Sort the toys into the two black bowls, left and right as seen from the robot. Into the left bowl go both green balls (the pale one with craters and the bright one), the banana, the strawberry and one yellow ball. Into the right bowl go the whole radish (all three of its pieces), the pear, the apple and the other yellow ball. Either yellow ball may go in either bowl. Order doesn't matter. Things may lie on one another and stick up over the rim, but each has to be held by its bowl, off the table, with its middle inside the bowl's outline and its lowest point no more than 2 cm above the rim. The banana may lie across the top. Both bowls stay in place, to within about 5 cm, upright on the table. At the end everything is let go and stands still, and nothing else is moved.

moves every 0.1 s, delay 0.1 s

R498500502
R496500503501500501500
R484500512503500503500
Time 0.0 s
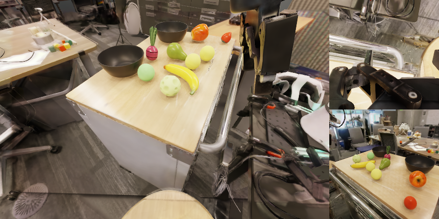C549 R541537297527594478476484404087e635430306

R472500521504500506500
R453500536507501509500
R439500547509501511500
R430502554510501512500
R425504556511501513500
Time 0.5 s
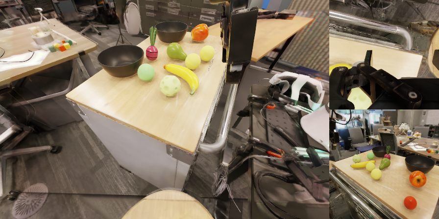C549 R527536309515598486476490403087e629430307

R429514552510501512500
R434524547509500510500
R447531537508500508500
R457534529506500506500
R471525519505501504500
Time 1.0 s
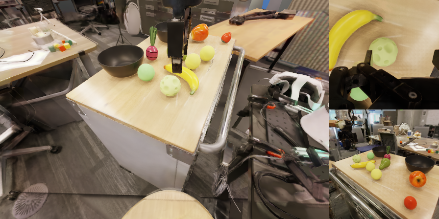C549 R506544325502600497477497403087e616432312

R480515513503501503500
R487505509503501502500
R491499507502501502500
R493497506
R494497506
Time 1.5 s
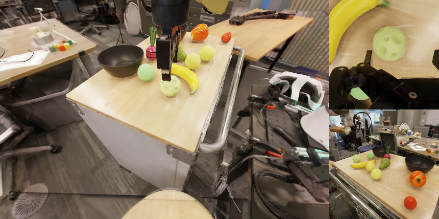C549 R503549327501600498477498403087e610433313

R495497506
R495498506
R496498505
R497499503
R498500501
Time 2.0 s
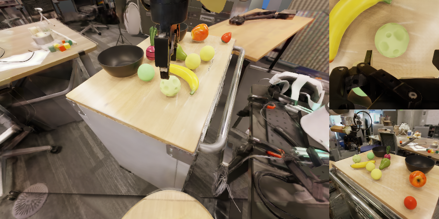C549 R502548328500600499476499403087e610433314

hold
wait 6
R502507501
R504514502
R507525504
R510533506
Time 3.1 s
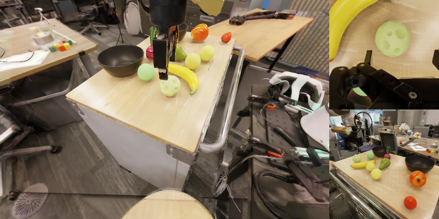C549 R501551329500600499476499403087e609434314

R510537505
R509536504
R507530502
R506524501
R505516501
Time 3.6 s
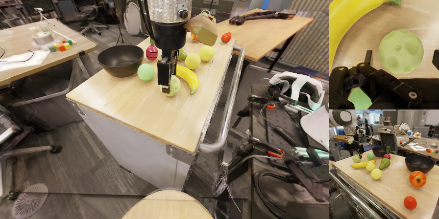C549 R503563329500600499476499403087e604436316

R505510502
R505504502500500500460
R505502502501500500460
R505500502501500500460
R505500501500500500460
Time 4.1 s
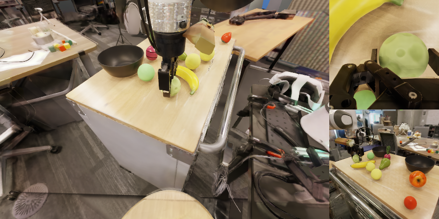C549 R502566330500600500476500403064e602436316

R505500501500500500460
R506501501500500500460
R506501501500500500460
R506501501500500500460
R506501501
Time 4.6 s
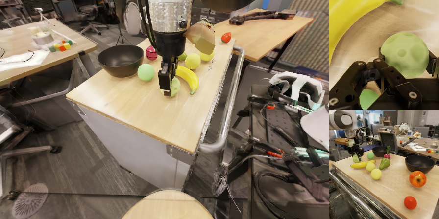C549 R502566330500600500476500403056e603436316

R505501501
R505501500
R504501500
R503497499
R501493499
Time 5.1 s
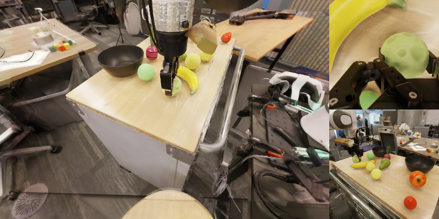C549 R504565330500600500475500403056e604436316

R499474500
R496455501
R484435509
R472420517
R453428532
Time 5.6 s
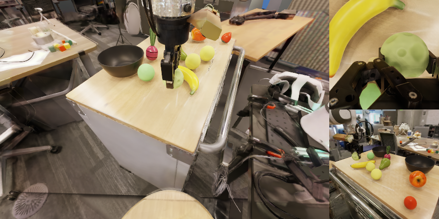C549 R503554333501600501474501403056e606435316

R439444545
R428468554
R419488559498498499490
R418503556498497498490
R420509552498497498490
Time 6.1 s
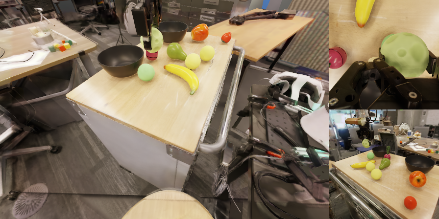C549 R485539353498600501473501404056e599439321

R432522539498497498490
R444532529499497498490
R460544517499497499490
R471550508499497499490
R479545504500497500490
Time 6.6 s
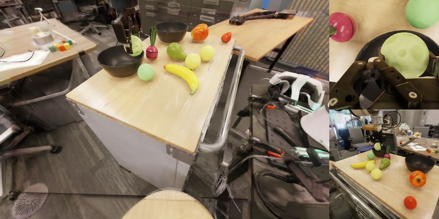C549 R471553364501600499473500404056e582452329

R482537502500497501490
R488522501500497502490
R493511500500497502490
R494502500501497502490
R495498499501497502490
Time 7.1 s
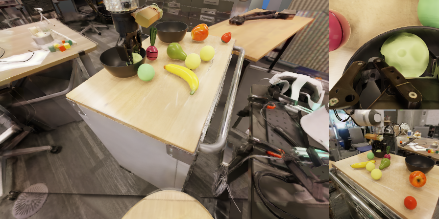C549 R470564365501600499474500404056e577457330

R495497499500497501490
R496497498
R496497498
R496497498
R496497498
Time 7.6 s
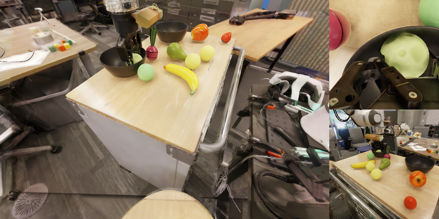C549 R470564365501600499474500403056e577457330

R496497499
R496497499
R496497499
R496497498
R497498498
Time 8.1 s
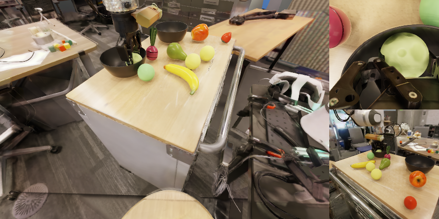C549 R469564365501600499476500403056e577457330

R498499499
hold
hold
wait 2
R500501500500501500518
R500501500500501500518
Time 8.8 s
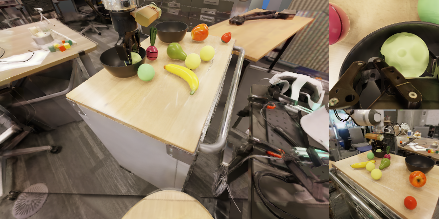C549 R469563365500600499476500403056e577457330

R500501500500501500518
R500501500500501500510
hold
hold
hold
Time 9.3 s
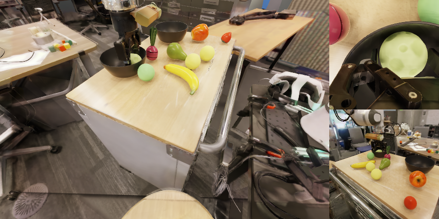C549 R469563365500600499476500403074e577457330

hold
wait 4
R500497500
R500493500
R507475500500499500500
R514458501500498500500
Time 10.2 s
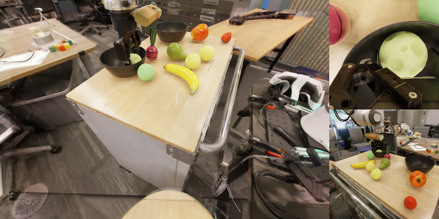C549 R468563365500600500476500403074e579455330

R536440502500495500500
R556428503500492499500
R581437504499489499514
R599450503499487499514
R609475501499486499511
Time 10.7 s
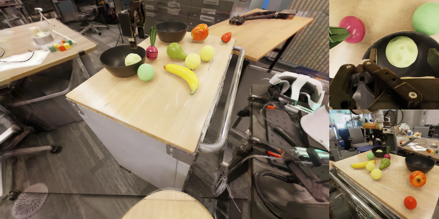C549 R482542367500600501482501402086e591445326

R613495498499485499500
R605517496499485500500
R595533496499486502500
R576538495499488503500
R560537495499490503500
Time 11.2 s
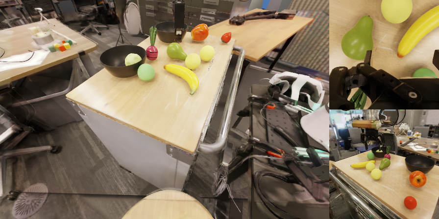C549 R516546368503600500496500400088e612434320

R539525495500493503500
R524514496500495503500
R513504497500496503500
R508498498500496503500
R506496499500496503500
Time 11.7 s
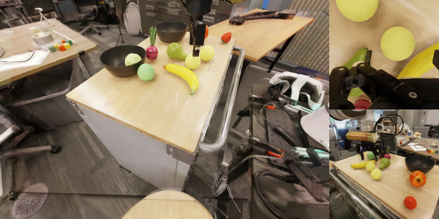C549 R525554367502600499500499400088e617432318

R505495500500497503500
R504496500500497502500
R504496500500497502500
R504497500500498502500
R503498499
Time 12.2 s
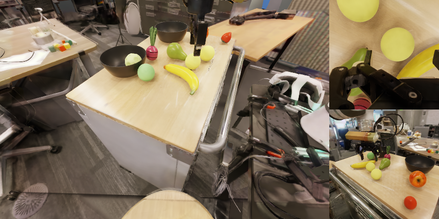C549 R526554367501600500502500400088e618432318

R502499499
hold
hold
hold
hold
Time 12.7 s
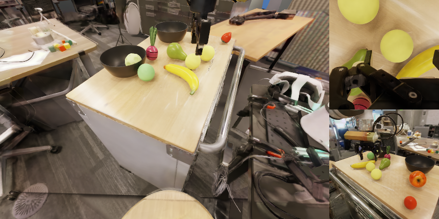C549 R526553367500600500502500400088e619431318

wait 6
R499509501
R498518501
R498529501
R499537501
R499537501
R499533500
R499523500
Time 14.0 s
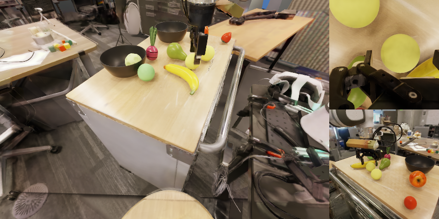C549 R526564367500600500502500400088e615433320

R499515500
R499508500500500500460
R499504500500500500460
R499502500500500500460
R500502500500500500460
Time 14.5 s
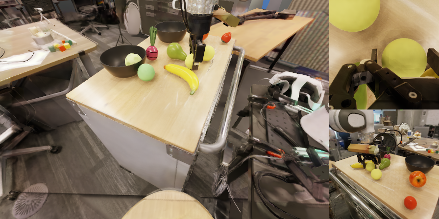C549 R526567367500600500502500400063e612434321

R500502500500500500460
R500502500500500500460
R500502500500500500460
R500502500500500500460
R500501500500500499460
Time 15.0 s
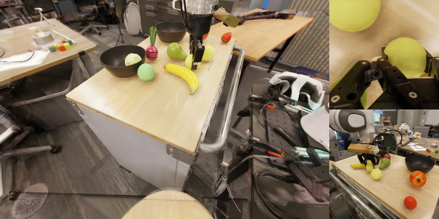C549 R526567367500600500502500400048e612434321

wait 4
R500496500
R500493500
R499475500
R498457500
R488437499500498500490
R479423497501497501490
R458430495501495503490
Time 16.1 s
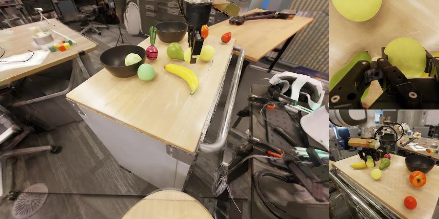C549 R522556368500600500503500400048e613433320

R442444493501493503490
R426467492501492503490
R415486493501491502490
R408499495501491502490
R404505498501490501490
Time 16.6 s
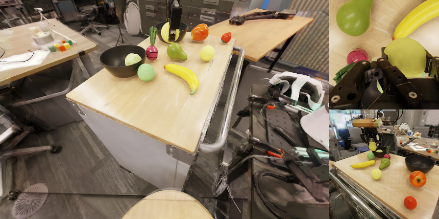C549 R497540365492600502513503401048e607436321

R404505501502490501490
R404503503503490501490
R413504504503491501490
R421505504503491501490
R439519504503493500490
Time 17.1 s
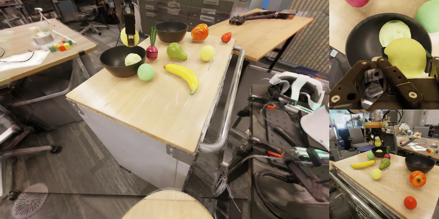C549 R465543364487599502523505403048e586448328

R453531505503494500490
R470544505503496499490
R481550505503497499490
R487545505503497500490
R490536505503498501490
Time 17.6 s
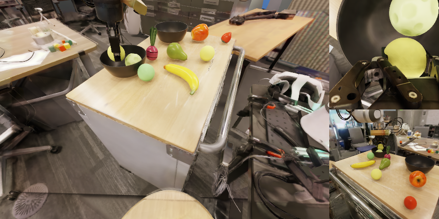C549 R455559364487599501526505404048e575460331

R491521504503498501490
R491509504504498501490
R492500504504498500490
R493495504504498500490
R494495503503498500490
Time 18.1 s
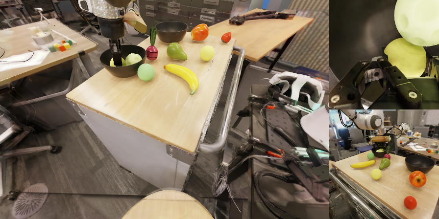C549 R453566364486599502526505404048e572464332

R496496503503498500490
R497497503503498500490
R497497503503498500490
R497497502503499500490
R498498502
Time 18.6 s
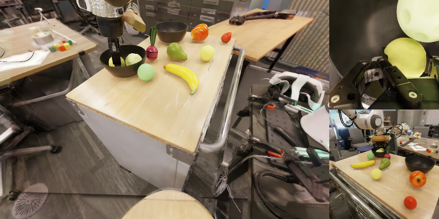C549 R452565364486599503528507404048e571464332

R499499502
R501500502
R501500502
hold
hold
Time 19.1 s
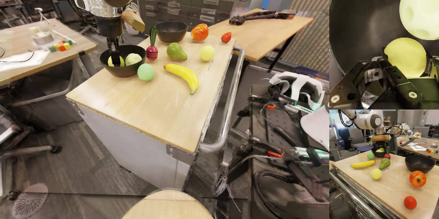C549 R452565365486599504528508404048e571464331

hold
hold
hold
R500500499500500499520
R501500499500500499520
R501500499500500499520
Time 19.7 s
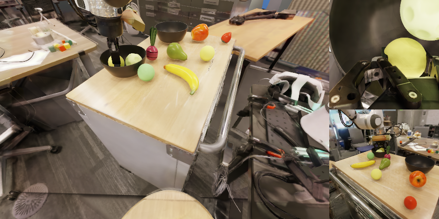C549 R452565365486599504528508404056e571464331

R501500500499501499512
hold
hold
hold
hold
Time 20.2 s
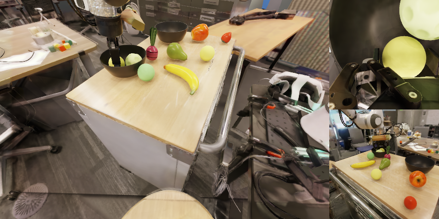C549 R452565365487599504528508404068e571465331

hold
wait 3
R500495499
R501490499
R506471496499505500500
R513454493499509499500
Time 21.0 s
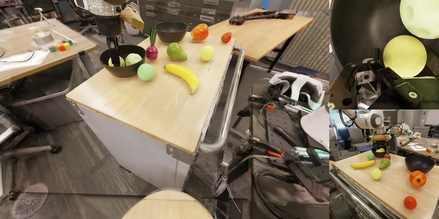C549 R451563365487599504526508404068e572463331

R529443485497521498500
R543439478496530497500
R557455471495539495520
R568473466495544494520
R571489466495545494516
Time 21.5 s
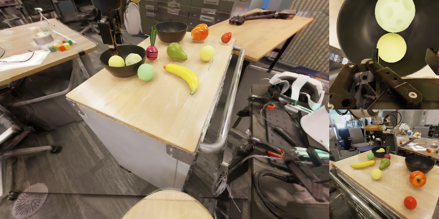C549 R461546360493600504488503401081e579454327

R571497467495544494506
R562504473495537495500
R554507477496530497500
R540516484497520498500
R529525488498512500500
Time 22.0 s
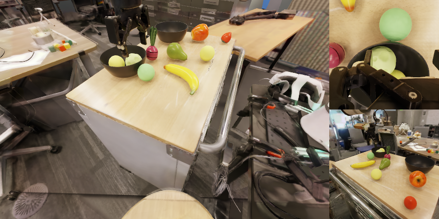C549 R479547352501600501446501416088e588445322

R518524491499507501500
R512520493499504502500
R507510494499502502500
R505505495
R503502495
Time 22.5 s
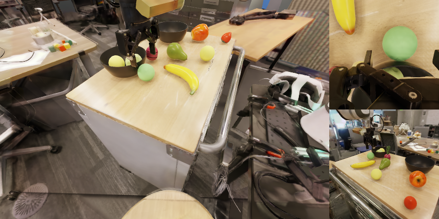C549 R482554351503600500441501419088e589444321

R503501495
R503501495
R503501495
R504501495
R504499496
R504497498
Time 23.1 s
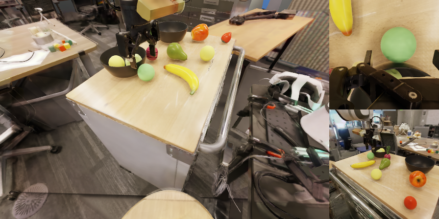C549 R482555350501600499441500419088e590444321

R503496499
R502497500
hold
hold
R499502500
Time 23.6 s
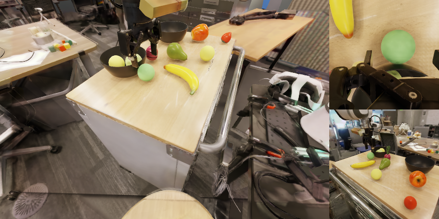C549 R483553349500600499441500420088e591443320

R498502501
R498502501
R498501501
R498501501
R498502501
R498502501
R498501501
R498501501
R498501501
R498501501
R498501501
R498500501
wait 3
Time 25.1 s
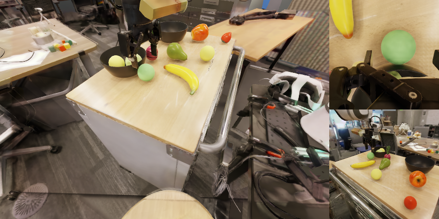C549 R483554350500600499441500420088e591443320

hold
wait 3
R501509499
R500517499
R500527499
R499533499
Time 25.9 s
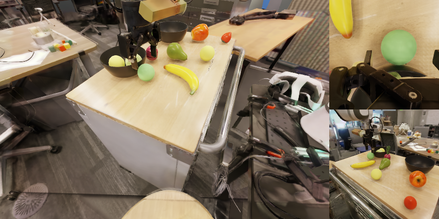C549 R483557350501600499441500419088e589444321

R500532499
R501529499
R502520498
R502512498
R503505498500500502460
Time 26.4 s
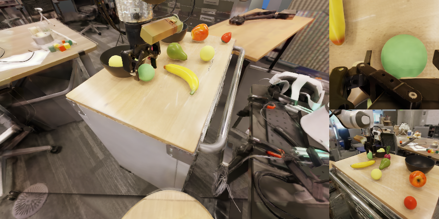C549 R482567350502600499441500419088e585447322

R503501498500500502460
R504500498500500501460
R504500498500500501460
R504500498500500501460
R504500498500500501460
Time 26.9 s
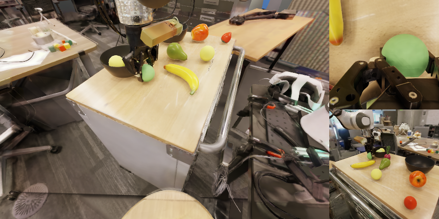C549 R482568350501600500441500419050e585448322

R505499498500500501460
R505498498500500500460
R505498498500500500460
R503498498
R501499498
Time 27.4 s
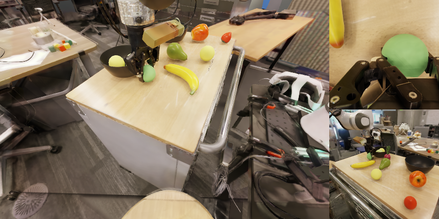C549 R483568350500600500441500419050e585447322

hold
hold
R501499498
R503499497
R506497496
R508495495
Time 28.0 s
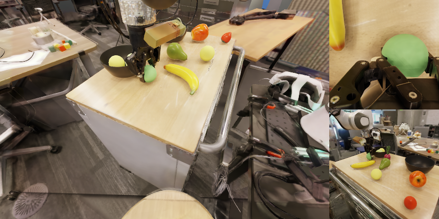C549 R484568349500600500441500419050e586446321

R507479496
R504464497
R499444502500506500490
R496431507500510500490
R485435518499522500490
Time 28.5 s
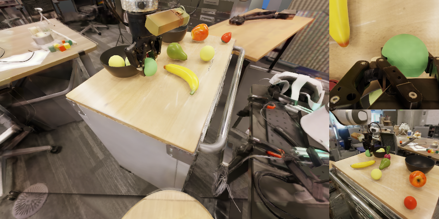C549 R484555349498600500440499420050e591443320

R476445528499532501490
R468467538499541501490
R461486543499546500490
R456500545499548500490
R452508546498549500490
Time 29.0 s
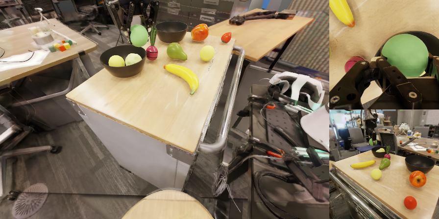C549 R476539361492600500410493456050e591443322

R454511542499545500490
R457510538499541500490
R464518529499532499490
R471527522499525498490
R479541514500517498490
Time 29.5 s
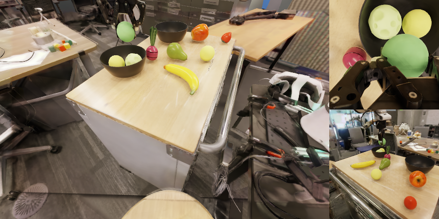C549 R465543374490599502401489501050e581452325

R485552509500511498490
R488551506501507498490
R490547505501505499490
R491533506501504499490
R494522507501503499490
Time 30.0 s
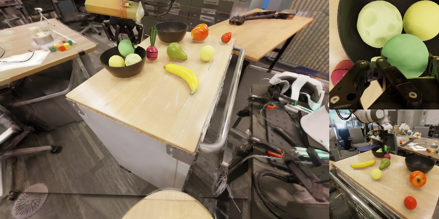C549 R463558375491600503401491508050e575458327

R495514506500503499490
R495509505501503499490
R494506505501503500490
R494505505
R494505504
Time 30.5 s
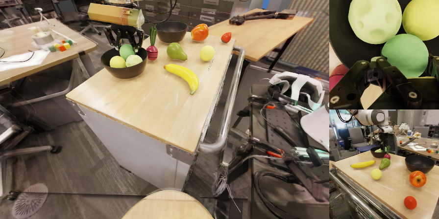C549 R463560376491600503401491508050e574460327

R495506504
R495505504
R495504503
R496502502
R497501500
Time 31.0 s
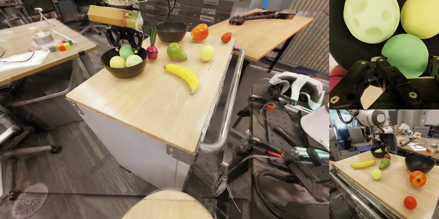C549 R462562377491600503401491511050e573461327

hold
hold
R501499500
R502499500
R502499500
R502500500
R502500499
R502500499
R502500499
R502500499
R502500499
R502500499
R502499499
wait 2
R501499500500500499520
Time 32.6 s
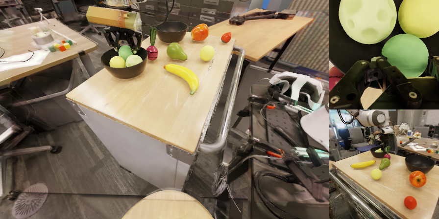C549 R461562377492600504401491511050e572461327

R501499500500500499520
R500499500500500500520
R500498500500500500512
R499498501
R500499501
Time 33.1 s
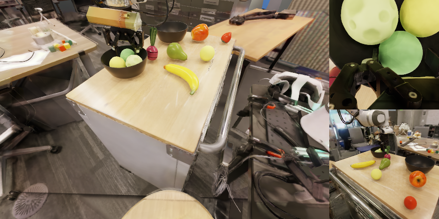C549 R462562377492600503401492511070e572461327

R500499500
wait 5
R500497501
R500493501
R501476501
R501460501
R509439506500496500500
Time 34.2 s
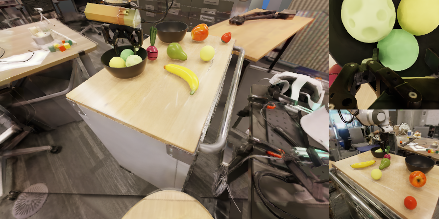C549 R461557377492600503401492511070e574460327

R517424511500492500500
R535426524501483499518
R550433535501475499518
R564457545501467498515
R574478549500463498505
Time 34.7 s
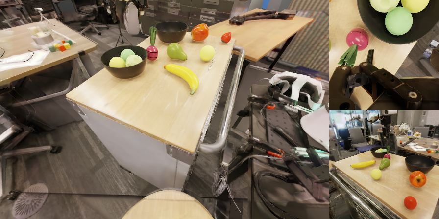C549 R472530386492600503401493491088e583451329

R580495549500460497500
R581503547500459498500
R580505544501458498500
R579504543501458498500
R578504543501458499500
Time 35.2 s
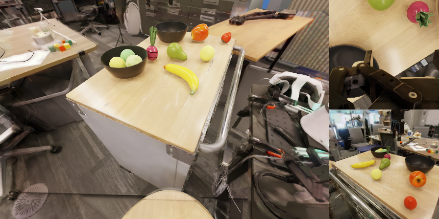C549 R501528407496600499416497446088e596443333

R578505544501458499500
R577516544501458499500
R576528545502458499500
R568542541502461499500
R560551539502464500500
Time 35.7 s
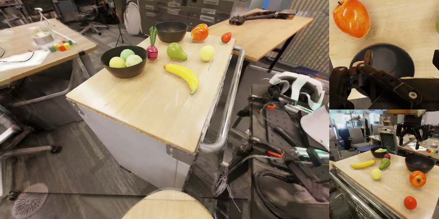C549 R531534425500600497452497412088e605440336

R546549531503470500500
R534545527503476501500
R518532519503483501500
R508521513503489501500
R500512509503493502500
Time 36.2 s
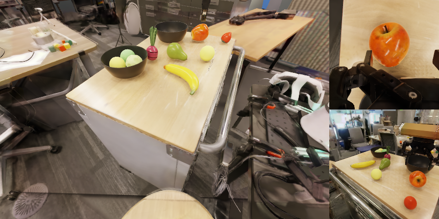C549 R545548432502600496476497403088e607441340

R498506508503495502500
R497505507503496502500
R497505507503496502500
R497505507503497502500
R498505507503497502500
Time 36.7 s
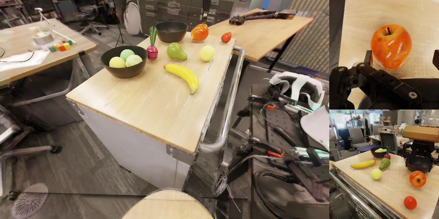C549 R545549433501600497478498402088e607441340

R499505505502497501500
R499504503
R500502502
hold
hold
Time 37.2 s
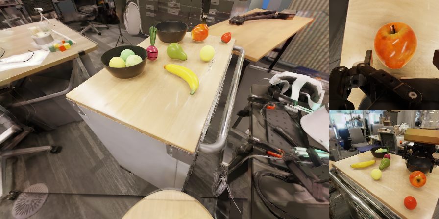C549 R545550434500600499481499402088e606441340

hold
hold
R500504501500498500500
R500509501500496500500
R501517502500493500500
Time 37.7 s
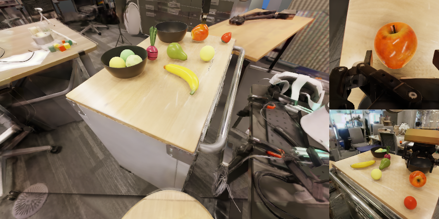C549 R545550434500600499483499402088e606442341

R501524502500492500500
R501529502500494500500
R500531501500496500500
R500528500
R499525500
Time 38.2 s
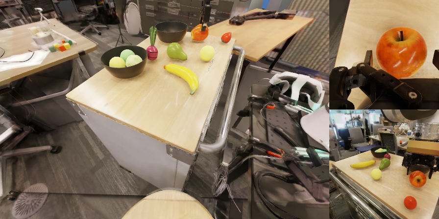C549 R546560435501600500490500400088e604444343

R499518500
R498514500
R498508499
R498505499
R498503498499501502460
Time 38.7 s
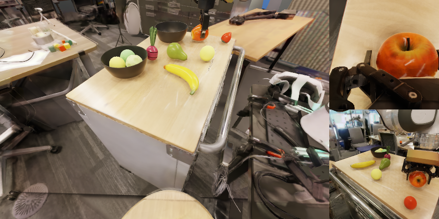C549 R546566435502600500491500400088e602445345

R498501498499501502460
R498501498499501502460
R498501498499501502460
R498502498499501501460
R498502498499501501460
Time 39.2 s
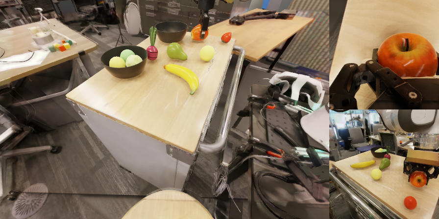C549 R546566435501600500491501400071e602445345

R498502498499501501460
R498502498
R499502498
R499502498
R500502498
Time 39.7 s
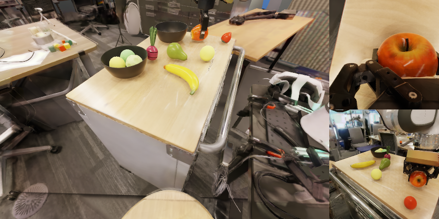C549 R545566435500600500490500400071e603445345

R500498499
R500495499
R499479498
R499463498
R496441498
R494423499500499500490
R482425502500495499490
R471434505500492498490
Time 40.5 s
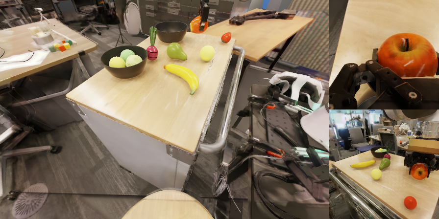C549 R542551435498600499492499400071e604444343

R455456509501488498490
R443475514501485497490
R440493518501485496490
R441505521501486496490
R454522521501489496490
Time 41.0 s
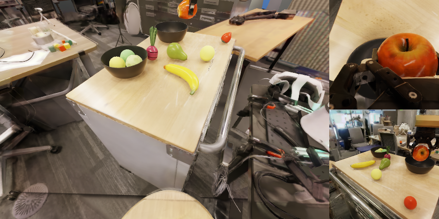C549 R522541437496600499509500400071e599448345

R466533520501491496490
R481540516501495496490
R489542514501497497490
R494534512
R496526510
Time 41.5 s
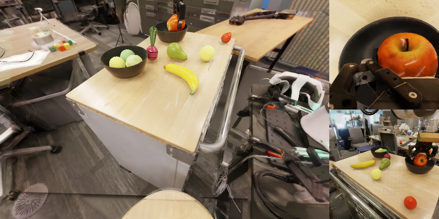C549 R515559440500600498516498401071e590458352

R500512510
R503502510
R503495509
R503492508
R502492506
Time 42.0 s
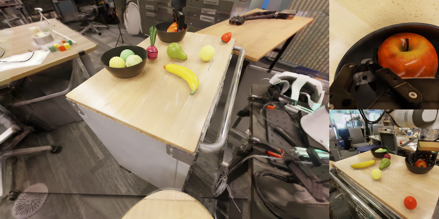C549 R515565441500600498517498401071e588461354

R501492505
R500492505
R500492505
R501493504
R501493504
R501495502
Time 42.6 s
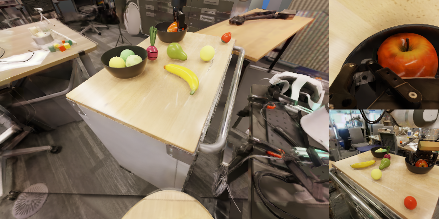C549 R515564442499600499516499401071e588461354

R502496501
R502498500
R503498499
R503499499
R502499499
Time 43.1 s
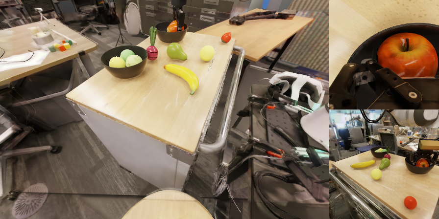C549 R515563443499600500517500401071e589461354

R502500498
R502500498
R502500498
R501500498
hold
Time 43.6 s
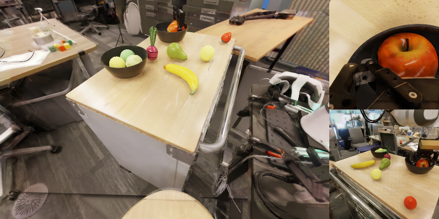C549 R515563443500600500517500401071e589461354

hold
hold
hold
R500500499500500500514
R500500499500500500515
R500500499500500500514
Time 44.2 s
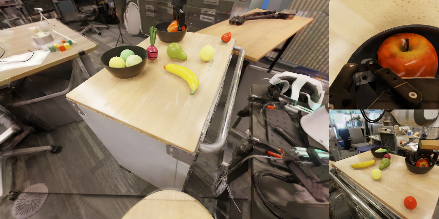C549 R515563443500600500517500401078e589461354

R500500499500500500507
hold
hold
hold
hold
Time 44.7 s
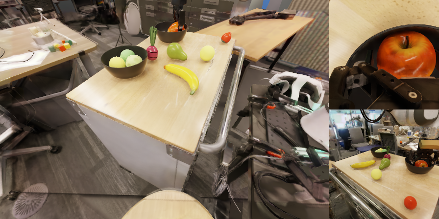C549 R515563442500600500517500401086e589460354

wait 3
R500496500
R500491500
R501474498
R502459496
R508452483
R513451471
R523466450
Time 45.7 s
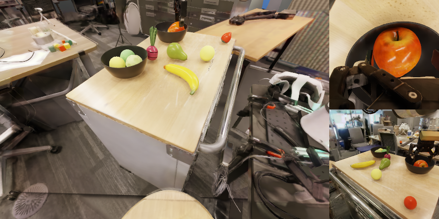C549 R517550440500600500517500402086e593454349

R532481432
R540493419
R543499414
R545501412
R546500413502501502500
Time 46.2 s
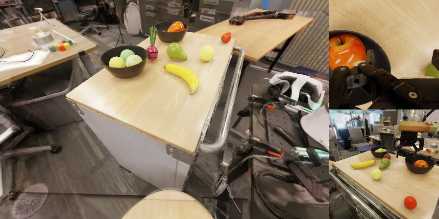C549 R528546413503600498518497402086e606440334

R543504420502501503500
R539508428502502503500
R530517445503502503500
R522523460503502503500
R512520477503502504500
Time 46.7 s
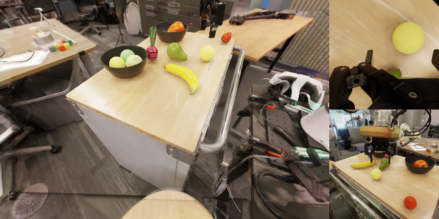C549 R542550385503600498518497402086e622431320

R504515490502502503500
R498506499502502503500
R494500504502502503500
R491497506502502503500
R491496507502502503500
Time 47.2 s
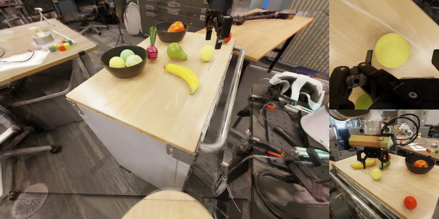C549 R545555381503600498518497402086e625431318

R491496507502502503500
R491496507502502503500
R493496505
R495497504
R497498503
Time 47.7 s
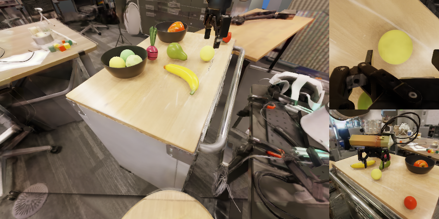C549 R543554382501600500517500401086e625431318

R498499502
R499500502
R499500502
hold
hold
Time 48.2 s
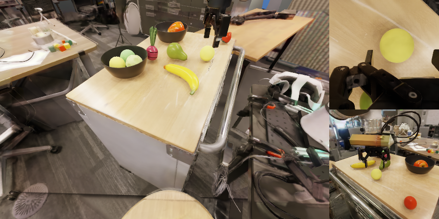C549 R543554383500600500516500401086e624431318

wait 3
R500510500
R500518501
R500528501
R500535501
R501535500
R501532499
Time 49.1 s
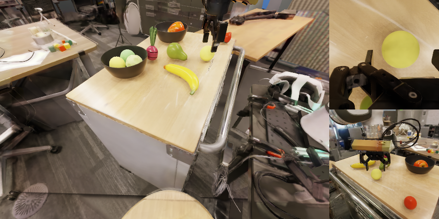C549 R543561383501600500516500401086e621431320

R501523499
R501515499
R501508499500499501460
R501505498500499501460
R501503498499499501460
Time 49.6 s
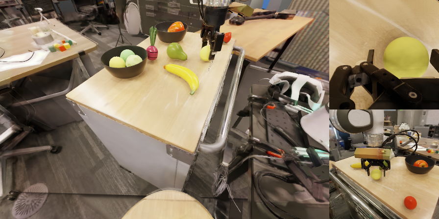C549 R543567383501600500516500401071e617433323

R501503498499499501460
R501503498499499501460
R501503498499499501460
R501503498499499501460
R501503498499499501460
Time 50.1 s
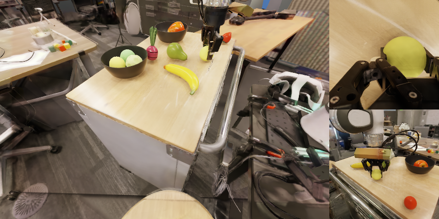C549 R543567383501600500516500401051e617433323

R501503498
R501502498
R501502498
R501502498
R501498498
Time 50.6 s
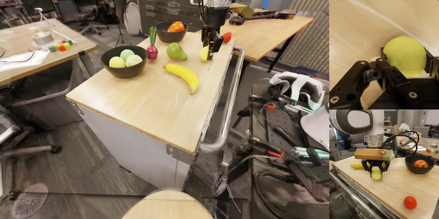C549 R543567383500600499517499401051e618432322

R501494499
R501477499
R500460500
R494439508501499500490
R487422516501498501490
R473426533502496501490
R464437546503494501490
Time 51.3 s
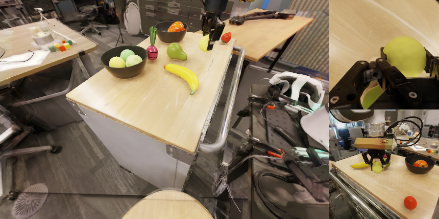C549 R539551386498600500519500402051e620432321

R453460560503492500490
R446480568503491500490
R440495574502491499490
R436502577502491499490
R436503577502491499490
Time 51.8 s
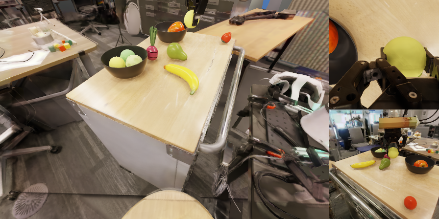C549 R521541408494600505530507405051e611436329

R436500577502491499490
R443499569501492499490
R449499562501493499490
R461512548500495500490
R470523537500496500490
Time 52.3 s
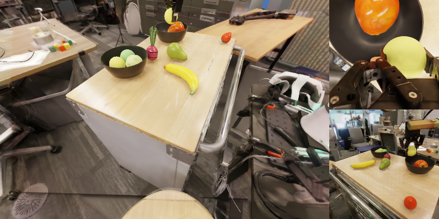C549 R503544430492599508540510409051e593450343

R481536524
R488542516
R491538512
R492531509
R492516508
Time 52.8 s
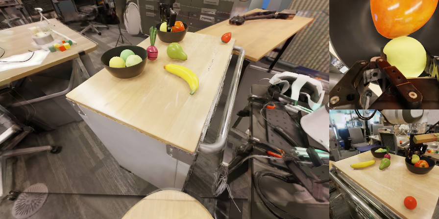C549 R499560434494600507542509410051e586459349

R492505507
R493497507
R495494506
R495494506
R495494506
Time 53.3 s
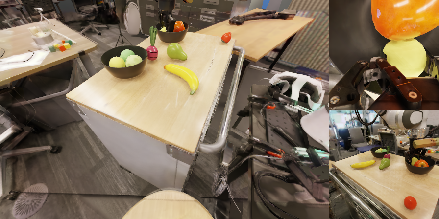C549 R499564434494600507542509410051e584462350

R495494506
R495495506
R497496505
R498497504
R500498502
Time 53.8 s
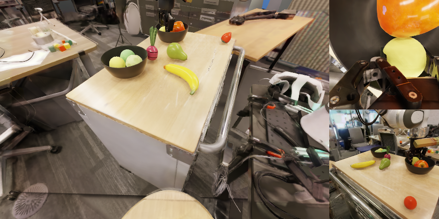C549 R497563436492599507542510410051e585462351

hold
hold
R502500498
R502500498
R502499499
R502499499
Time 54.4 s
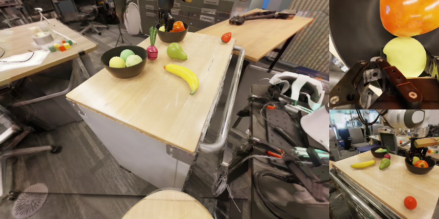C549 R497563436492599507542510410051e585462351

hold
hold
hold
R501499500501501499518
R501499500500501499518
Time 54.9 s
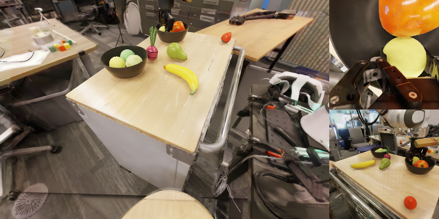C549 R497563436492599507542509410051e585462351

R501499500500501500518
R500499500500500500510
hold
hold
hold
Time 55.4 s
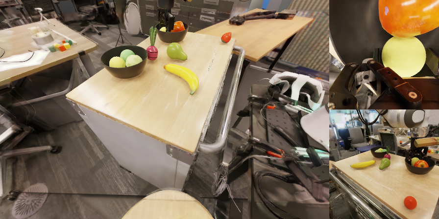C549 R497563436492599507541509409069e585462351

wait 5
R500497500
R500494500
R502479495500503500500
R503464489500505500500
R508446473499514499500
R513434457498521498500
R520439438496530498519
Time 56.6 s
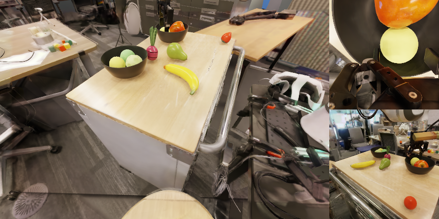C549 R497550432493600507531508405069e588457347

R527450423495536498519
R533477416495540497516
R536499414495542497506
R536523421496539497500
R534537430496535498500
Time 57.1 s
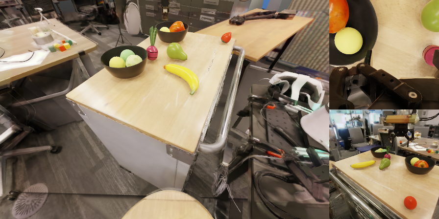C549 R502539404499600502483502402088e595444334

R528540447498528500500
R523538461499522501500
R517525476500515502500
R512514485500509502500
R508505492500505502500
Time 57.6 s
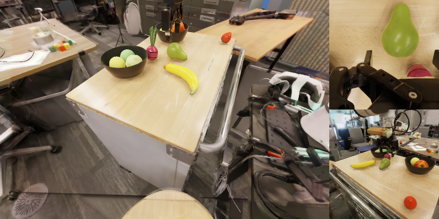C549 R508552389503600499458500409088e599440329

R505500496500503503500
R503499497501502503500
R503499497501502503500
R503499497501501503500
R503500497
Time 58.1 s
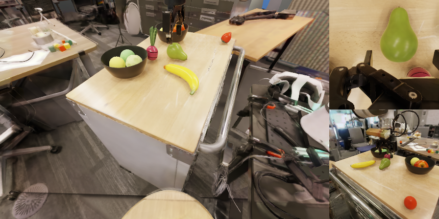C549 R509553389502600499456500410088e600439328

R503499497
R502499497
R500499498
hold
hold
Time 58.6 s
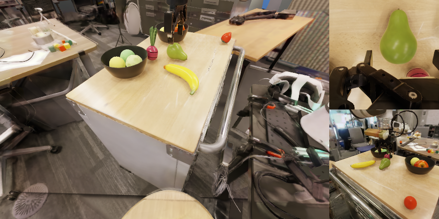C549 R510552388500600500456500410088e602439327

hold
hold
hold
hold
hold
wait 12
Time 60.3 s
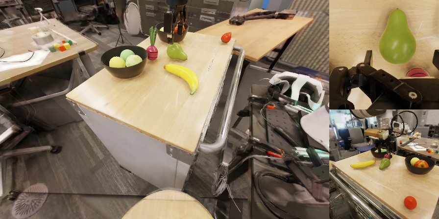C549 R509552388500600500455500411088e601439327

hold
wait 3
R501509499
R501518499
R501528500
R502535499
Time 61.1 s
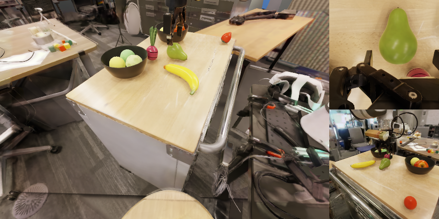C549 R509555388500600500455500411088e600440328

R503534499
R503530499
R503520498
R503513498
R503506498499500501460
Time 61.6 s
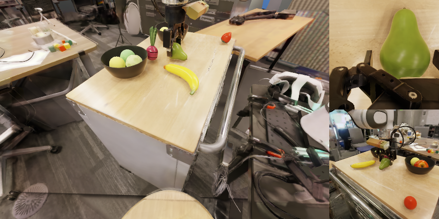C549 R509566389501600500455500411088e595442330

R503502497499500501460
R503500498500500501460
R503500498500499501460
R504500498500499501460
R504501498500499500460
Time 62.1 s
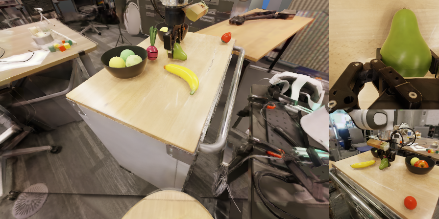C549 R508566388500600500455500411062e595443330

R504501498500500500460
R504501498500500500460
R504501498
R504501498
R504501498
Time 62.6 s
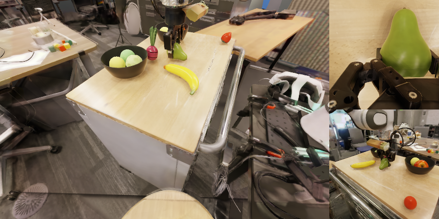C549 R508566388500600500455500411062e595443330

R504501498
R503498498
R502495499
R501478501
R500462503
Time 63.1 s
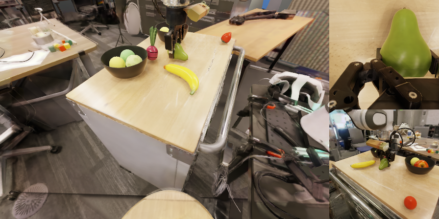C549 R509566388500600500455500411062e597442329

R499441513500495500490
R498426524500491500490
R497429546501484499490
R496439564501479499490
R495462577501474498490
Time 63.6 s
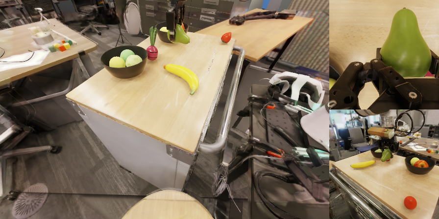C549 R510546396498600499467498406062e601440330

R492480585501472497490
R488494580501474497490
R484501573501476497490
R482504554500481497490
R482503539499486498490
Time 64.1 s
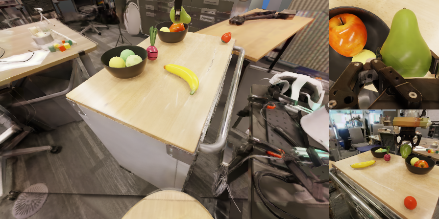C549 R512542423499600500498500400062e596446339

R483510523499491499490
R485518514499495499490
R487523507
R487526505
R487519503
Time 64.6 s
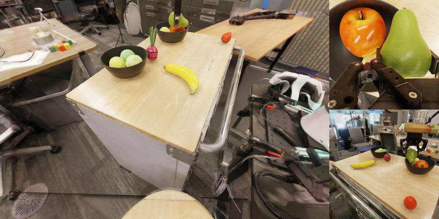C549 R511550427501600499506499400062e592451345

R488512500
R490504500
R491500500
R492498501
R492497501
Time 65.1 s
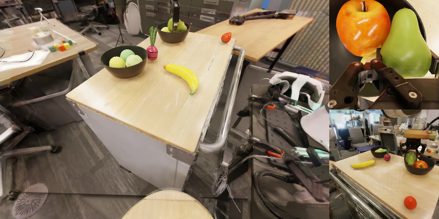C549 R510554427501600499506499400062e590453345

R492497501
R492497501
R493497502
R494497502
R495498502
R496499502
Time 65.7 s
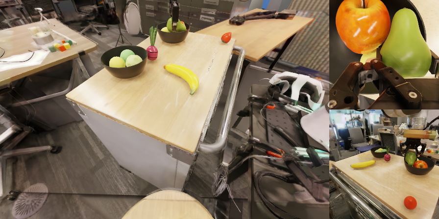C549 R508553427500600499506499400062e590453345

R498500502
R499501502
hold
hold
R502500500
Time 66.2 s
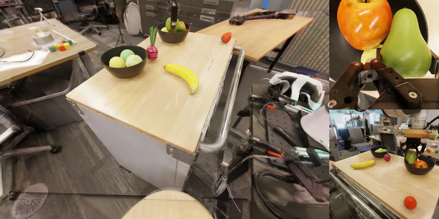C549 R507553427500600499506499400062e589454346

R502499500
R502499499
R502499498
R502499498
R501499498
R501499499
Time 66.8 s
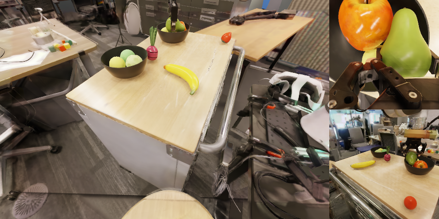C549 R508553427500600499506499400062e589454346

hold
hold
R501499499500501500514
R501499499500501500513
R501500499500500500513
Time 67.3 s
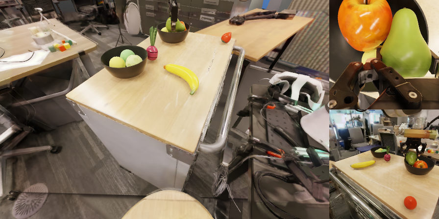C549 R508553427500600499506499400069e589454346

R500500499500500500506
R500500499
R500500499
R501500499
R501500500
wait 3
R502493500
R503487500
R515478500
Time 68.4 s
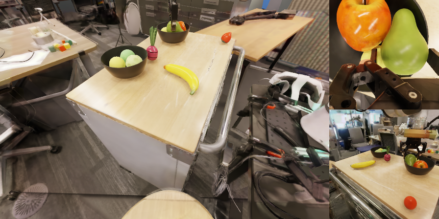C549 R508553427501600499506499400075e590453345

R527470500
R553476500
R575484498
R594493497
R602498496501497501500
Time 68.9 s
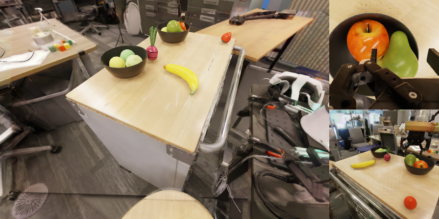C549 R524545429501600498502498400075e599446341

R604500494502496501500
R604500492502495502500
R596505491503495502500
R588510491503495502500
R570520492504495501500
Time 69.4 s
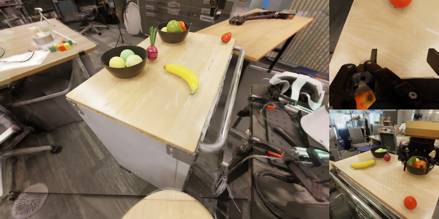C549 R558546428501600496502496400075e614437335

R554528493504495501500
R533525496504495501500
R519519498503495501500
R509509501503495500500
R504503503503495501500
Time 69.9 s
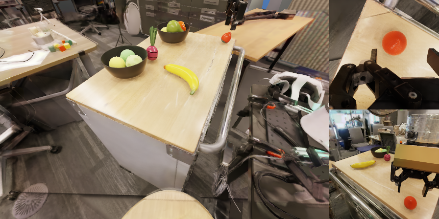C549 R576555425501600496502496400075e621434331

R502499505504495501500
R502499505504496501500
R502499505503496501500
R503499504503496500500
R503498503503496500500
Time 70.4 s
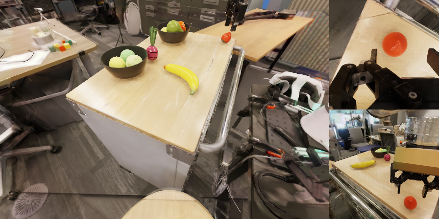C549 R576555426500600498504498400075e621434331

R503498502502497500500
hold
hold
hold
hold
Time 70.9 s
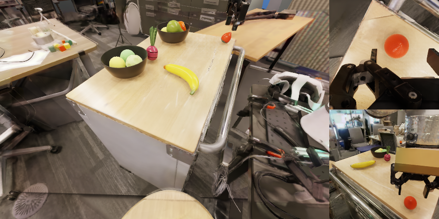C549 R577554426500600500507500400075e622433331

hold
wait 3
R499509501
R499518501
R498528501
R498535502
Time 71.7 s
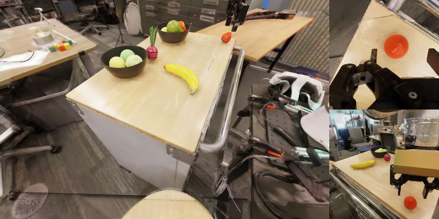C549 R577557426500600500507500400075e621434331

R497535503
R497532503
R496524503
R496517503
R495510503499501502460
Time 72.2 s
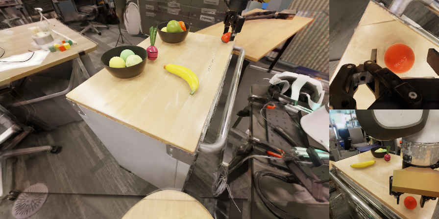C549 R577566426502600500507500400075e618436335

R495506503499501502460
R496504502499501502460
R496504502499501501460
R496504502499501501460
R496504501499501501460
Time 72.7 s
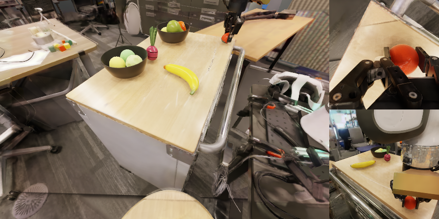C549 R577567426501600500507500400041e617436335

R496504501499501501460
R497504502499501501460
R497504502499500500460
R498504502
R498504502
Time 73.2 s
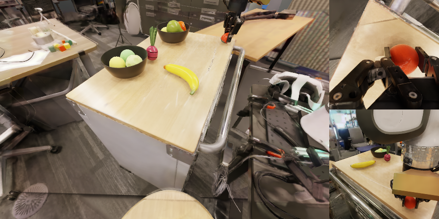C549 R576567426500600500506500400041e617436336

R499504502
R499504501
R499501501
R499497500
R499480500
R499463499
R492440494499504499490
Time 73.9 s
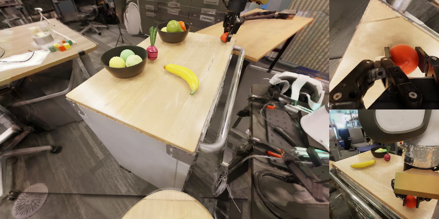C549 R576565427500600500506500400041e618435334

R486421487500508499490
R471420473500516499490
R458427460501523498490
R447449450501529498490
R441469446500533497490
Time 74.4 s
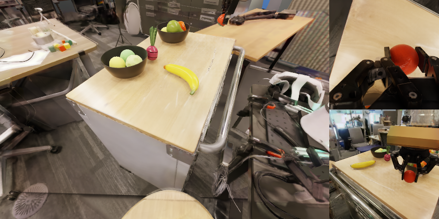C549 R560543420497600499488499401041e622433328

R439483446500536496490
R439490448500537496490
R438492450500538496490
R437493453500538496490
R436493454500538496490
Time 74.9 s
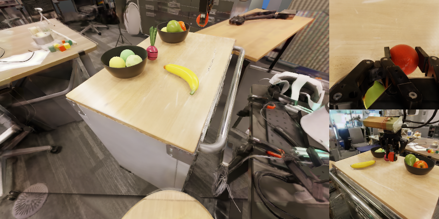C549 R533540399497600499447498415041e618433324

R434493455500538497490
R433493456500538497490
R432493456500538497490
R432493456500538496490
R431494457500538496490
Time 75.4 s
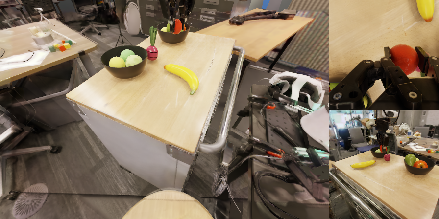C549 R505540380497600499415496447041e606436325

R430494458501538496490
R430494459501538496490
R431493460502538496490
R432493462502537496490
R439494469503533495490
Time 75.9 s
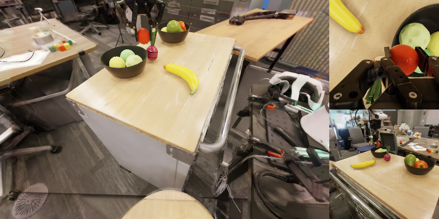C549 R477541361496600497401496489041e591444325

R446495475503530495490
R460507485504523496490
R471518493504518496490
R485530502505512496490
R493538507505509497490
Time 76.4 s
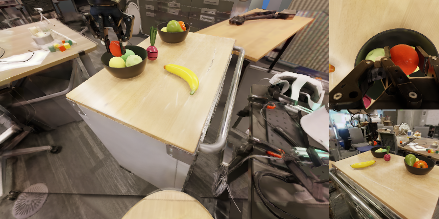C549 R461548350498600495401499515041e577455324

R497534509505506498490
R499528509505505499490
R500515505505504499490
R501503502505503499490
R503494502505503499490
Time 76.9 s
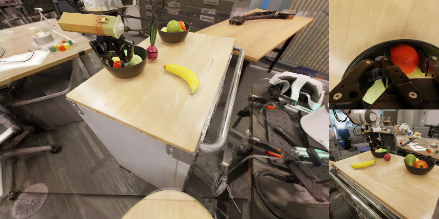C549 R460562351499600495402500518041e572461325

R503490503505503499490
R503489505505503499490
R503489505505503499490
R503489505505503499490
R503489506505503499490
R504489505505502499490
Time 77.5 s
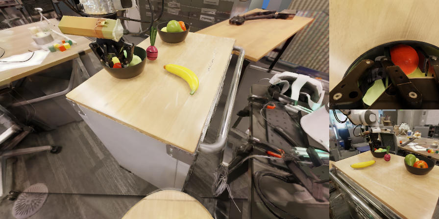C549 R459562351499600497402500519041e572461325

R504491503503501499490
R505493502
R506496501
R506499500
R505500499
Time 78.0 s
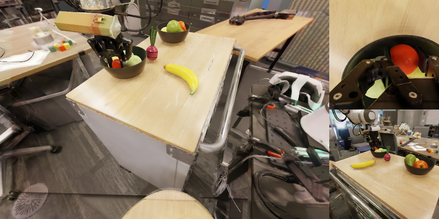C549 R459559352500600500402500520041e572460324

R504501499
R503501499
R502501499
hold
hold
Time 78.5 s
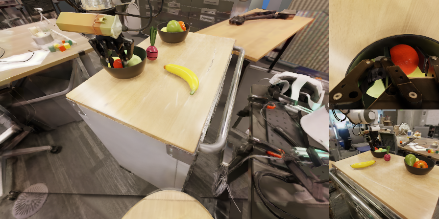C549 R460560352501600500402501520041e572460324

hold
hold
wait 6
R499500500500500501514
R499500500500500501514
R499500500500500501514
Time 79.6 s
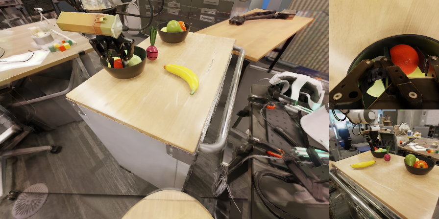C549 R461560352501600500402501520048e573459324

R499500500500500501507
hold
hold
hold
hold
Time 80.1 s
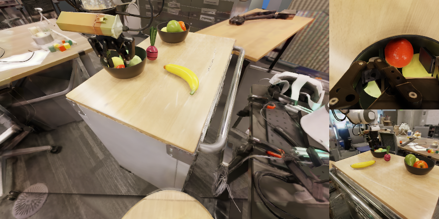C549 R460560352500600500402500520055e573459324

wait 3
R500496500
R500492500
R508476500500497500500
R517461500500493499500
R539453499500485499500
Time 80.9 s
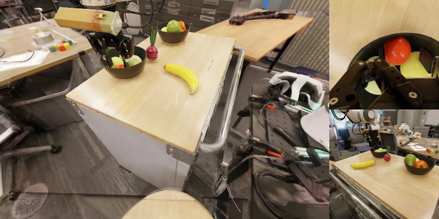C549 R460555352498600500402498518055e577456323

R560452499500478498500
R582465499500471498513
R596479498500466497513
R603493498500464498510
R603502498500463499500
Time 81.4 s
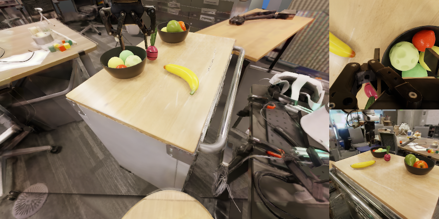C549 R484542352500600500401500484068e594442321

R595515497500465500500
R586525497500468501500
R567531497500475502500
R551532498500480502500
R531523499500487502500
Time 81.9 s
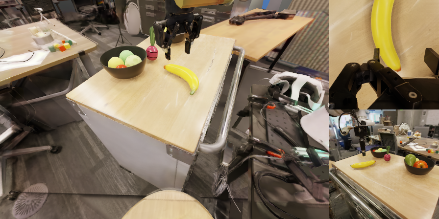C549 R514552350501600500414501448068e614433316

R516513501500492502500
R504503503500495502500
R498497505500497502500
R495495505
R494495506
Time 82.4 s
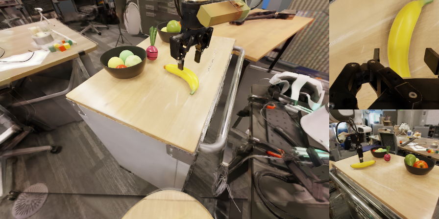C549 R519557349501600500418501443068e617432315

R494495506
R494495506
R495496505
R495496504
R495498502
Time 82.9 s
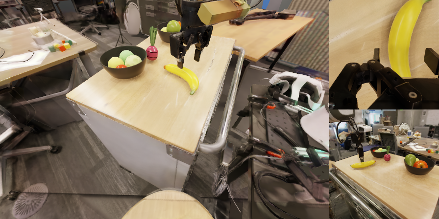C549 R519556350500600501419500442068e618431315

R496499500
R497500498
R498501498
R499502498
R499502497
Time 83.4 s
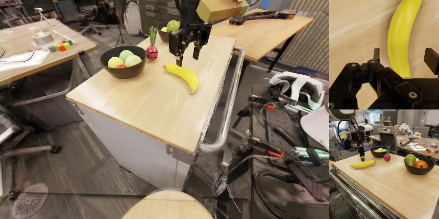C549 R518555351499600501419500442068e618431315

R500502498
R500502498
R500502499
hold
hold
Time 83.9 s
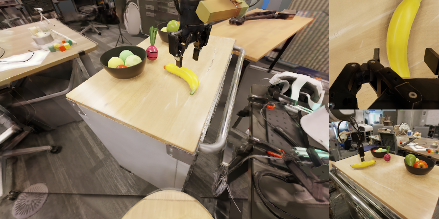C549 R518555350499600500418500442068e617432315

hold
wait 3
R500508499
R501516499
R501526499
R500532500
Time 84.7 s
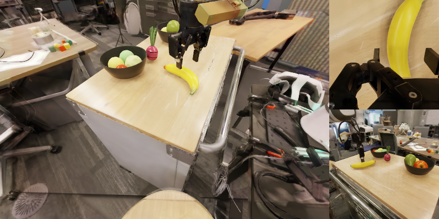C549 R518558350501600500419501442068e615432316

R499533500
R499530500
R499522500
R499514500
R500507500500500502460
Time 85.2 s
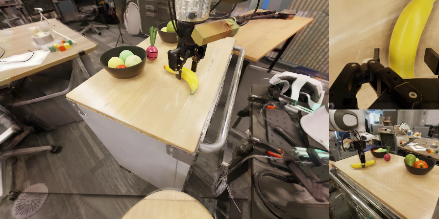C549 R518568350502600499419501442068e610434318

R500503500500500502460
R500501501501500503460
R500501501501500503460
R500501501501500502460
R501502500501500502466
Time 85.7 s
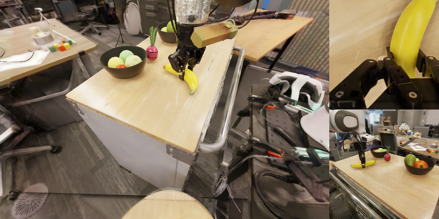C549 R518568350501600499419500442033e609434319

R502502500501500501468
R502502500501500501468
R502502499500500501468
R502502499
R503502499
R503502499
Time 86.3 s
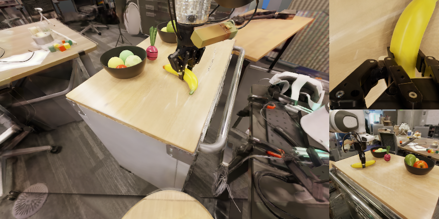C549 R517568350500600499419500442033e609434318

R503502499
R503498499
R503495499
R502477500
R501460500
R491440502500501500490
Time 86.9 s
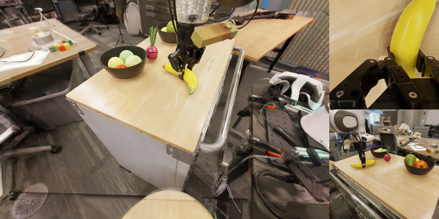C549 R517566351499600500419499442033e610434318

R482425504500503499490
R462430508500506499490
R445443511500509499490
R428466514500512498490
R416486517499514497490
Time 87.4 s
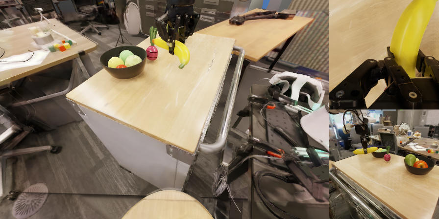C549 R504542354496600501416497446033e610434318

R409501519499514496490
R406508521499514495490
R414508520499513495490
R423506518499513496490
R441502515499511496490
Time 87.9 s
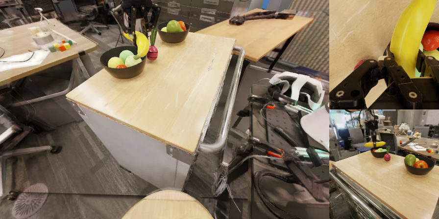C549 R475543361497600500410497458033e590445324

R455499512500509497490
R472503508500507497490
R483507506500505497490
R492516504500504497490
R497523503500504497490
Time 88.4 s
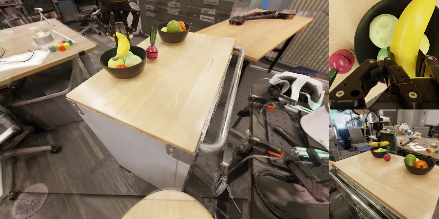C549 R464546364498600500408498461033e578455327

R499520502500504498490
R498514502500504499490
R498506502501504500490
R499501502501504500490
R499498502501504500490
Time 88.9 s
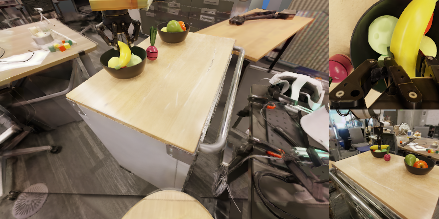C549 R464552364500600499408499461033e576457328

R500498502501504500490
R500498502501504500490
R500498502500503500490
R501498501
R501498501
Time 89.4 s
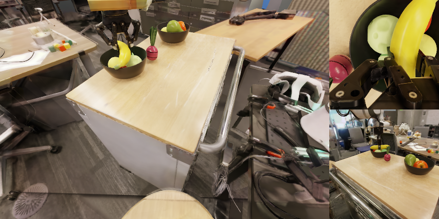C549 R464552364499600500407499464033e576457328

R500498500
hold
hold
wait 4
R502500500500500499514
R502500500500500499514
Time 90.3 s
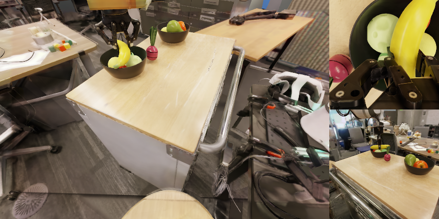C549 R464552364499600500406499465033e576457328

R502500500500500499514
R502500500500500499506
hold
hold
hold
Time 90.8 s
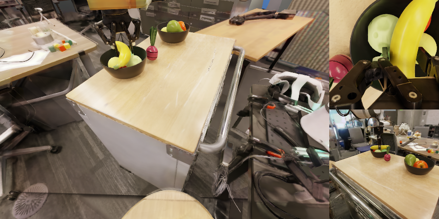C549 R464552364500600500406500465046e576457328

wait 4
R500496501
R500491501
R506473507
R513456513
R528444529
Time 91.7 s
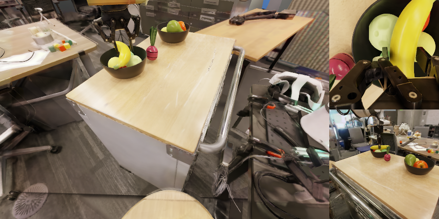C549 R465547365500600500406500465046e578455328

R541438542
R551453550500498501518
R556471552499497500518
R552491542499497500515
R544503531498497500505
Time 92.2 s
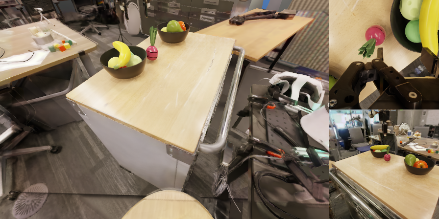C549 R481528384501600501405501467065e587448330

R529516516498497501500
R517524506499497502500
R507524499499497503500
R503521497499497503500
R501512497499497503500
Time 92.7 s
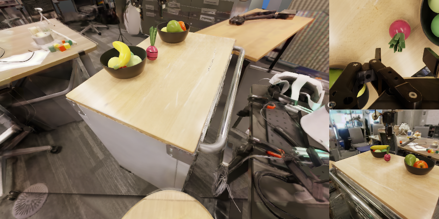C549 R489534389503600500405503468065e591445331

R499506498499497503500
R498503498499497503500
R498503498499497504500
R498503498499497504500
R498503498499497503500
R500502499500497502500
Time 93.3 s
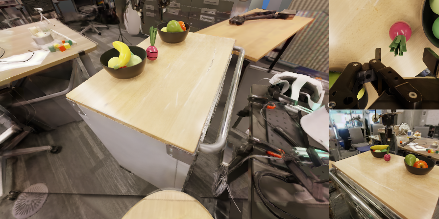C549 R488535388501600500406501466065e591445331

hold
hold
hold
hold
hold
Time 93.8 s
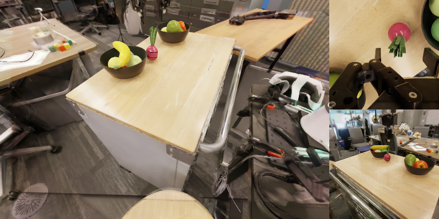C549 R489535388500600500407500464065e592445331

hold
hold
R499509501
R498517501
R498527501
R497533501
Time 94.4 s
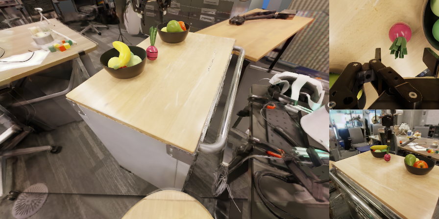C549 R489537388500600500407500464065e592445331

R496533501
R496531502
R495523502
R495515502
R495509502499500500460
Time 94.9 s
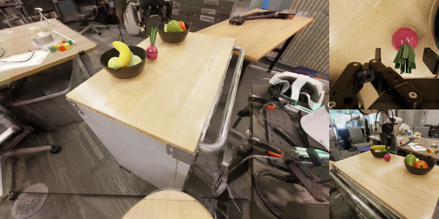C549 R489548388500600500406500465065e590446331

R495505501499500500460
R495504502500500500460
R495504502500500500460
R495504502500500500460
R495504501500500500470
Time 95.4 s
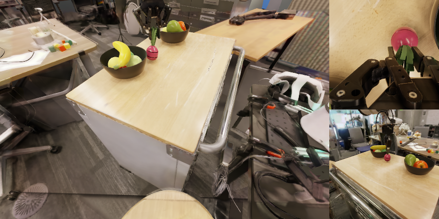C549 R489548388500600500406499465029e590446332

R496504501500500500471
R497504501500500500472
R497504501
R498504501
R499504501
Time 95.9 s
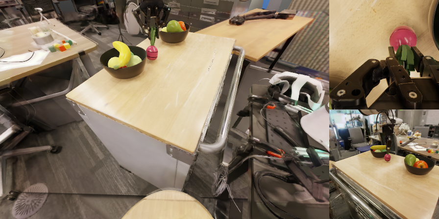C549 R488548388499600500406499465029e590447332

R500504500
R501501500
R502498499
R503483499
R503467500
R506445506
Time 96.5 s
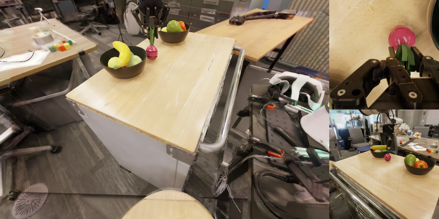C549 R487547389499600500406499465028e590447332

R509426513501500499490
R516422531503500501490
R522425547504500502490
R527446563505500502490
R530464573506500502490
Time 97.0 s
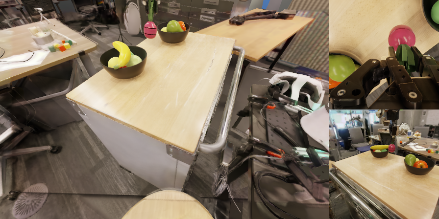C549 R490525401495600503406497465028e593445334

R530480578506500502490
R527489579506500503490
R521493578507500504490
R517494575507500504490
R512498563505499504490
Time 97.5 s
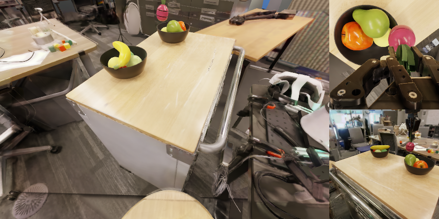C549 R502522432492599511406497465028e594448341

R509501554505499504490
R504515539504500504490
R501527527503500503490
R499537514
R499541506
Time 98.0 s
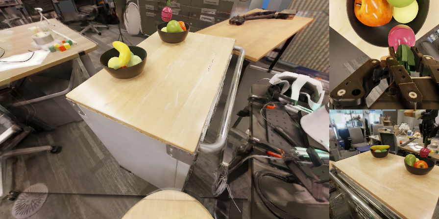C549 R505531448489598515407495464028e592453347

R500535501
R501526499
R501512499
R500502499
R500497499
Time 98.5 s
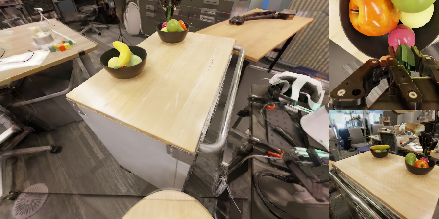C549 R505544449489598515407496464028e590456350

R500496499
R500496499
R500496499
R501496499
R501496499
R502496498
R502496498
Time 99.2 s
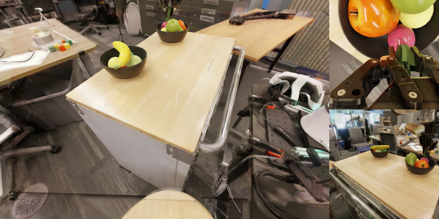C549 R504544449488598516407495464028e590456350

R503496498
R503496497
R503496497
R503496498
R502497498
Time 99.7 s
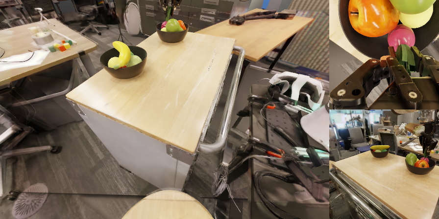C549 R504543449488598516407494464028e590456349

R501499498
hold
hold
hold
hold
R500500500500500500521
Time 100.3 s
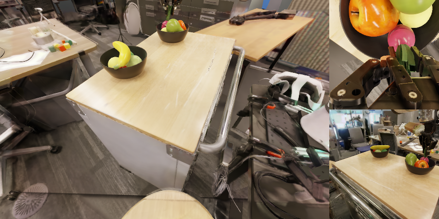C549 R505543449488598516407494464028e591455349

R500500500500500500521
R500500500500500500521
R500500500500500500512
hold
hold
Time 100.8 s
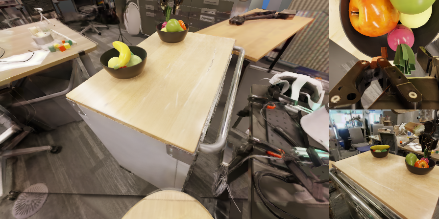C549 R505543449488598516407494464049e591455349

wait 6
R500495500
R500490500
R503470497499500499500
R506451493498500498500
R518441481494500495500
R529439471491500492500
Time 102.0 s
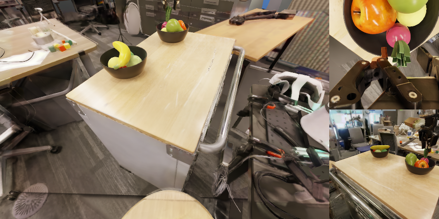C549 R506533446489598513407494464049e593452347

R535456466489500490539
R536475466489499490539
R527491477492500492536
R518501487495500494526
R511505495498500496516
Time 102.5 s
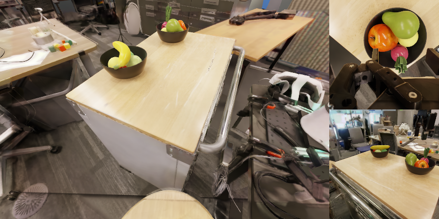C549 R517520434497600500407498464081e598447343

R507504499499500497507
R505502501
R504500502
R503500502
R503500502
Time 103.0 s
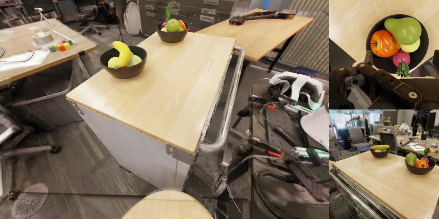C549 R518522433499600499407498464088e598446343

R503500503
R502499503
R501499502
R500499502
hold
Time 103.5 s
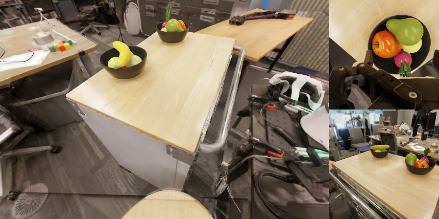C549 R519522433500600499407499464088e598446343

hold
hold
hold
hold
hold
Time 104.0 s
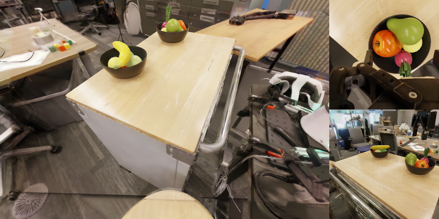C549 R518521433500600499407500464088e598446343

hold
R499502501
R499502501
R499502501
hold
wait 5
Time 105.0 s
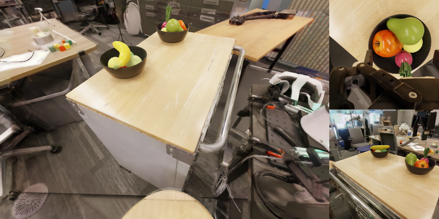C549 R518522433500600499407500464088e598447343

hold
hold
hold
hold
hold
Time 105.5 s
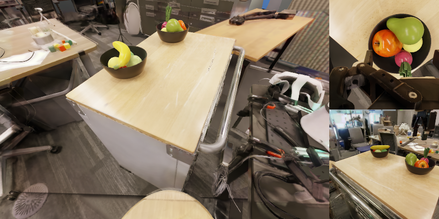C549 R518522433500600499407500464088e598447343

hold
hold
hold
hold
hold
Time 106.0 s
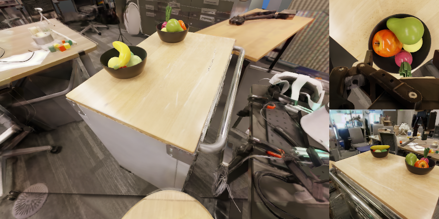C549 R518522433500600499407500464088e598447343

done
